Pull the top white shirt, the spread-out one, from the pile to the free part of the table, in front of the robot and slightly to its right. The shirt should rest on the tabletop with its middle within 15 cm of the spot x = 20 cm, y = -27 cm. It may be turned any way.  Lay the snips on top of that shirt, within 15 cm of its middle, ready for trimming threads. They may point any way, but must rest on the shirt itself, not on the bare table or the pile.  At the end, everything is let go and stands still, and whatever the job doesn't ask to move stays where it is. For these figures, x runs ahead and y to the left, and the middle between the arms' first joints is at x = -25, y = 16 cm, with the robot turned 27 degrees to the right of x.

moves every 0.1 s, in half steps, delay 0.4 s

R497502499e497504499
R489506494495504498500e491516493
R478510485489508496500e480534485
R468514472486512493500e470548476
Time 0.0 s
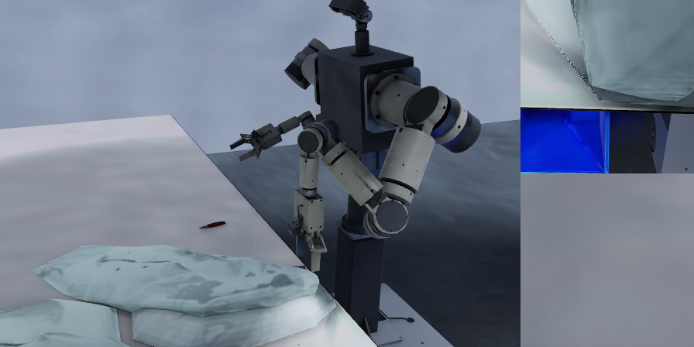C520 R474686805414537466455473585076e604647852 L532686586501600498463502593075e578649578

R460520458483512490500e458560468
R459524439479508487500e447566462
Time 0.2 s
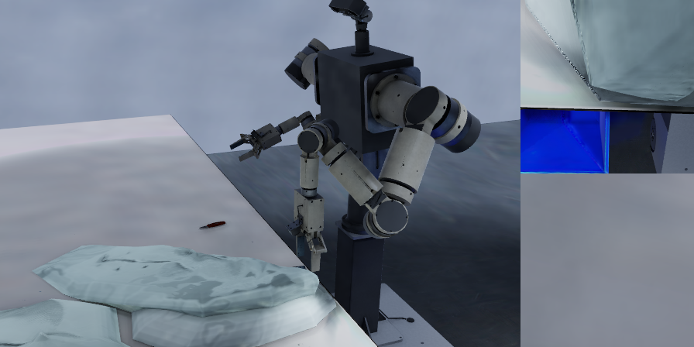C520 R474687805413537467456474586076e603648852 L532686586501600498463502593075e578649578

R459524420478506485500e436568453
R464522396478502483500e425568447
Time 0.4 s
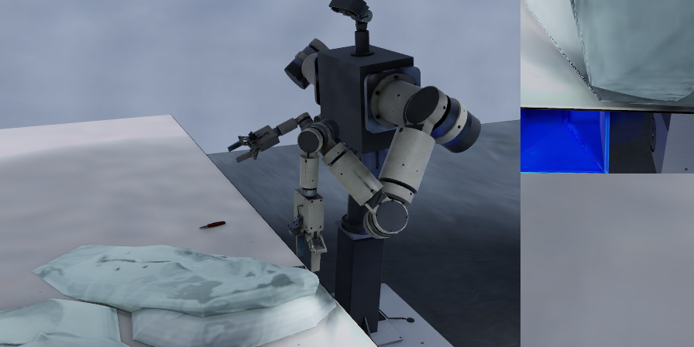C520 R471688803413538469459479589076e601652850 L532686586501600498463502593075e578649578

R470518374478494479500e414566441
R479510355482486477500e403560435
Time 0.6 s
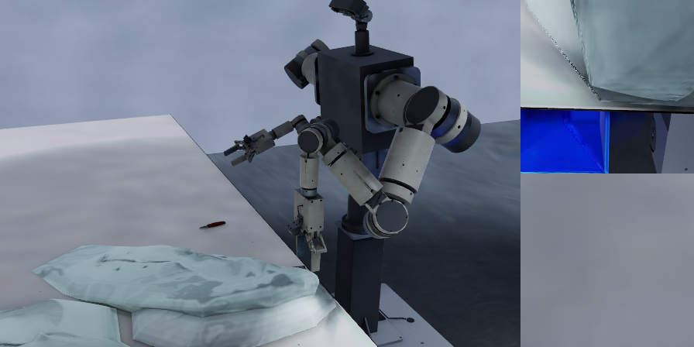C520 R467691798414540470462487592076e596658846 L532686586501600498463502593075e578649578

R492496340487480480500e395550432
R508486336494474481500e391538429
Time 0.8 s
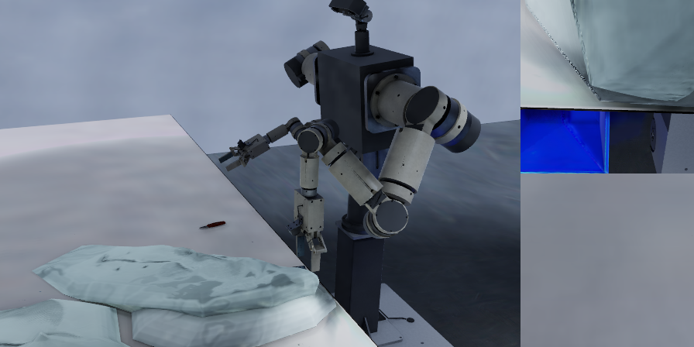C520 R463694788416543468463497593076e588666841 L532686586501600498463502593075e578649578

R522476338500468485500e389526428
R534470351505464487500e391512429
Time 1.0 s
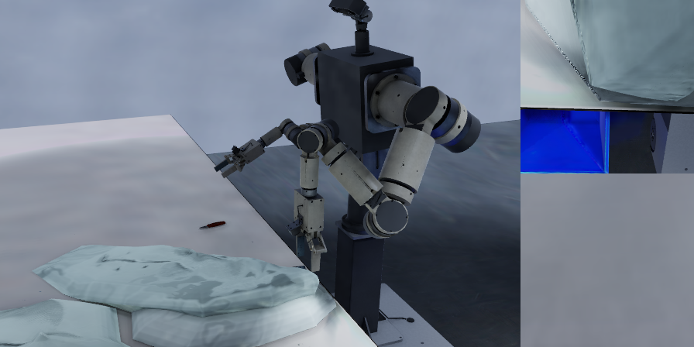C520 R460697774421548462461508592076e579672834 L532686586501600498463502593075e578649578

R544468368511462491500e395500432
R547466391516462497500e403490437
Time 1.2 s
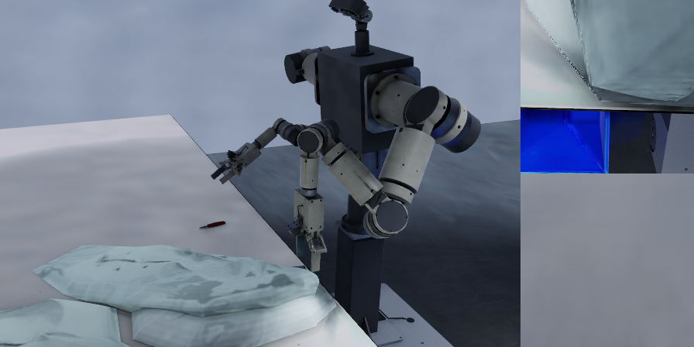C520 R461697757429553454454515588076e567677827 L532686586501600498463502593075e578649578

R546468415520464500500e412484442
R542472436520468502500e423478448
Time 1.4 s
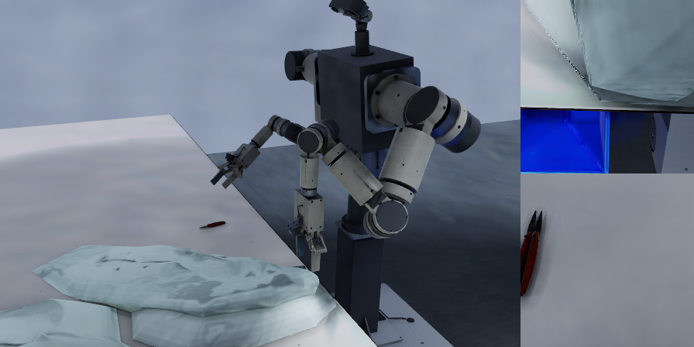C520 R464695740439558446445518581076e556680819 L532686586501600498463502593075e578649578

R536478456519474505500e436476458
R528482473518480506500e451478467
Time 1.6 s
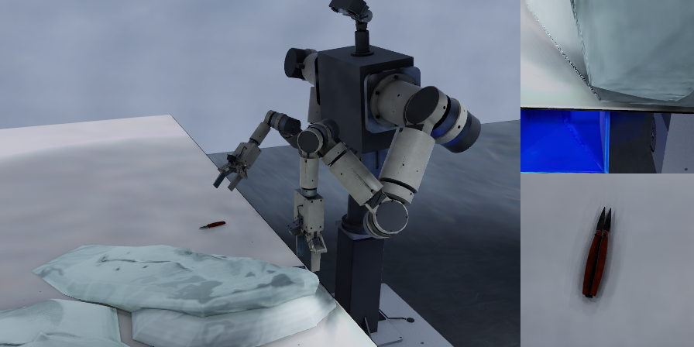C520 R469692727450563441434516573076e545679812 L532686586501600498463502593075e578649578

R517488484515484504500e465482474
R509492492508490503500e478490485
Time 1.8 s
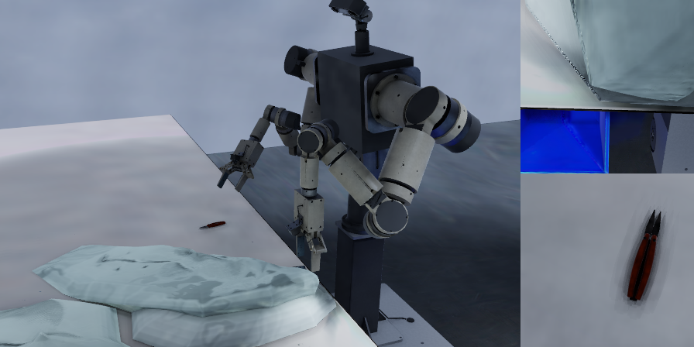C520 R475690718458568440425511565076e536677806 L532686586501600498463502593075e578649578

R503496497e492496497
hold
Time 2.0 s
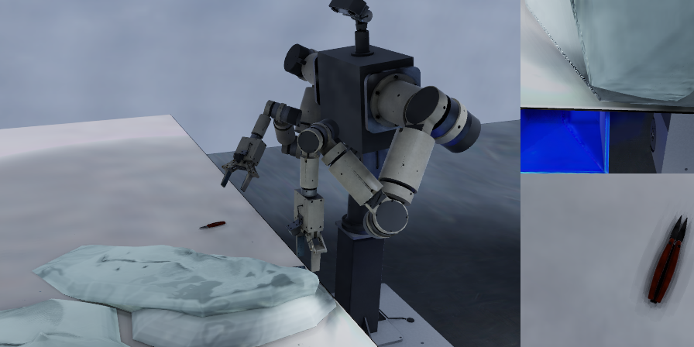C520 R479688715462572442419505559076e530675802 L532686586501600498463502593075e578649578

hold
hold
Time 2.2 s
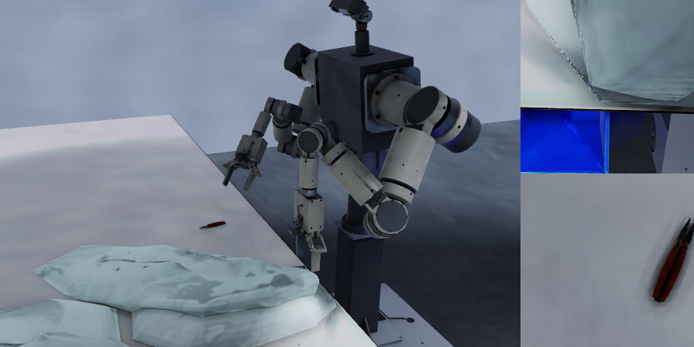C520 R480687713464574443416501555076e526674800 L532686586501600498463502593075e578649578

hold
R495506498502502499500e496498495
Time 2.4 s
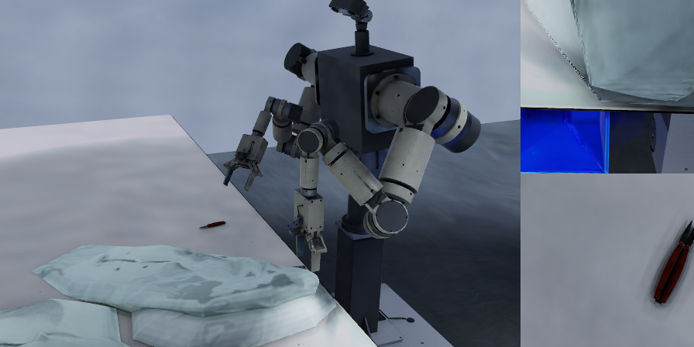C520 R481686713464574443416501554076e526673799 L532686586501600498463502593075e578649578

R489524494508510492500e488492488
R479546492512518486500e477484477
R468560492514524483500e469478474
R461566499520530481500e464472467
R457564507521534482500e465466463
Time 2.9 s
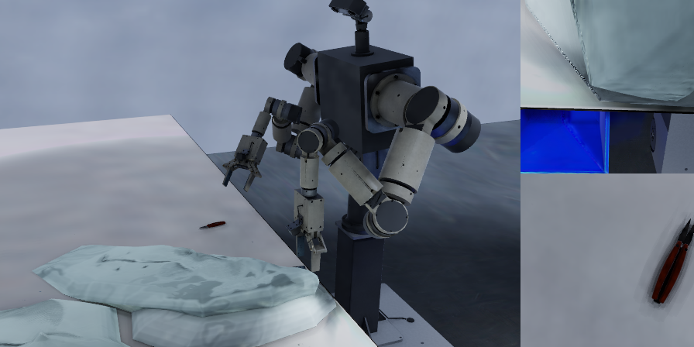C520 R480688713464576445417501556076e525673799 L532686586501600498463502593075e578649578

R457558516519536483500e469468468
R461548521516534487500e472470471
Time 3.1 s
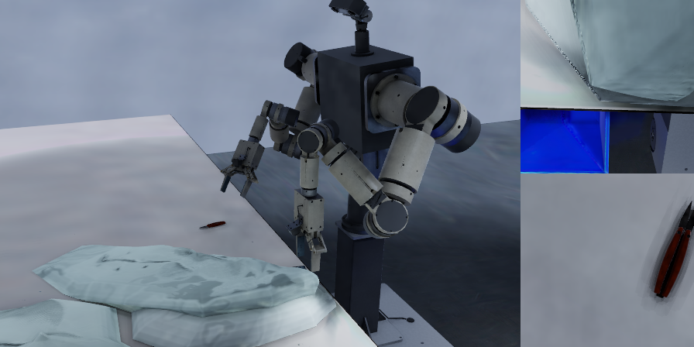C520 R477694712465580452422503562076e522671796 L532686586501600498463502593075e578649578

R468532518511528491500e478476479
R480518513507518495500e487484486
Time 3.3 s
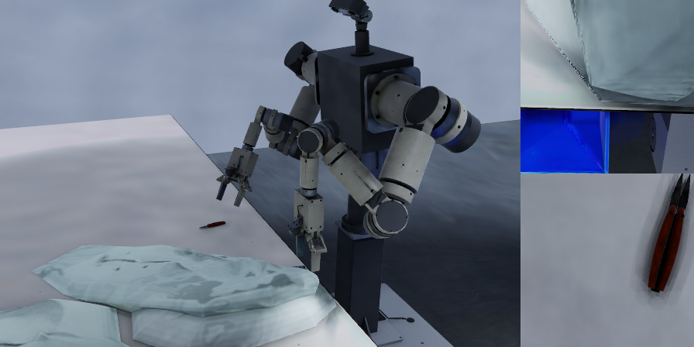C520 R473701712466586463430504572076e518668792 L532686586501600498463502593075e578649578

R492504506504506498500e495494493
hold
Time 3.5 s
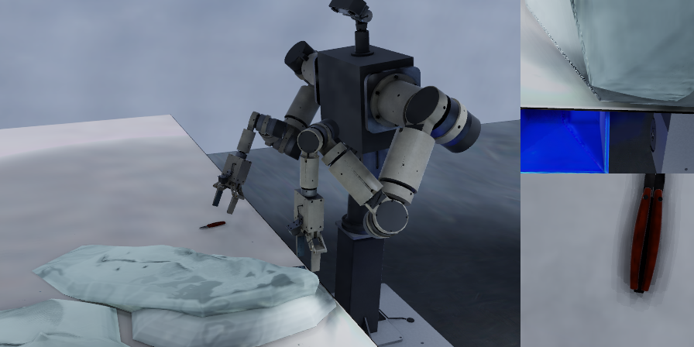C520 R468708714467591473441502581076e515664789 L532686586501600498463502593075e578649578

hold
hold
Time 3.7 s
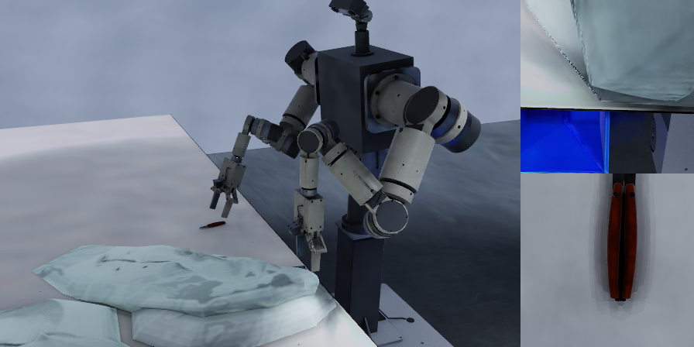C520 R465711716468592480449501586076e513662787 L532686586501600498463502593075e578649578

hold
R500508500500500500463
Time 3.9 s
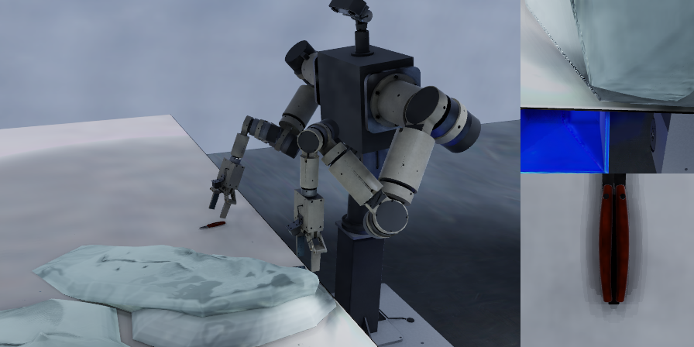C520 R465711717468593481450500587076e513661786 L532686586501600498463502593075e578649578

R498516501500500500463
R498518501501500502470
R498512501501502502488e484498513
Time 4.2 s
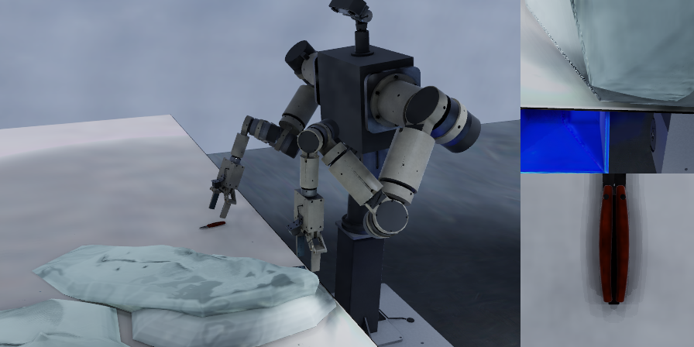C520 R465711717468593481450500587076e513661786 L532686586501600498463502593075e578649578

R500512500e478496516
R494510502
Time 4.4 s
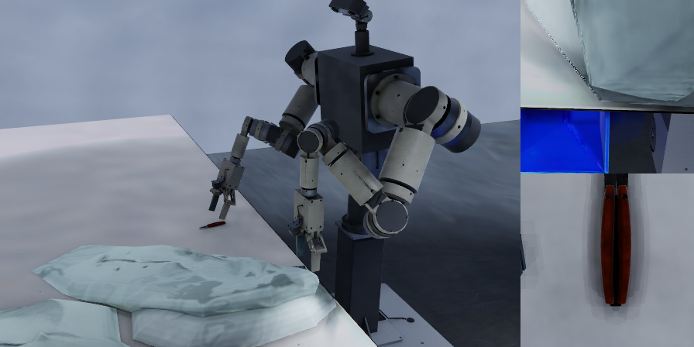C520 R465712716468593481450500587060e513662787 L532686586501600498463502593075e578649578

R498510501
R500508500
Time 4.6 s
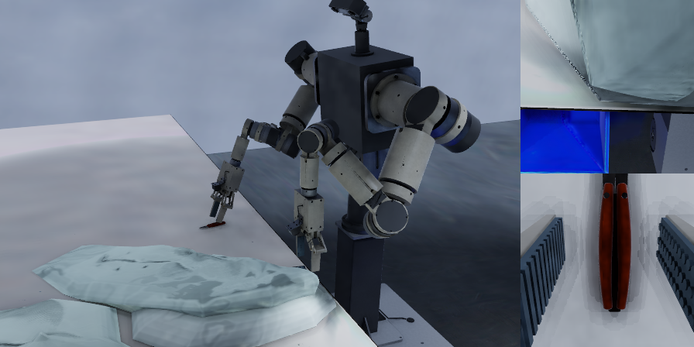C520 R465714716467593481450500587039e513662787 L532686586501600498463502593075e578649578

R501506502
R500506500e483496512
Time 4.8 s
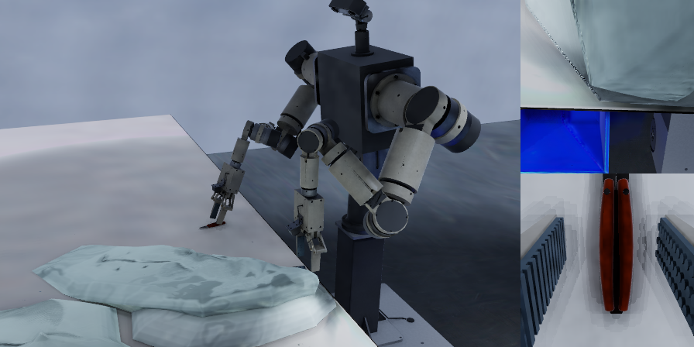C520 R465715716467593481451500587039e511661788 L532686586501600498463502593075e578649578

R500506500e480494513
R496502502
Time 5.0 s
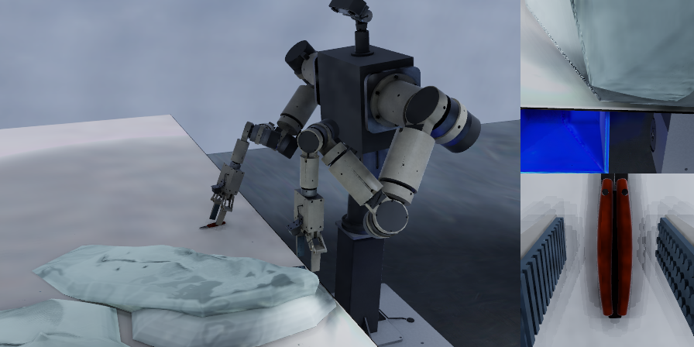C520 R464716716467593481451500587039e511662789 L532686586501600498463502593075e578649578

R498500501500500500461
R500500500500500500461
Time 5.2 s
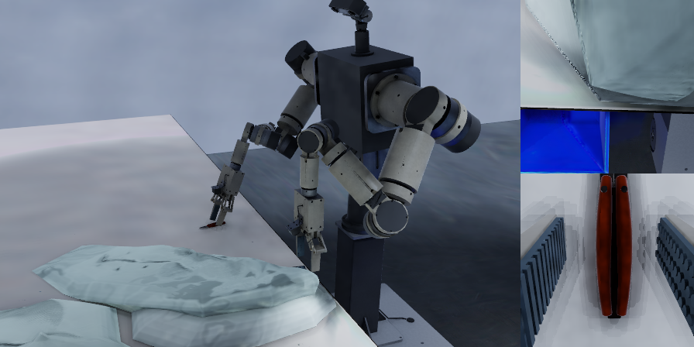C520 R465717716467593482451500587039e510661789 L532686586501600498463502593075e578649578

R500500500500500500472
R500500500500500500486
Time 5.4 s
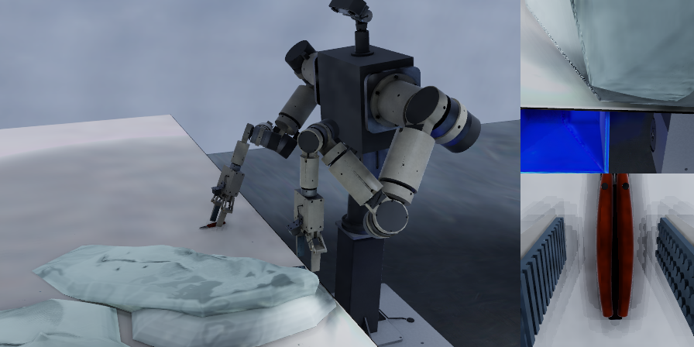C520 R465717716467593482451500587039e508661790 L532686586501600498463502593075e578649578

R500500500500500500486
R500500500500500500486
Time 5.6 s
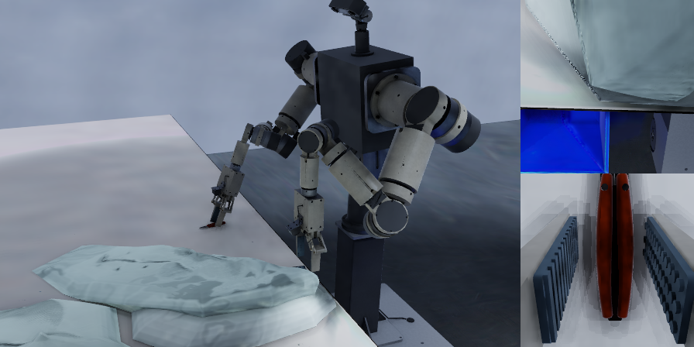C520 R464717716467593482451500587022e508661790 L532686586501600498463502593075e578649578

R500488500
R500476500
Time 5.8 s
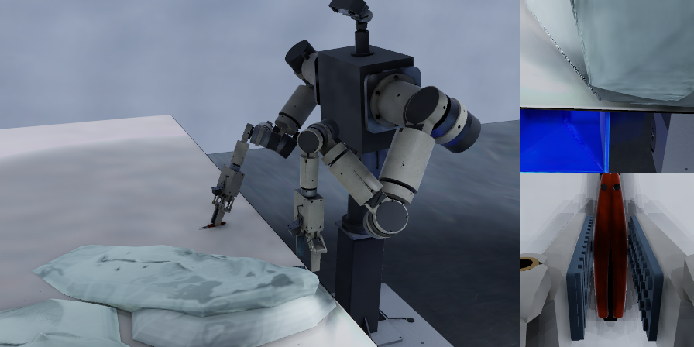C520 R464717717467593482451500587015e508661790 L532686586501600498463502593075e578649578

R499476498
R499488498
Re490496507
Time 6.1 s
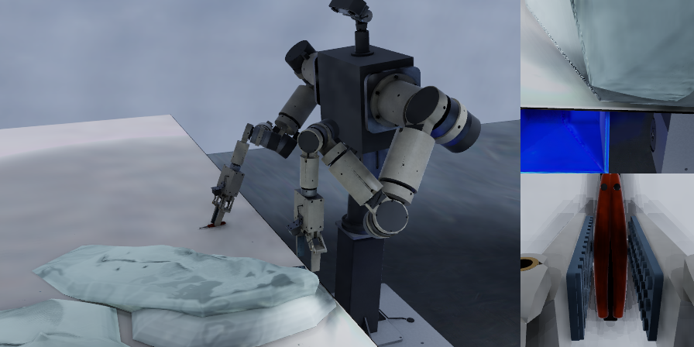C520 R464717717467593482451500587015e508661790 L532686586501600498463502593075e578649578

Re490498507
hold
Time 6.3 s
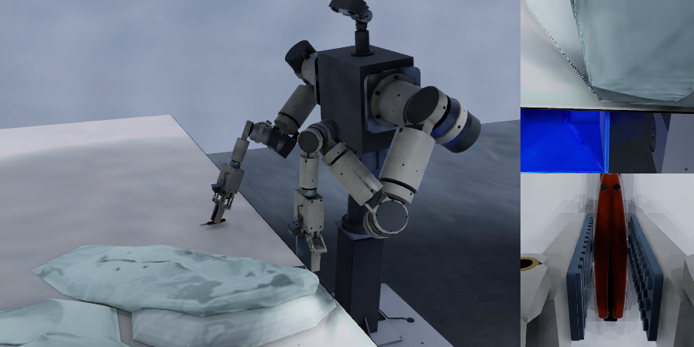C520 R464714717467593482451499587015e508660790 L532686586501600498463502593075e578649578

hold
hold
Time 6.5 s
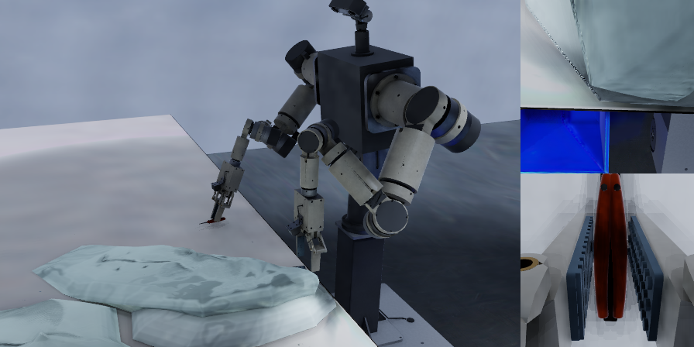C520 R464713716467593482451500587015e507660790 L532686586501600498463502593075e578649578

hold
hold
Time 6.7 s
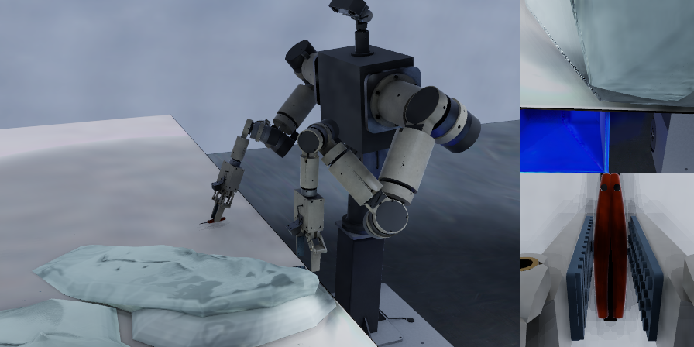C520 R464713716467593482451500587015e506659790 L532686586501600498463502593075e578649578

R478486505498500501490e493496503
R425448517496500506490e476484504
R373404533494502511490e456470504
R350378547493502514490e447458503
R358374554492500512490e449456502
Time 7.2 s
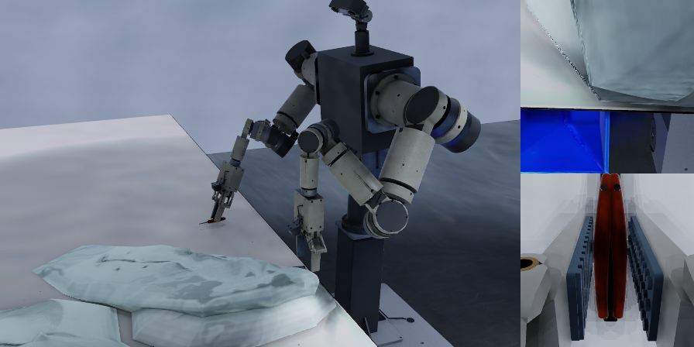C520 R464713717467593481451500587015e505659790 L532686586501600498463502593075e578649578

R389394550493500509490e458460503
R434434533496500506490e473474503
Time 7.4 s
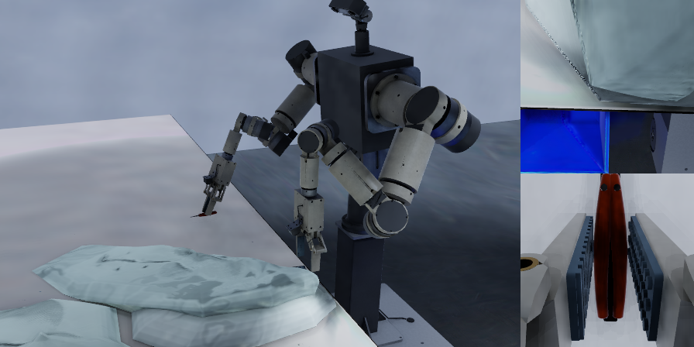C520 R453705719464591480451500587015e502657791 L532686586501600498463502593075e578649578

R475474513e489490500
R494494502
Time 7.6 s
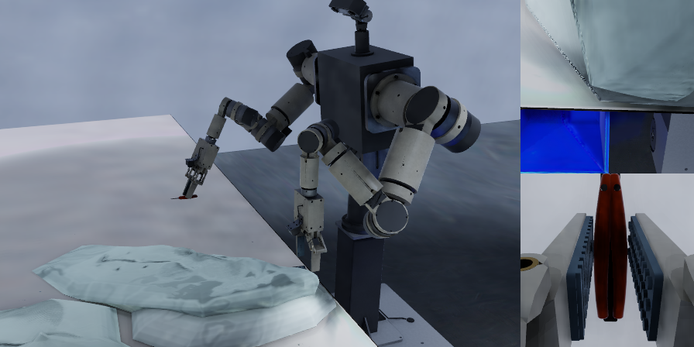C520 R437692725459589478451499587015e497652791 L532686586501600498463502593075e578649578

hold
hold
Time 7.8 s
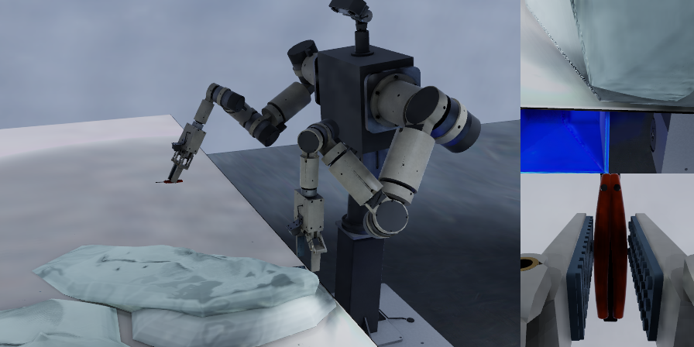C520 R427682729457587476451500587015e493649791 L532686586501600498463502593075e578649578

hold
L487502510502506504500e495500504
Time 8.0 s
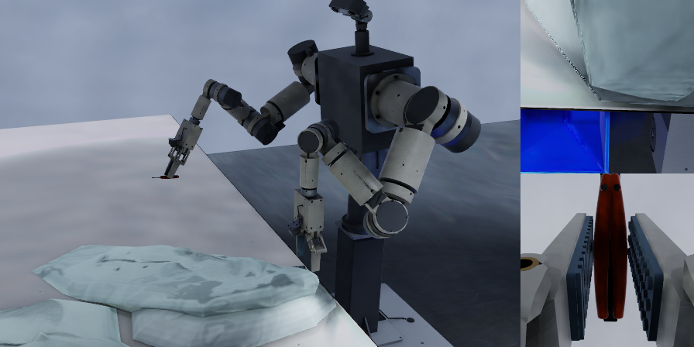C520 R425680730456587476451500587015e492648791 L532686586501600498463502593075e578649578

L449504539505520511500e482500514
L405504578507538521500e464500528
L373498611504552531500e453498542
L358488637503562538500e448496551
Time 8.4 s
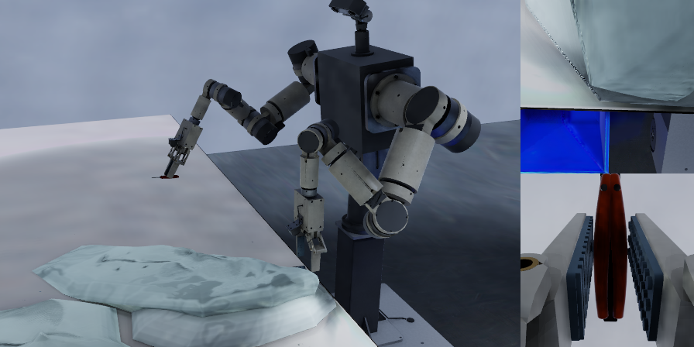C520 R425680730456587476451500587015e492648791 L532686586501600499464502593075e577649578

L357474655502568540500e447492553
L370462658498566542500e449488554
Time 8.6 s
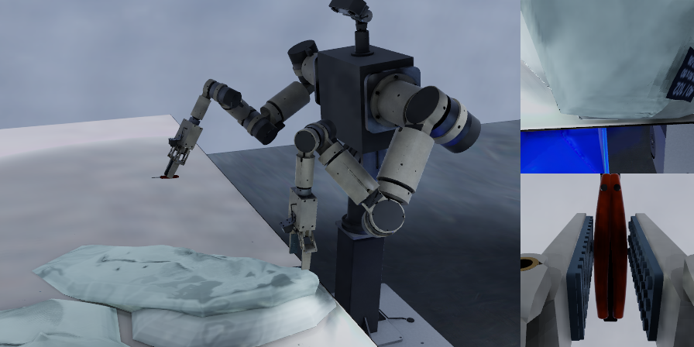C520 R425680730456587476451500587015e492648791 L524687592495600501474498597075e575649580

L394456648496558541500e457488551
L426458621494546533500e467490540
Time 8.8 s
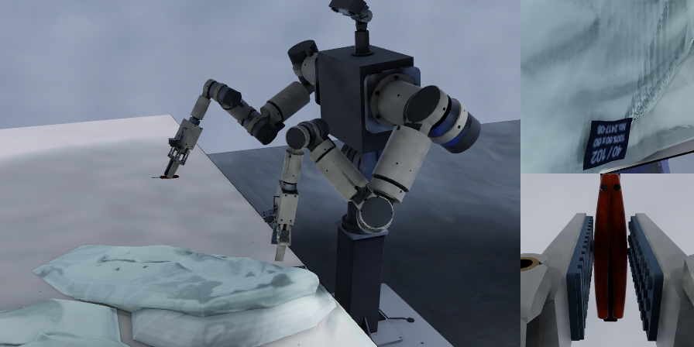C520 R425680730456587476451500587015e492648791 L509686605482598505496494600075e570648585

L460472574496528521500e481492526
L485490526499510507500e495498509
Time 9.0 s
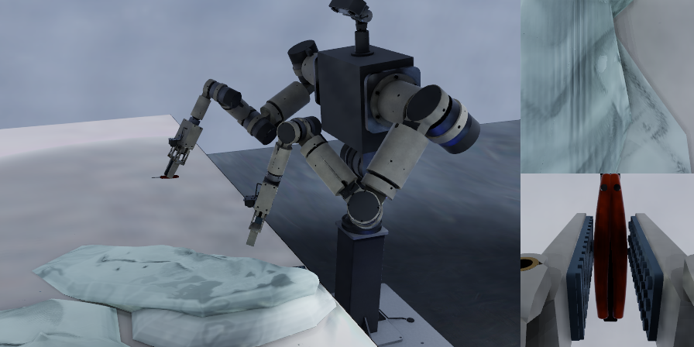C520 R425680730456587476451500587015e492648791 L494683622469594512523495597075e564647591

L497500503
hold
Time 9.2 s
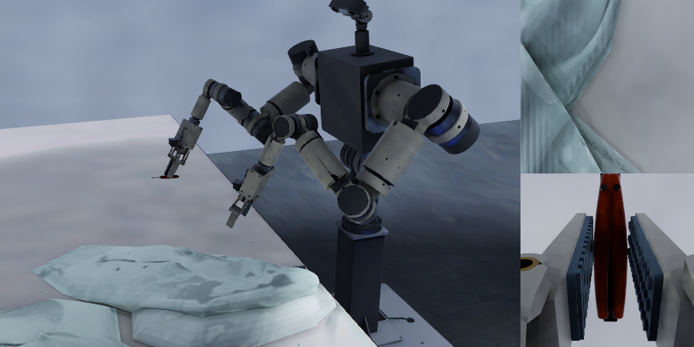C520 R425680730456587476451500587015e492648791 L483678637458589518542502591075e560646596

hold
hold
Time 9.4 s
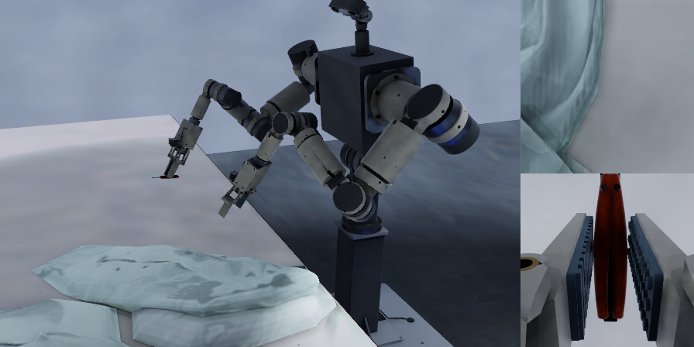C520 R425680730456587476451500587015e492648791 L480676643455587520549505587075e558646598

L490508498e500502500
L466532491e501502502
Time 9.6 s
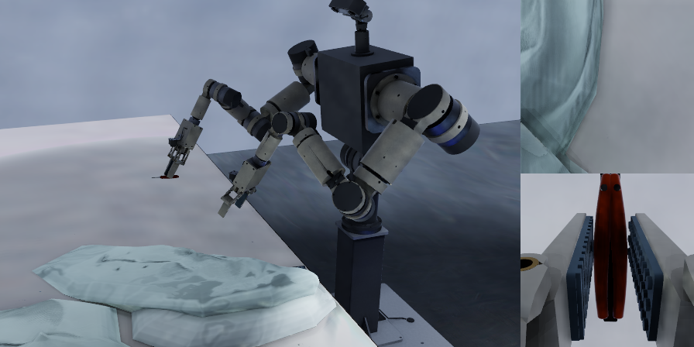C520 R425680730456587476451500587015e492648791 L480676644455587520549505587075e558645598

L443560479e502504504
L436576467e502504504
L446574465e502504504
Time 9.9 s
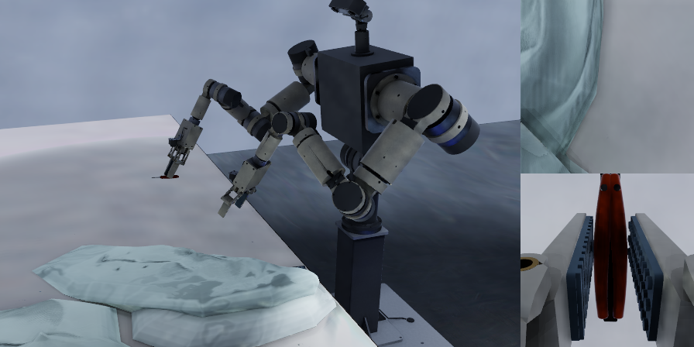C520 R425680730456587476451500587015e492648791 L479676643455587520549505587075e558645598

L468550472e502504504
L491520489e503502501
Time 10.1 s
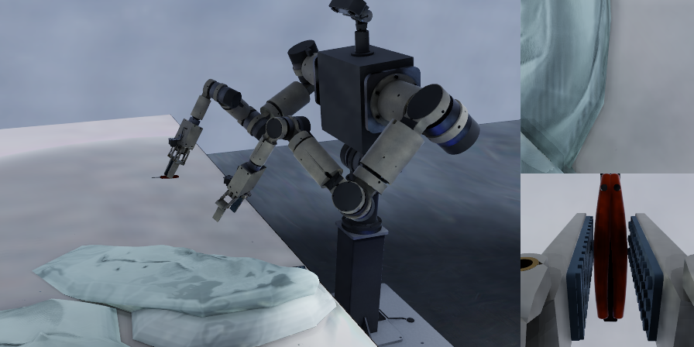C520 R425680730456587476451500587015e492648791 L474681642455587521550505587075e558646598

L499504498
hold
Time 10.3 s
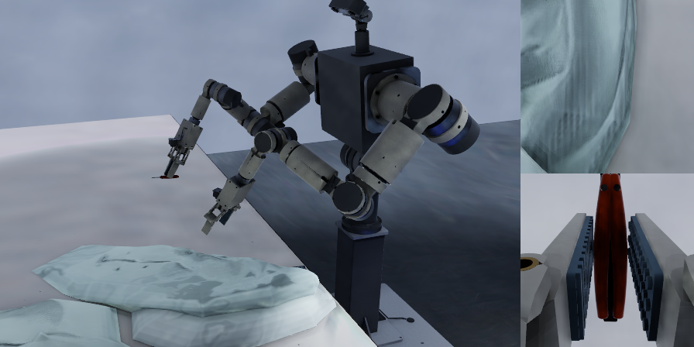C520 R425680730456587476451500587015e492648791 L467689638454587520550506587075e558646599

hold
hold
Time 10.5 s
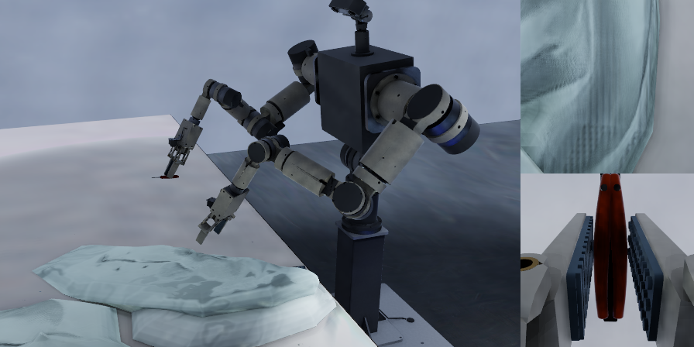C520 R425680730456587476451500587015e492648791 L465693636455587520549506587075e558646599

L491504493502496504485
L481506486502494506485
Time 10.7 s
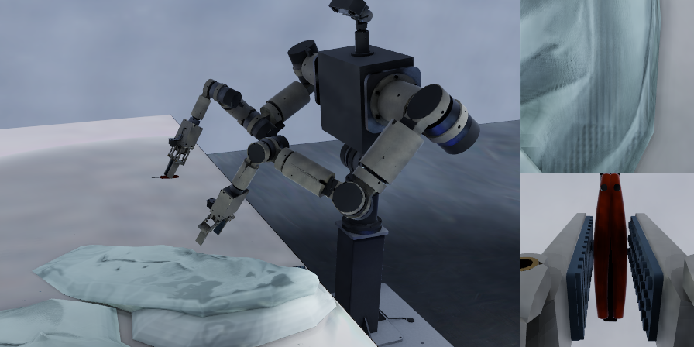C520 R425680730456587476451500587015e492648791 L465693636455587520549505587075e558646599

L480508483502494504488
L480506483502494504500
L487504490
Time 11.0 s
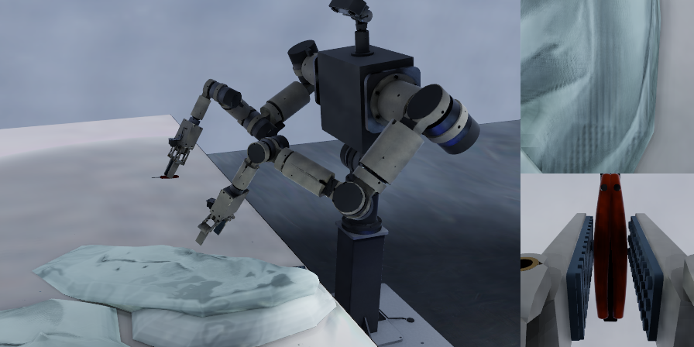C520 R425680730456587476451500587015e492648791 L464693636454586520549506587074e558646599

L486504488502496504500
L480506485502496506500
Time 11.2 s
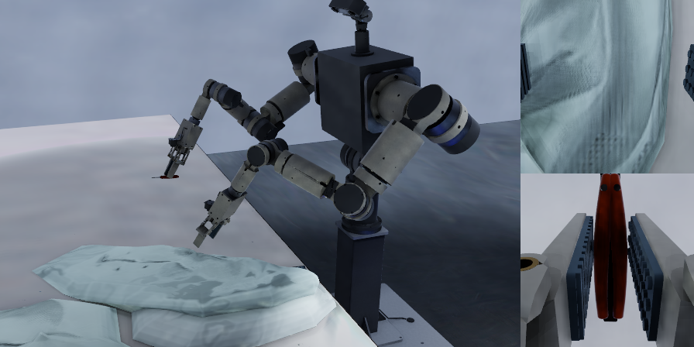C520 R425680730456587476451500587015e492648791 L462694634452585520547506588062e558647599

L480508483503494503500
L480508483503494503500
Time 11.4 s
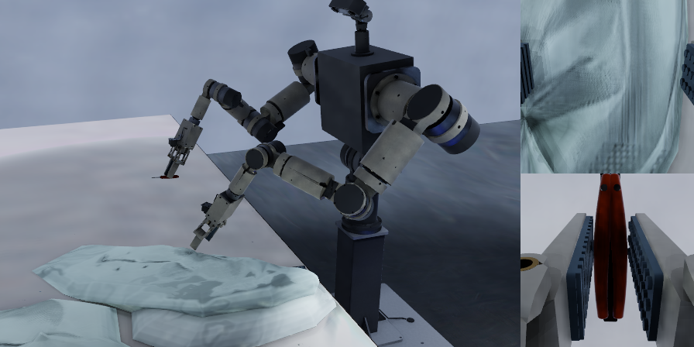C520 R425680730456587476451500587015e492648791 L460695633451585520545506589061e558647599

L487504490
L493510490
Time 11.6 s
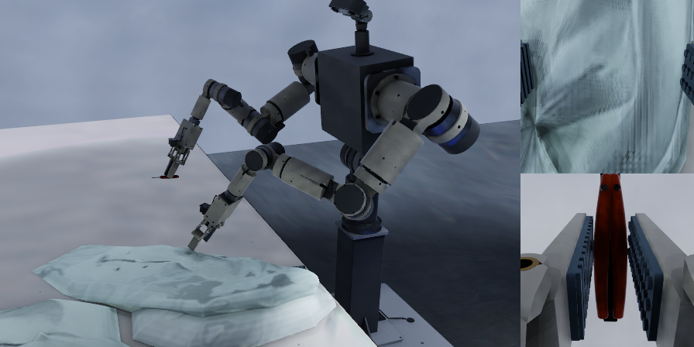C520 R425680730456587476451500587015e492648791 L458695631449584520544506590061e559647599

L492518486
L493520483
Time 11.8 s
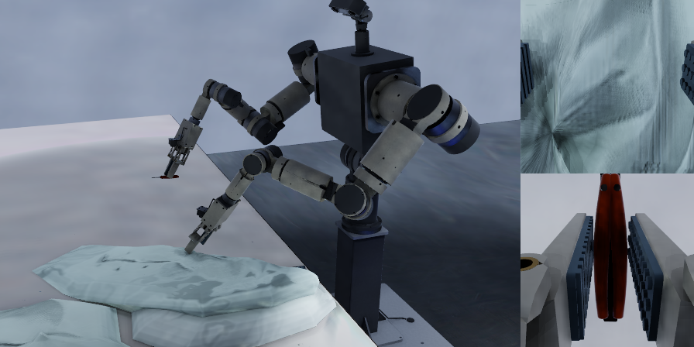C520 R425680730456587476451500587015e492648791 L456696629447583519541505591061e559647599

L493520483
L492520482
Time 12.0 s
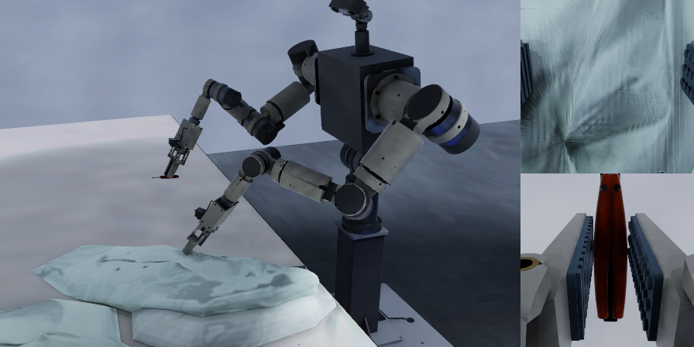C520 R425680730456587476451500587015e492648791 L455697628447582519541505591061e559647599

L493518483
L495522489
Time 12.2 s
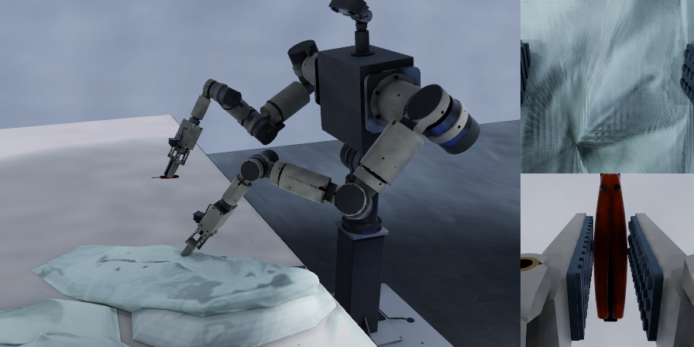C520 R425680730456587476451500587015e492648791 L454699627447582519541505591061e559647599

L497526493
L498526494
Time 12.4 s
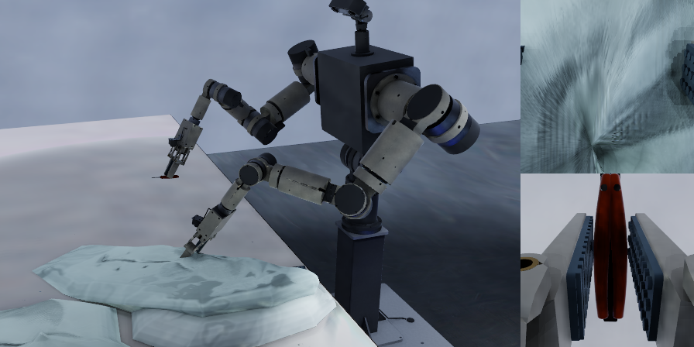C520 R425680730456587476451500587015e492648791 L453701625447582519541505591061e559647599

L498516496
L500514500
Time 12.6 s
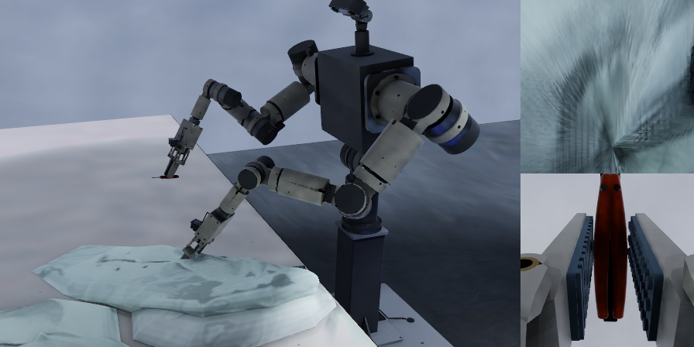C520 R425680730456587476451500587015e492648791 L452703623447582519541505591061e559647599

L500520500
L502516499
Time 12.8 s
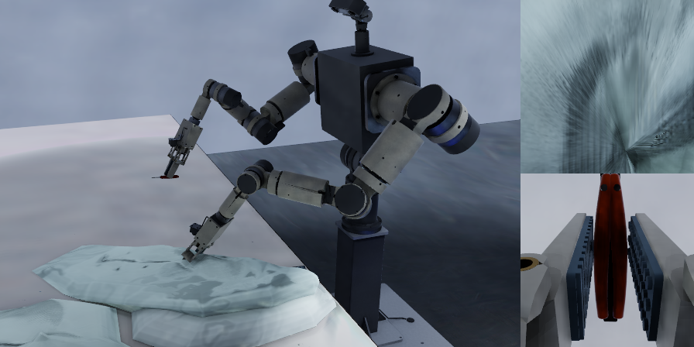C520 R425680730456587476451500587015e492648791 L452706622446582519541505591061e559647599

L502510499
L500508500
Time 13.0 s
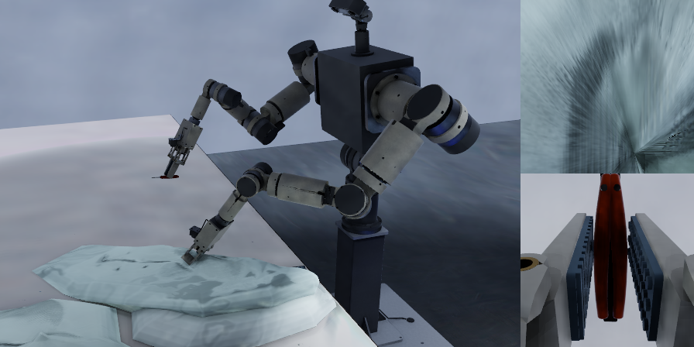C520 R425680730456587476451500587015e492648791 L452707622447582519541505591061e559647600

L500506500
L500504511
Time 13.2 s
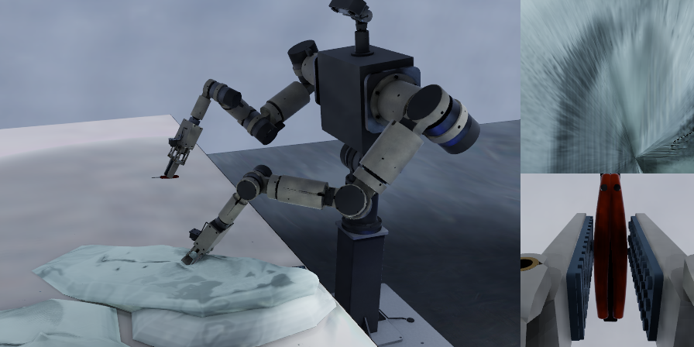C520 R425680730456587476451500587015e492648791 L452709622446582519541505591061e559648600

L500502520498502501500
L498502527501504502500
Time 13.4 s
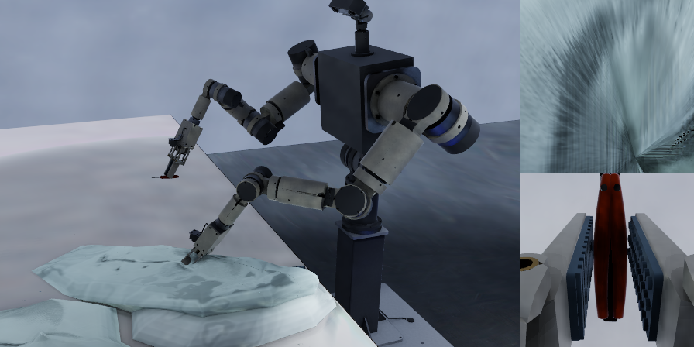C520 R425680730456587476451500587015e492648791 L452710622446582520541505591061e559648600

L499502529
L499502529500504500500
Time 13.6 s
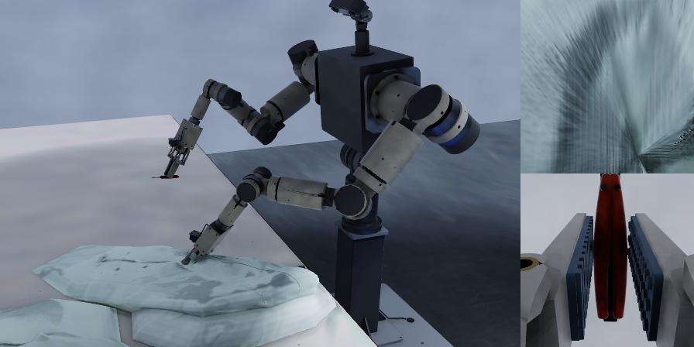C520 R425680730456587476451500587015e492648791 L452710623446582519541505591061e559648600

L497502529
L497502528501504502500
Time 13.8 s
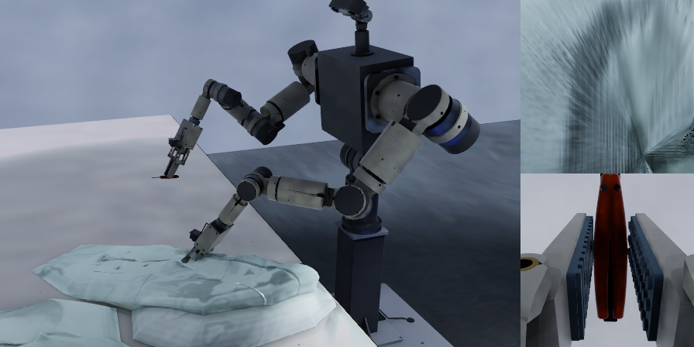C520 R425680730456587476451500587015e492648791 L451711625446582520541506591061e559649601

L498500527
L499502524
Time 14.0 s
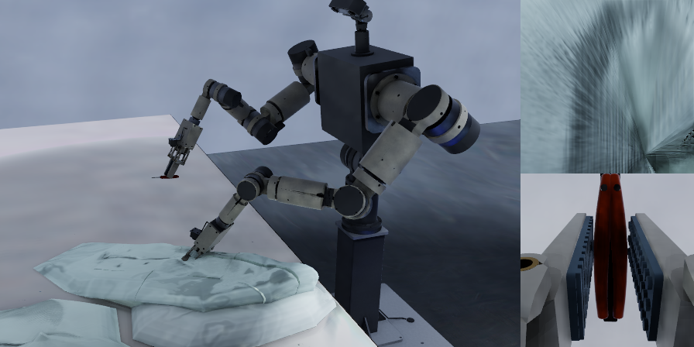C520 R425680730456587476451500587015e492648791 L451711628446582521542505590061e558649603

L498502527500502500500
L497502529501504502500
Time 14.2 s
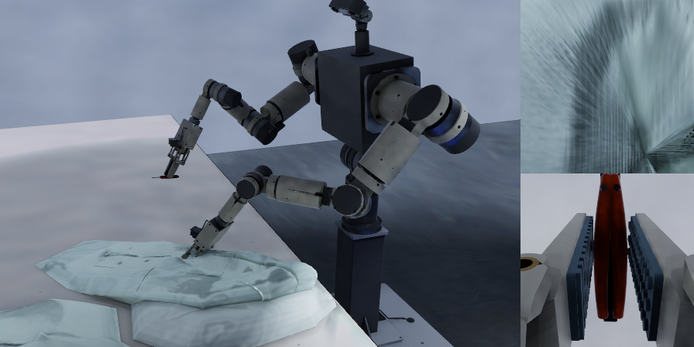C520 R425680730456587476451500587015e492648791 L451711631446581521544505590061e558649604

L497502529
L498502527500504500500
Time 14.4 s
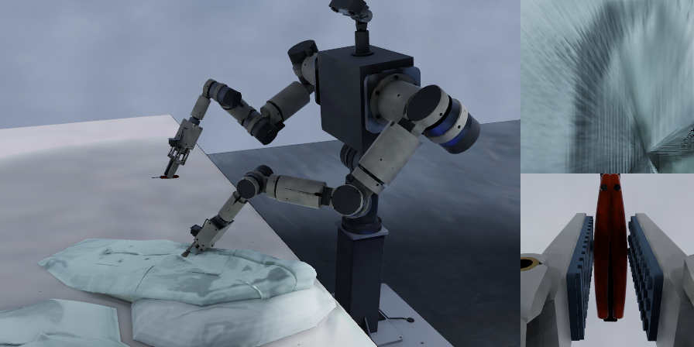C520 R425680730456587476451500587015e492648791 L451711634446581522544505589061e558649605

L498502527
L497502528501504502500
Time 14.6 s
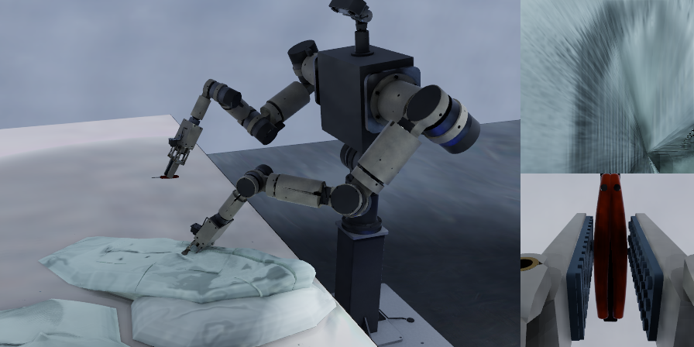C520 R425680730456587476451500587015e492648791 L450711637446581523545505589061e557650607

L498500527
L500502526501502502500
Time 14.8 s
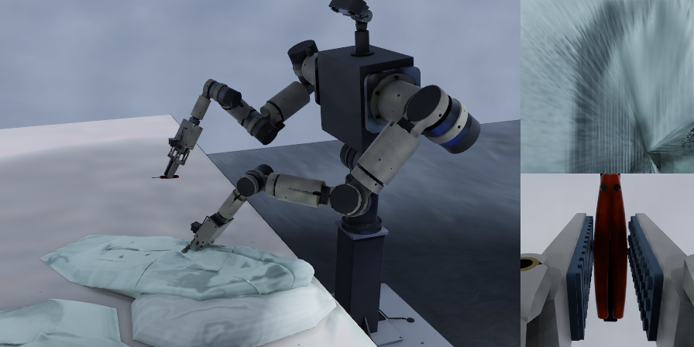C520 R425680730456587476451500587015e492648791 L450711640446581523546506588061e557650608

L498502527501502502500
L497502529501504502500
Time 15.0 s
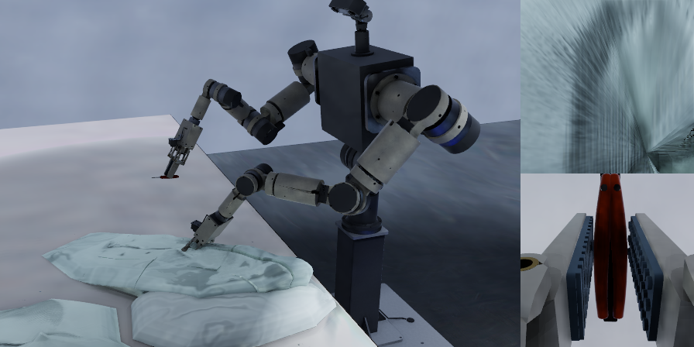C520 R425680730456587476451500587015e492648791 L450711642446580524547506588061e556650609

L497502529
L498502527503504501500
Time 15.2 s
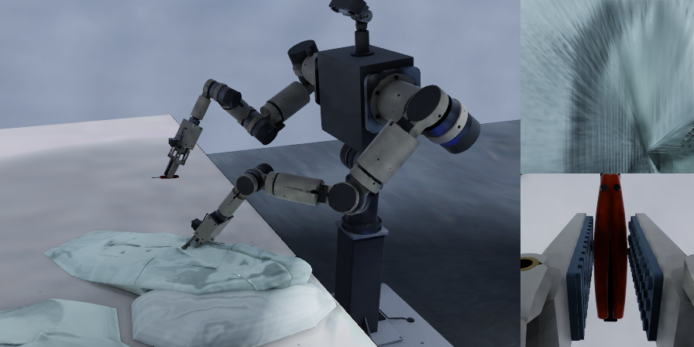C520 R425680730456587476451500587015e492648791 L450711645445580525548506587061e556650611

L499502529
L498502525501502502500
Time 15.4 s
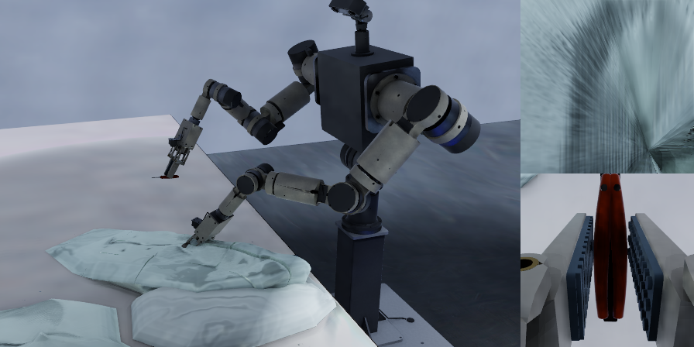C520 R425680730456587476451500587015e492648791 L449711648445579526549506587061e556650612

L498502527501504502500
L498502527501504502500
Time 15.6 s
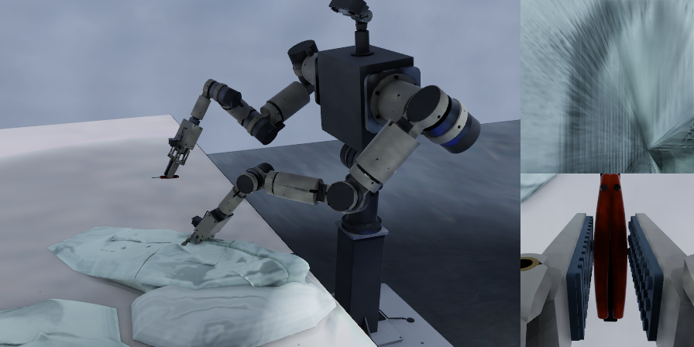C520 R425680730456587476451500587015e492648791 L449711651445579527550506586061e556650614

L499500529502504504500
L499500529
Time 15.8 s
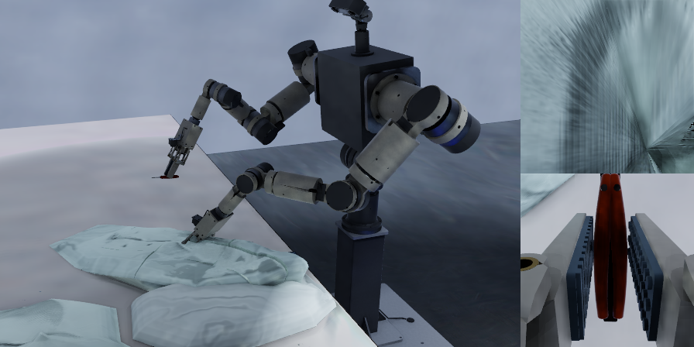C520 R425680730456587476451500587015e492648791 L449712654444578528551505586061e556650615

L499502529503502503500
L497500529503504503500
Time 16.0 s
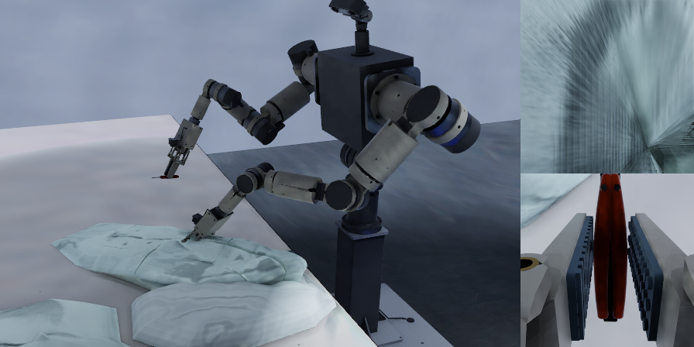C520 R425680730456587476451500587015e492648791 L448712657444578529552505585061e555651616

L499502524e496496502
L499500524502504504500
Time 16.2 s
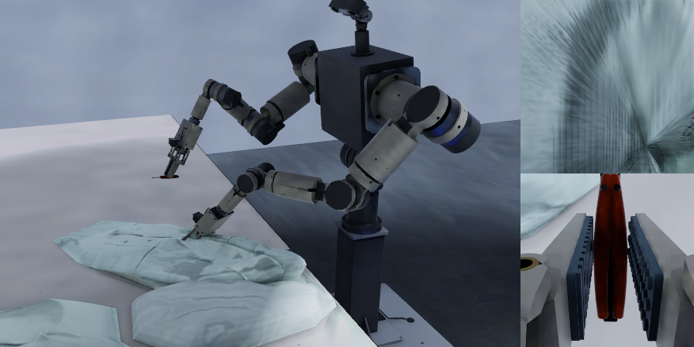C520 R425680730456587476451500587015e492648791 L448712660444577530553506585061e555651617

L498500525
L498502527502504504500
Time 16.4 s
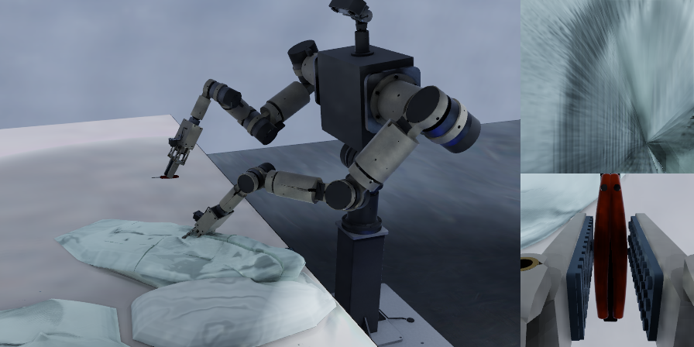C520 R425680730456587476451500587015e492648791 L448712663443576532554505584061e555651619

L497500529
L499502529502502504500
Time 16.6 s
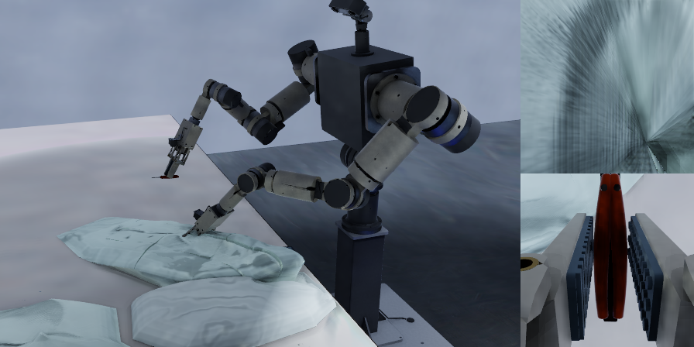C520 R425680730456587476451500587015e492648791 L448711666443575533555505583061e555651619

L499500529504504505500
L499502524
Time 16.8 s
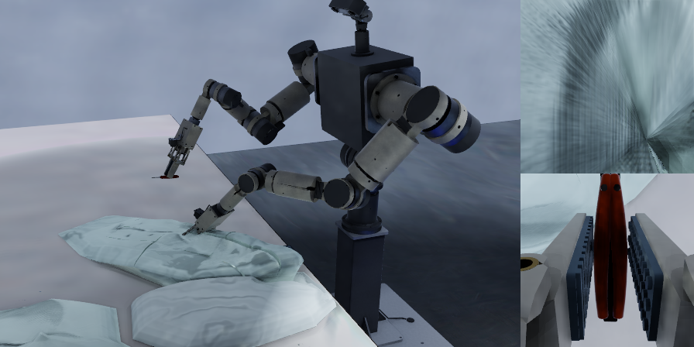C520 R425680730456587476451500587015e492648791 L447711668442574534556505583061e555651620

L498500525502502504500
L498500527503504503500
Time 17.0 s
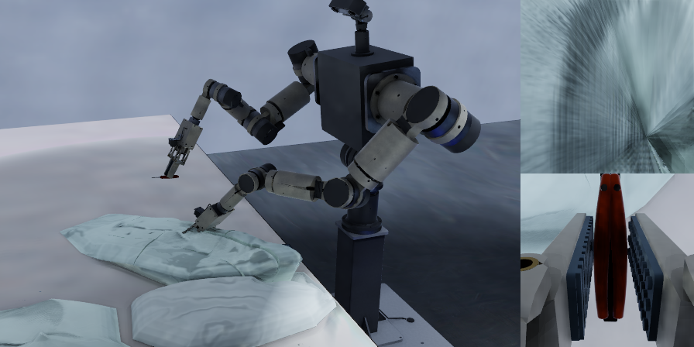C520 R425680730456587476451500587015e492648791 L447711672441573535557506582061e555651622

L499502529503504503500
L497500528502504504500
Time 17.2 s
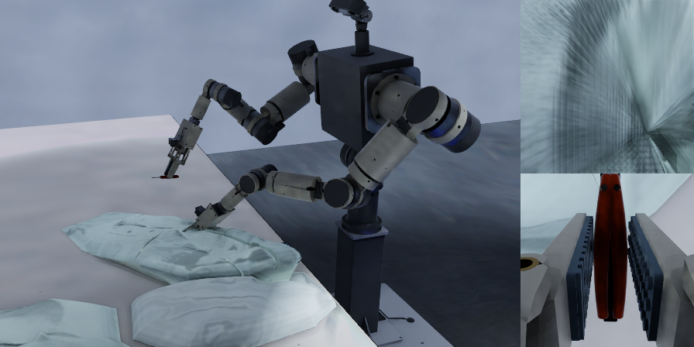C520 R425680730456587476451500587015e492648791 L447711674441571537558505582061e555652623

L499500529503502503500
L498500527504502505500
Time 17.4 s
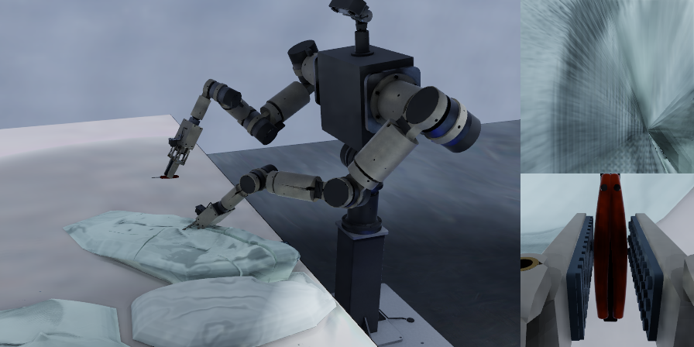C520 R425680730456587476451500587015e492648791 L447711677440570538558505581061e555652624

L499502524503504503500
L499502524502504504500
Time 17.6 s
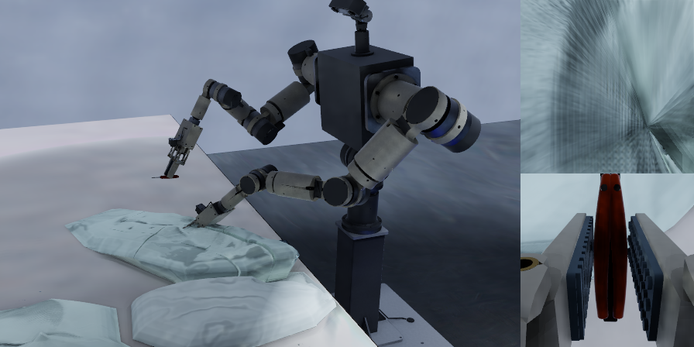C520 R425680730456587476451500587015e492648791 L446711680440569540560505580061e555652625

L498500527502504506500
L499500529503504503500
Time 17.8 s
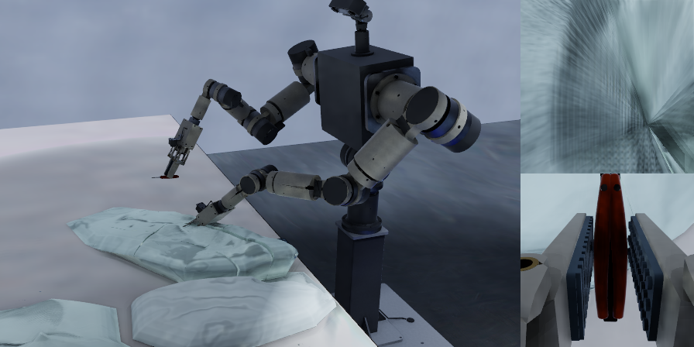C520 R425680730456587476451500587015e492648791 L446711683439567541560505580061e555652627

L499500529503502503500
L497500529504502505500
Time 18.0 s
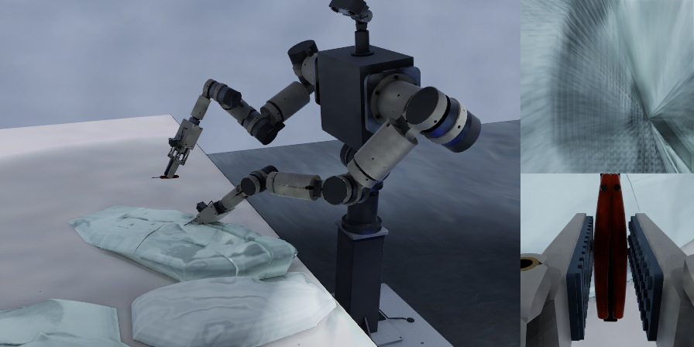C520 R425680730456587476451500587015e492648791 L446711686439566543561505579061e555652628

L499502529504504505500
L499502522
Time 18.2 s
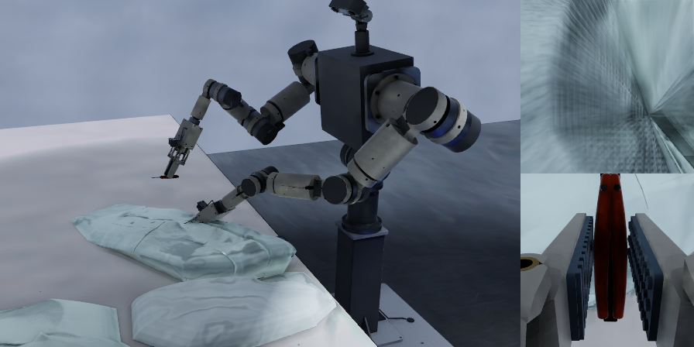C520 R425680730456587476451500587015e492648791 L446711689438565545562505578061e555652629

L499500522502502504500
L498500527504504505500
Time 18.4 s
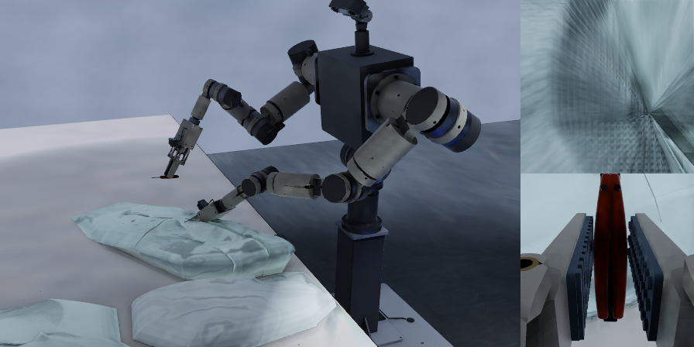C520 R425680730456587476451500587015e492648791 L445711692437563546563505578061e555651631

L499500529504504505500
L497500528505504507500
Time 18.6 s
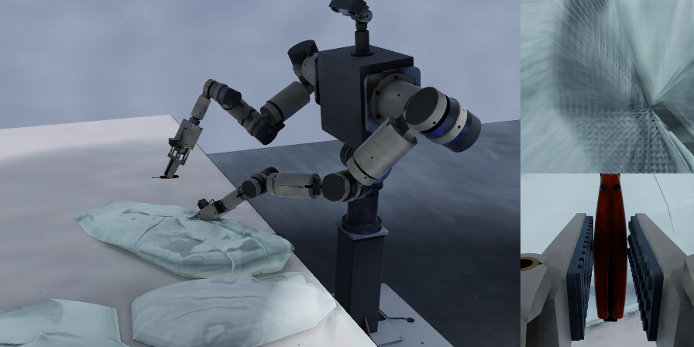C520 R425680730456587476451500587015e492648791 L445711695437561548564505577061e555651633

L499500529505504507500
L499500524503502503500
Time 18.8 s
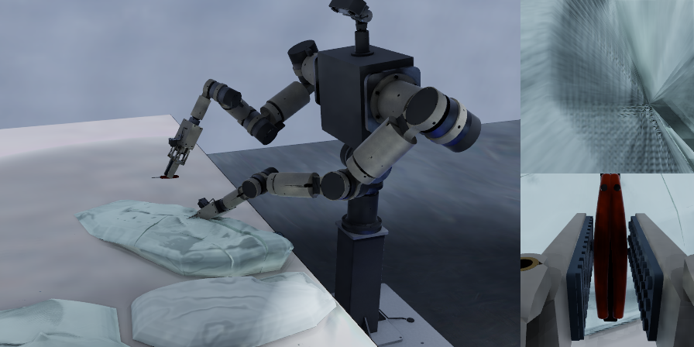C520 R425680730456587476451500587015e492648791 L445711697437560549564505576061e554650634

L499500522503502503500
L499500513
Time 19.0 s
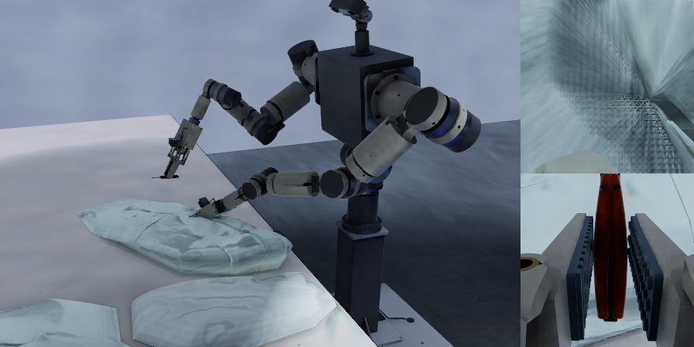C520 R425680730456587476451500587015e492648791 L444711700436557551565505576061e554650636

L500494504
L500484500
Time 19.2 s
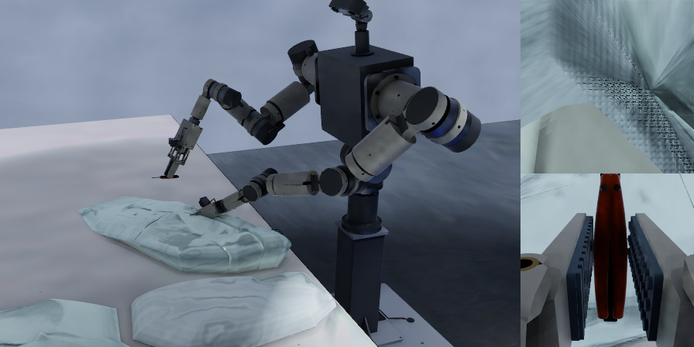C520 R425680730456587476451500587015e492648791 L444711703435555553566505575061e553649637

L506478498500500500515
L511478495500500500515
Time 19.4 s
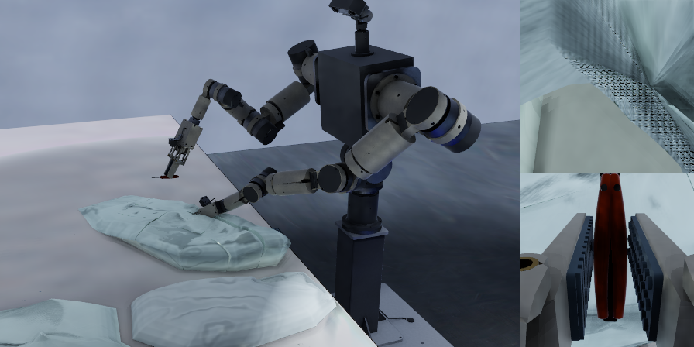C520 R425680730456587476451500587015e492648791 L444711705435554554566505575061e553647639

L512478493500500500511
L510478493
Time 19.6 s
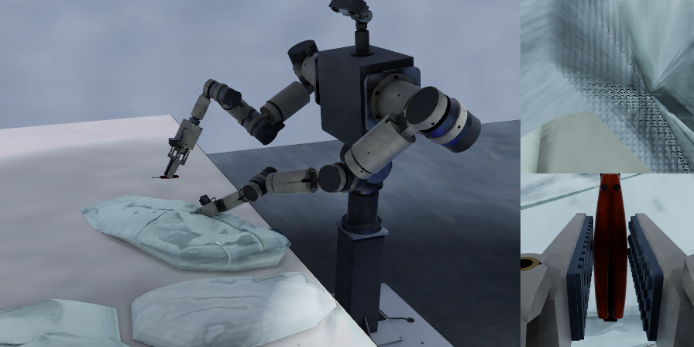C520 R425680730456587476451500587015e492648791 L444710706435554554567505574061e553648639

L511478495
L509484496
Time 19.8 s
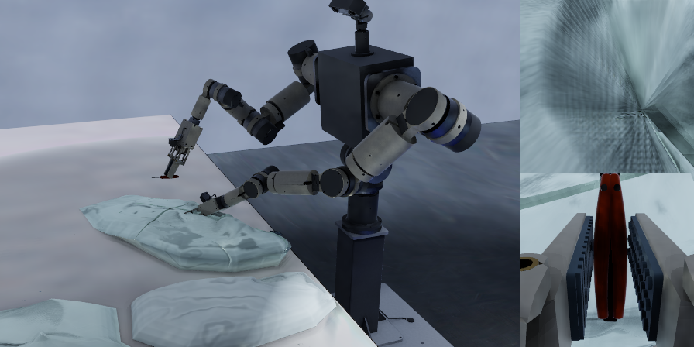C520 R425680730456587476451500587015e492648791 L445707705435554554567506574068e555650637

L504494498
hold
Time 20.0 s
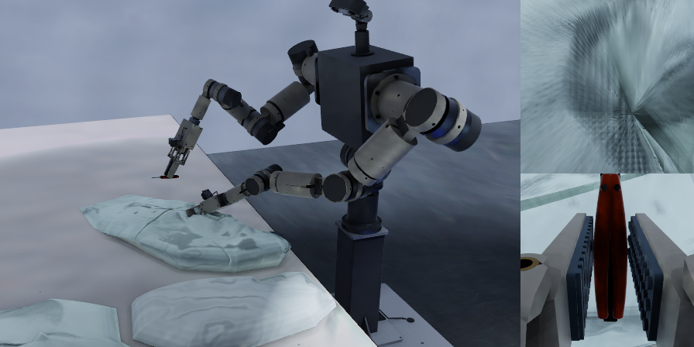C520 R425680730456587476451500587015e492648791 L446704705435554554567506574074e556653635

hold
hold
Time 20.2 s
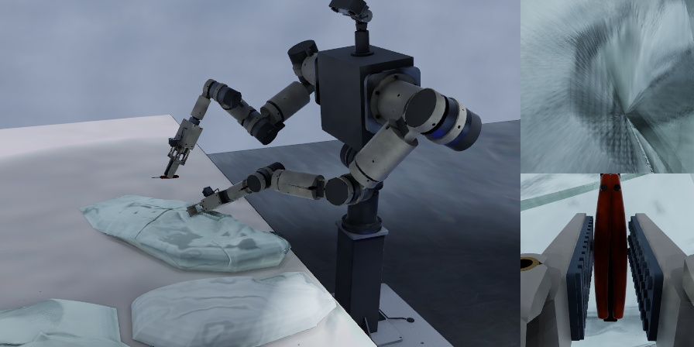C520 R425680730456587476451500587015e492648791 L447702704435554554567506574075e557654634

hold
hold
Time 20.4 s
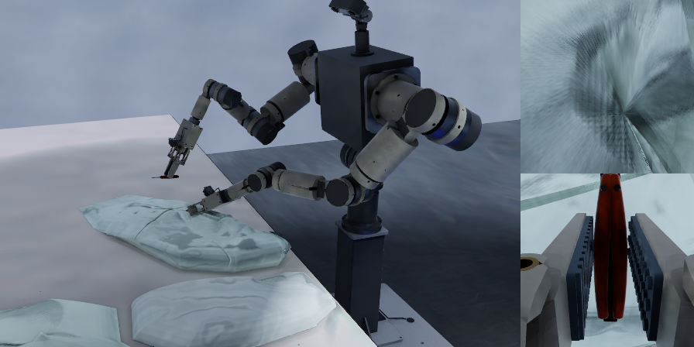C520 R425680730456587476451500587015e492648791 L447702704435554554567506574075e558655633

L501498502e499500498
L508490508499502498500e499500498
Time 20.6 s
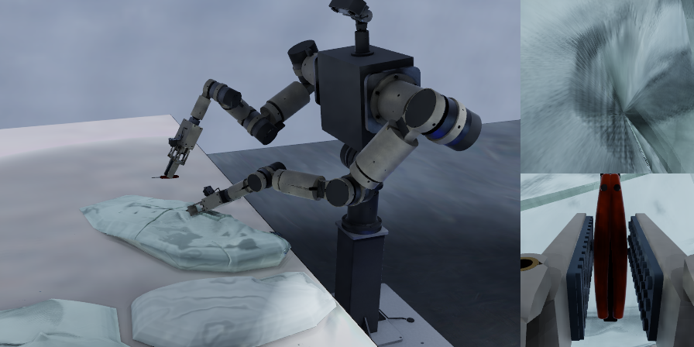C520 R425680730456587476451500587015e492648791 L447702704435554554567506574075e558655633

L517478514497504497500e502502499
L527466521494506496500e503504501
L535458520493504494500e503504501
L538450518493502494500e503504501
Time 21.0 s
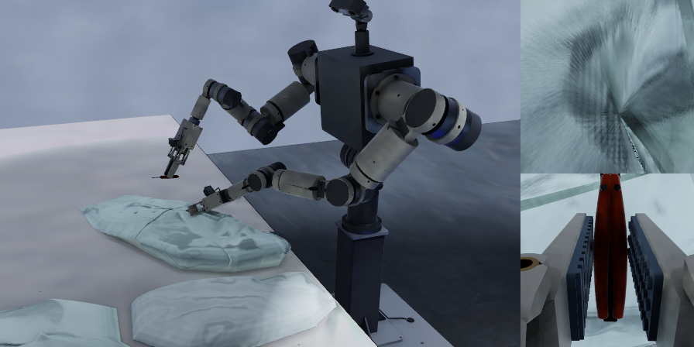C520 R425680730456587476451500587015e492648791 L448701705436554554567505574075e558655633

L544448512491502495500e503504503
L547444504490500498500e503506503
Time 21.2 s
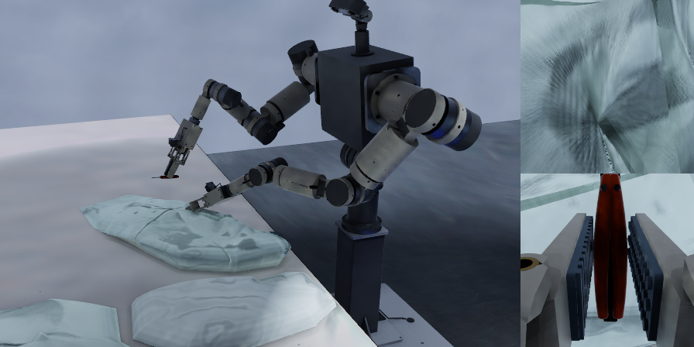C520 R425680730456587476451500587015e492648791 L450699706438556554568506573075e558655633

L547442497492498497500e503504501
L547446488492496497500e503502501
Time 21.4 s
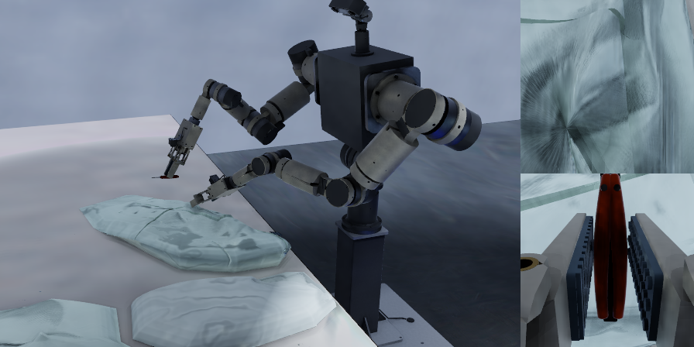C520 R425680730456587476451500587015e492648791 L454694708440559553569506572075e558655634

L545450483492494497500e503504503
L542456482495492498500e503502503
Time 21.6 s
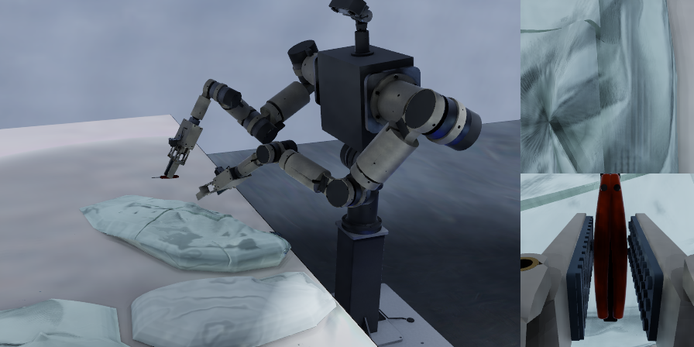C520 R425680730456587476451500587015e492648791 L459688709441562551570508571075e558656634

L534462483497492499500e503504501
L526474485e503502501
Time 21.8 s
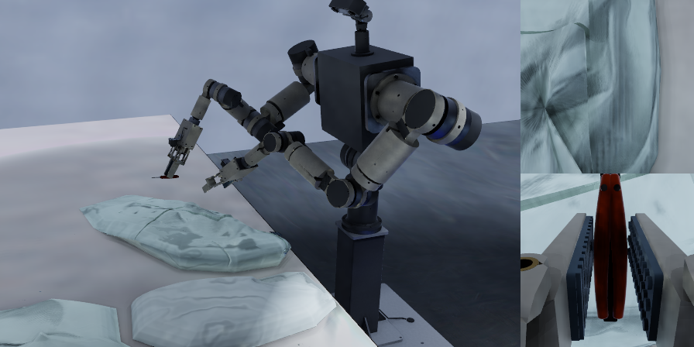C520 R425680730456587476451500587015e492648791 L464682708441565548569509572075e559656634

L516484491499498498500e500502500
L506494498e498498501
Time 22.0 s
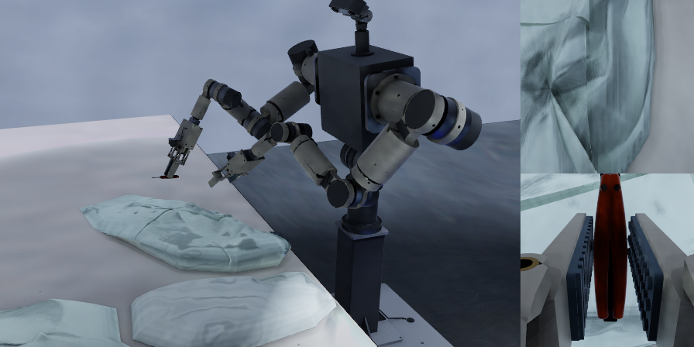C520 R425680730456587476451500587015e492648791 L469677706441567545567510573075e559657634

hold
hold
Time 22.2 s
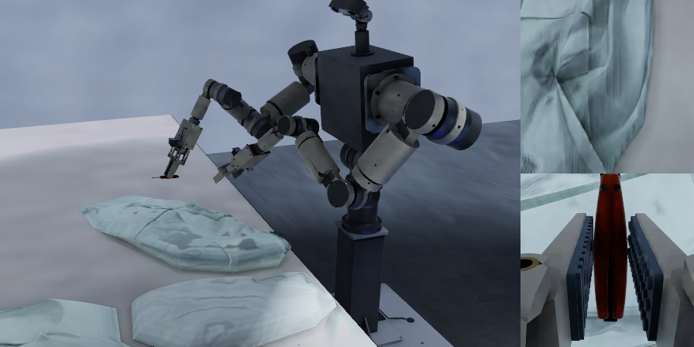C520 R425680730456587476451500587015e492648791 L473673704440568543565511575075e559657635

hold
hold
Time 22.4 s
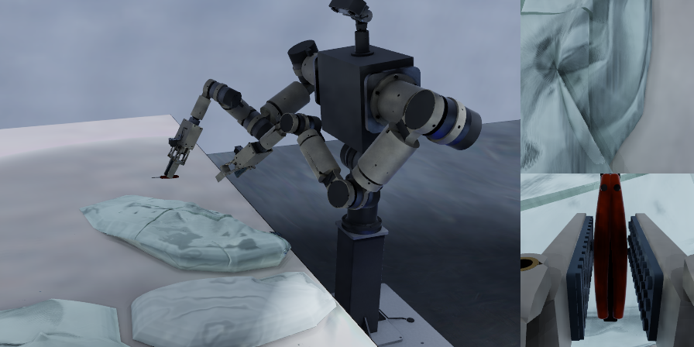C520 R425680730456587476451500587015e492648791 L474672703440568542565510575075e559657635

R501508493e503500497
R500532474500500496490e509498485
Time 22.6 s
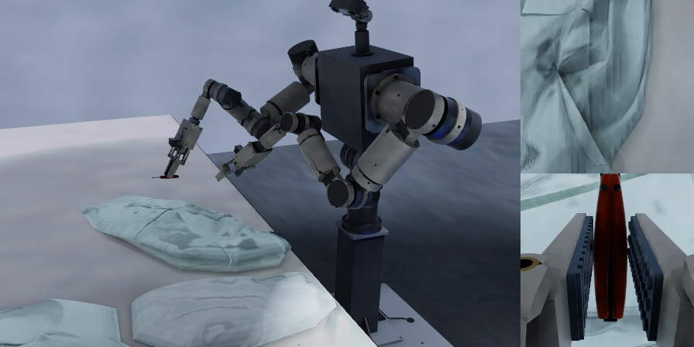C520 R425680730456587476451500587015e492648791 L474672703440568542565510575075e559657635

R501558456501500493490e515494470
R507572449503500492490e521494463
R510576452504500494490e523492462
R512566462505500496490e522494469
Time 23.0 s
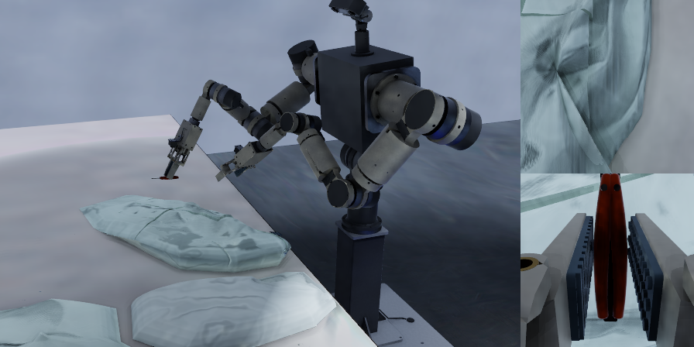C520 R425682729457587476451500587015e493648790 L474672703440568542565510575075e559657635

R510542478e513496479
R505514491e506498493
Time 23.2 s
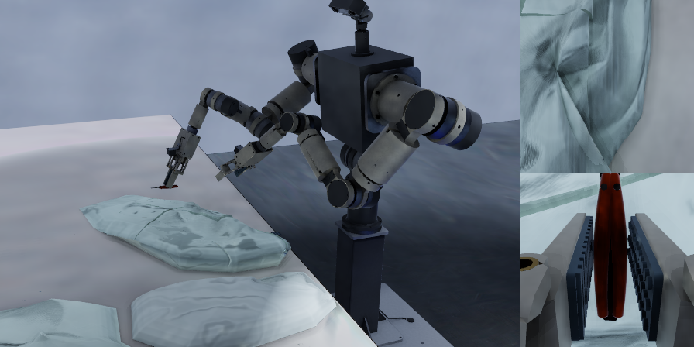C520 R425689724459588476451501587015e494647787 L474672703440568542565510575075e559657635

hold
hold
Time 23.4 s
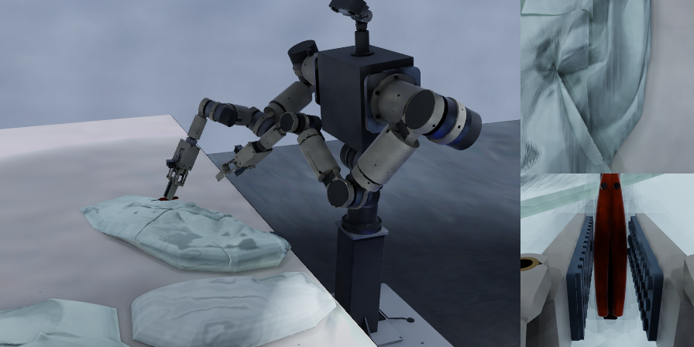C520 R426697719461589477451500587015e497646783 L474672703440568542565510575075e559657635

hold
hold
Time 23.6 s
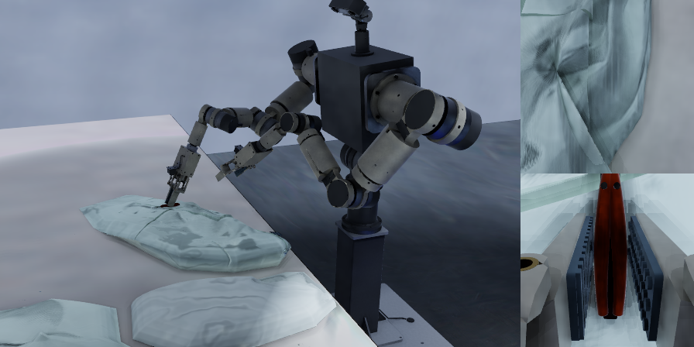C520 R427700717462590478451500587015e498646781 L474672703440568542565510575075e559657635

R500512500
R500520500
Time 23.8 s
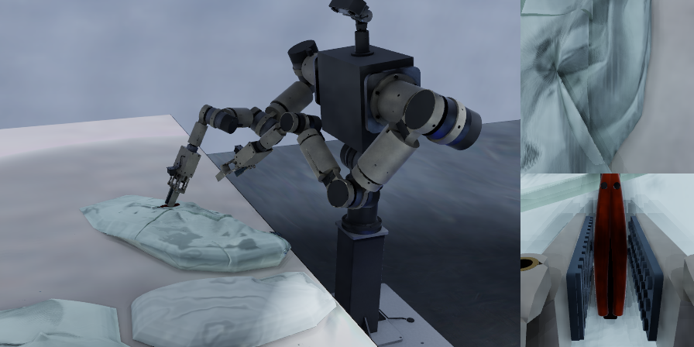C520 R427700717461590478451500587015e498646781 L474672703440568542565510575075e559657635

R501520502
R501518502
R500518500e490498513
R500512500e486496513
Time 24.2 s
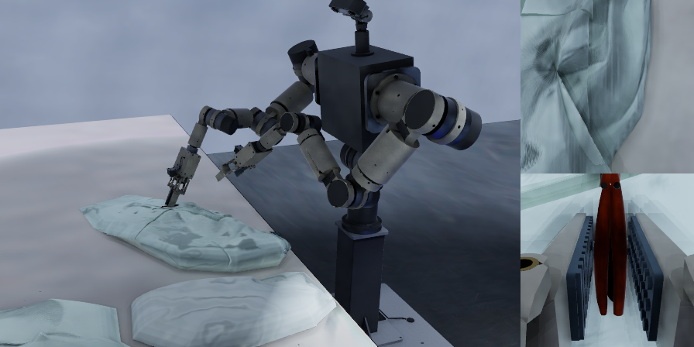C520 R427702717461590478451500587015e498646781 L474672703440568542565510575075e559657635

R498506505
R500506500
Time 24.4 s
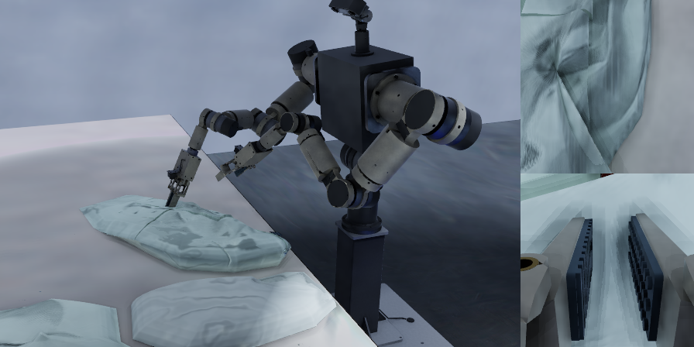C520 R427704717462590478451500587015e498647782 L474672703440568542565510575075e559657635

R500504500499500498518
R498500501499500498518
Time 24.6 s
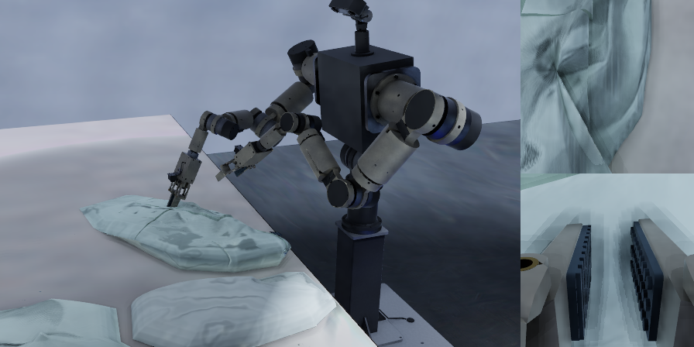C520 R427706717462590478451500587015e498647783 L474672703440568542565510575075e559657635

R498500501500500500516
hold
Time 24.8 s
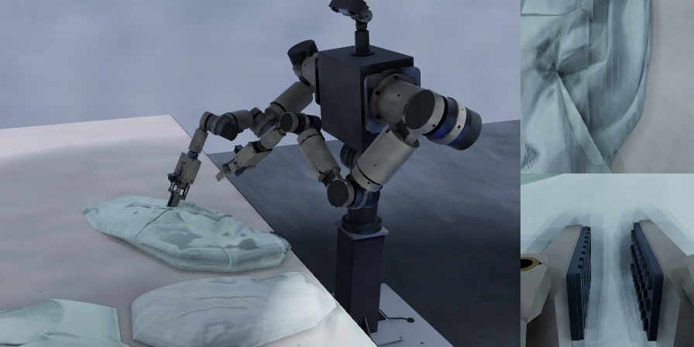C520 R427706717462590478451500587015e497647784 L474672703440568542565510575075e559657635

hold
hold
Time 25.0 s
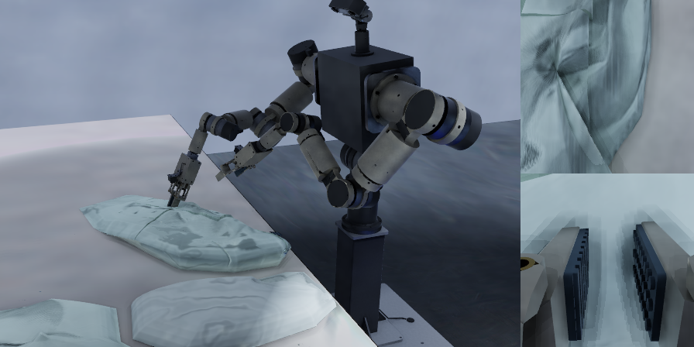C520 R427707717462590478451501587022e497647784 L474672703440568542565510575075e559657635

hold
R500488500
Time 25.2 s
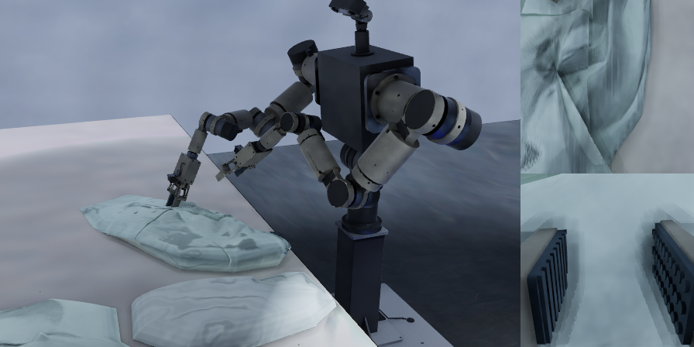C520 R427707717462590478451501587031e497647784 L474672703440568542565510575075e559657635

R500476500
R499470498
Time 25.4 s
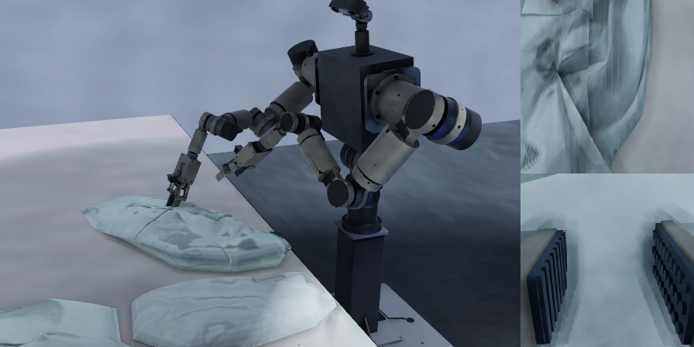C520 R427707717462590478451501587031e497647784 L474672703440568542565510575075e559657635

R499470498
R500476500
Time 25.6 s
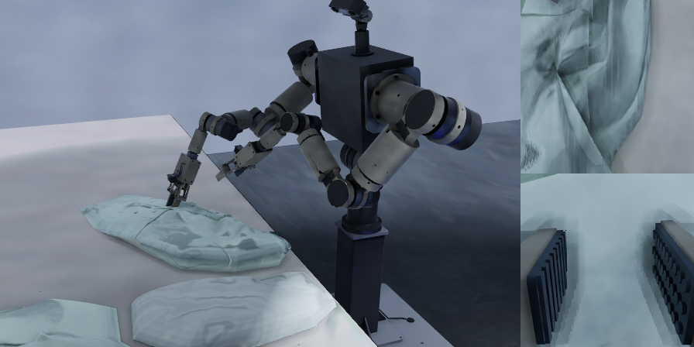C520 R427706717462590478451500587031e497647784 L474672703440568542565510575075e559657635

R500488500e489492509
Re491494508
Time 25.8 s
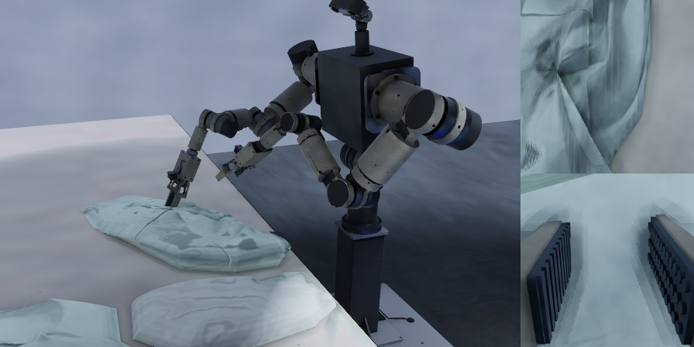C520 R427704717462590478451500587031e496646783 L474672703440568542565510575075e559657635

hold
hold
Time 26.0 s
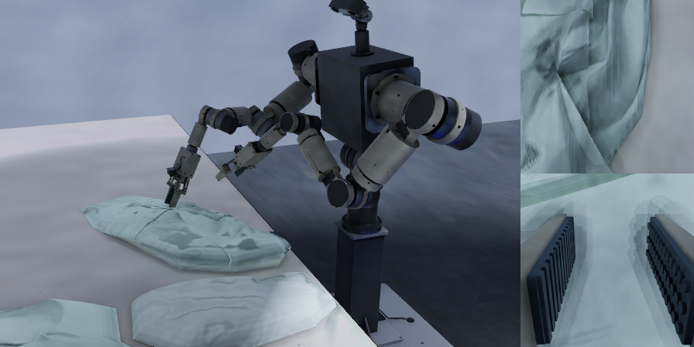C520 R427701717462590478451500587031e496645783 L474672703440568542565510575075e559657635

hold
hold
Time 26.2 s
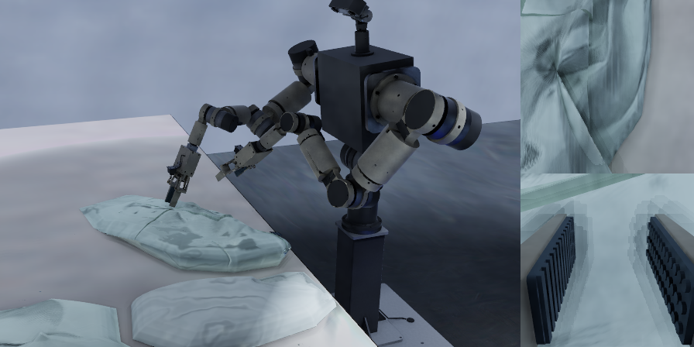C520 R427700717462590478451501587031e495644784 L474672703440568542565510575075e559657635

R503494503e499502503
R508482509e497504508
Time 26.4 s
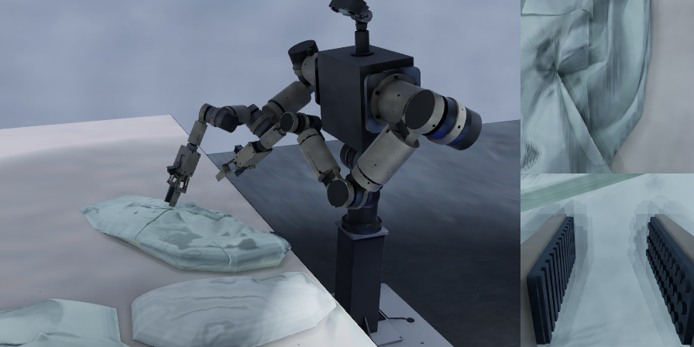C520 R427700717462590478451501587031e494644784 L474672703440568542565510575075e559657635

R516466522499498498500e494508516
R519452533e493512520
R519444544e492512523
R520442552e493512525
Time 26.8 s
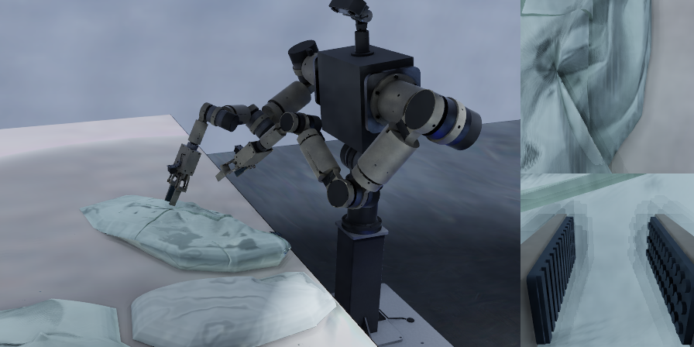C520 R428698718462590478451500587031e494644785 L474672703440568542565510575075e559657635

R517448554501500502500e494512522
R513458546e495510519
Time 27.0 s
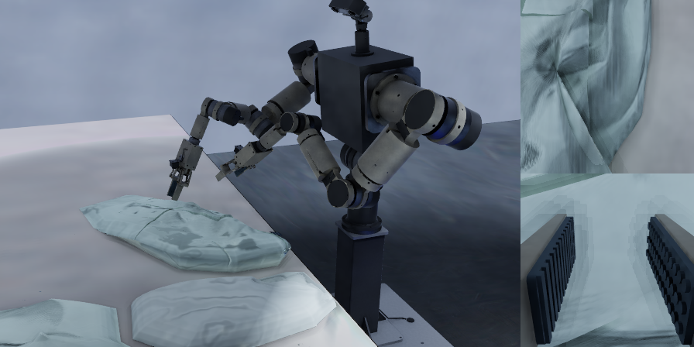C520 R430694721463590478450501587031e493646787 L474672703440568542565510575075e559657635

R508476529e497506512
R502492510e500504504
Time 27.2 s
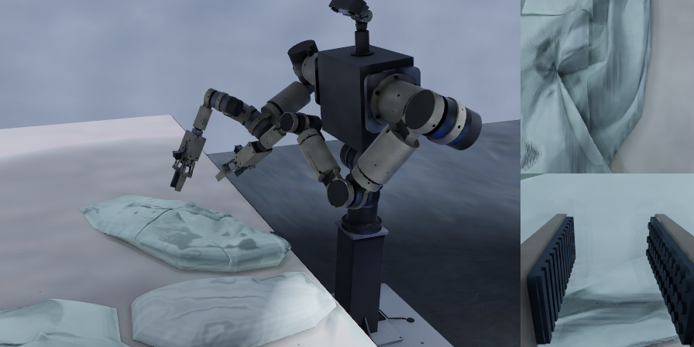C520 R432688726463590478450501587031e493647789 L474672703440568542565510575075e559657635

hold
hold
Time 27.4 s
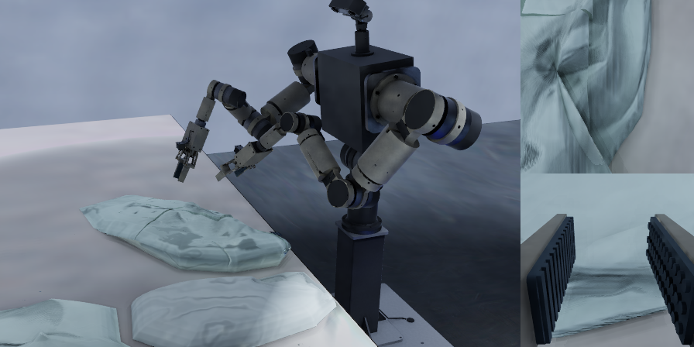C520 R434682732462590478450500587031e492648792 L474672703440568542565510575075e559657635

hold
hold
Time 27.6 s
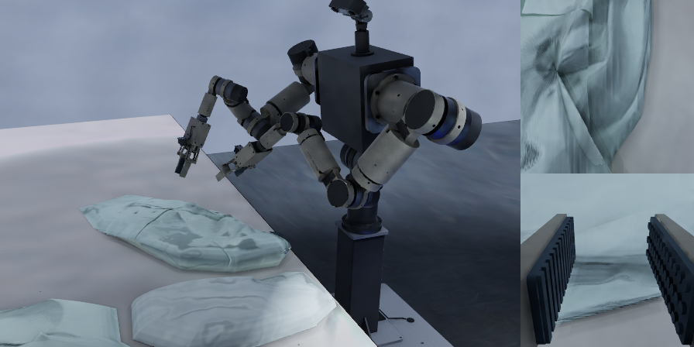C520 R434680734462590478450500587031e492648793 L474672703440568542565510575075e559657635

hold
hold
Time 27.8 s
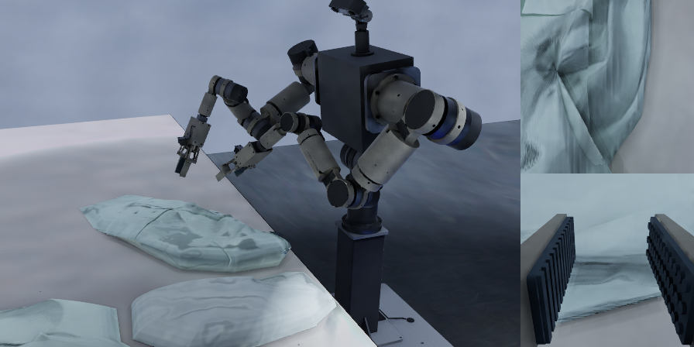C520 R434680734462590478450500587031e492649793 L474672703440568542565510575075e559657635

hold
hold
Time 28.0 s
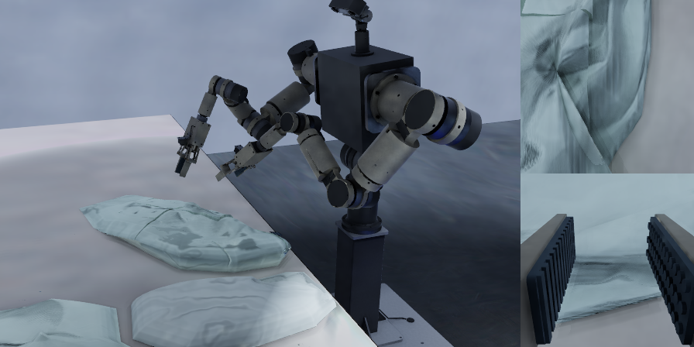C520 R434680734462590478450500587031e492649793 L474672703440568542565510575075e559657635

hold
hold
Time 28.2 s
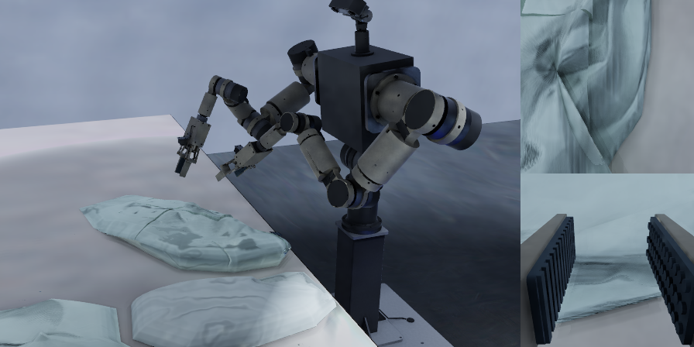C520 R434680734462590478450500587031e492649793 L474672703440568542565510575075e559657635

hold
hold
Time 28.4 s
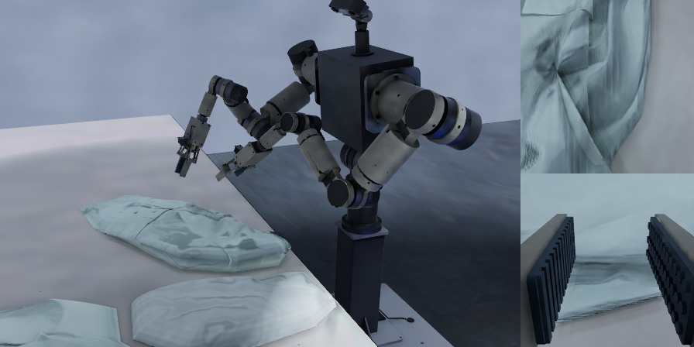C520 R434680734462590478450500587031e492649793 L474672703440568542565510575075e559657635

hold
hold
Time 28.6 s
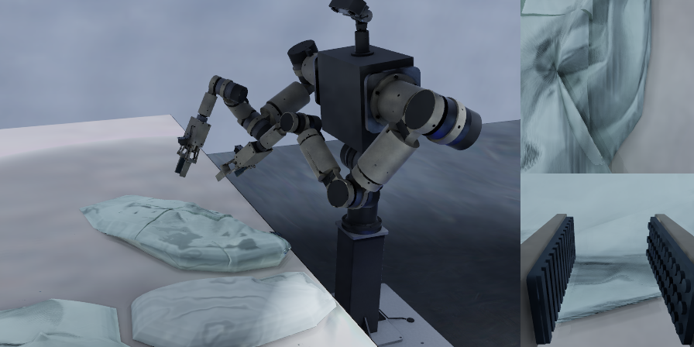C520 R434680734462590478450500587031e492649793 L474672703440568542565510575075e559657635

done
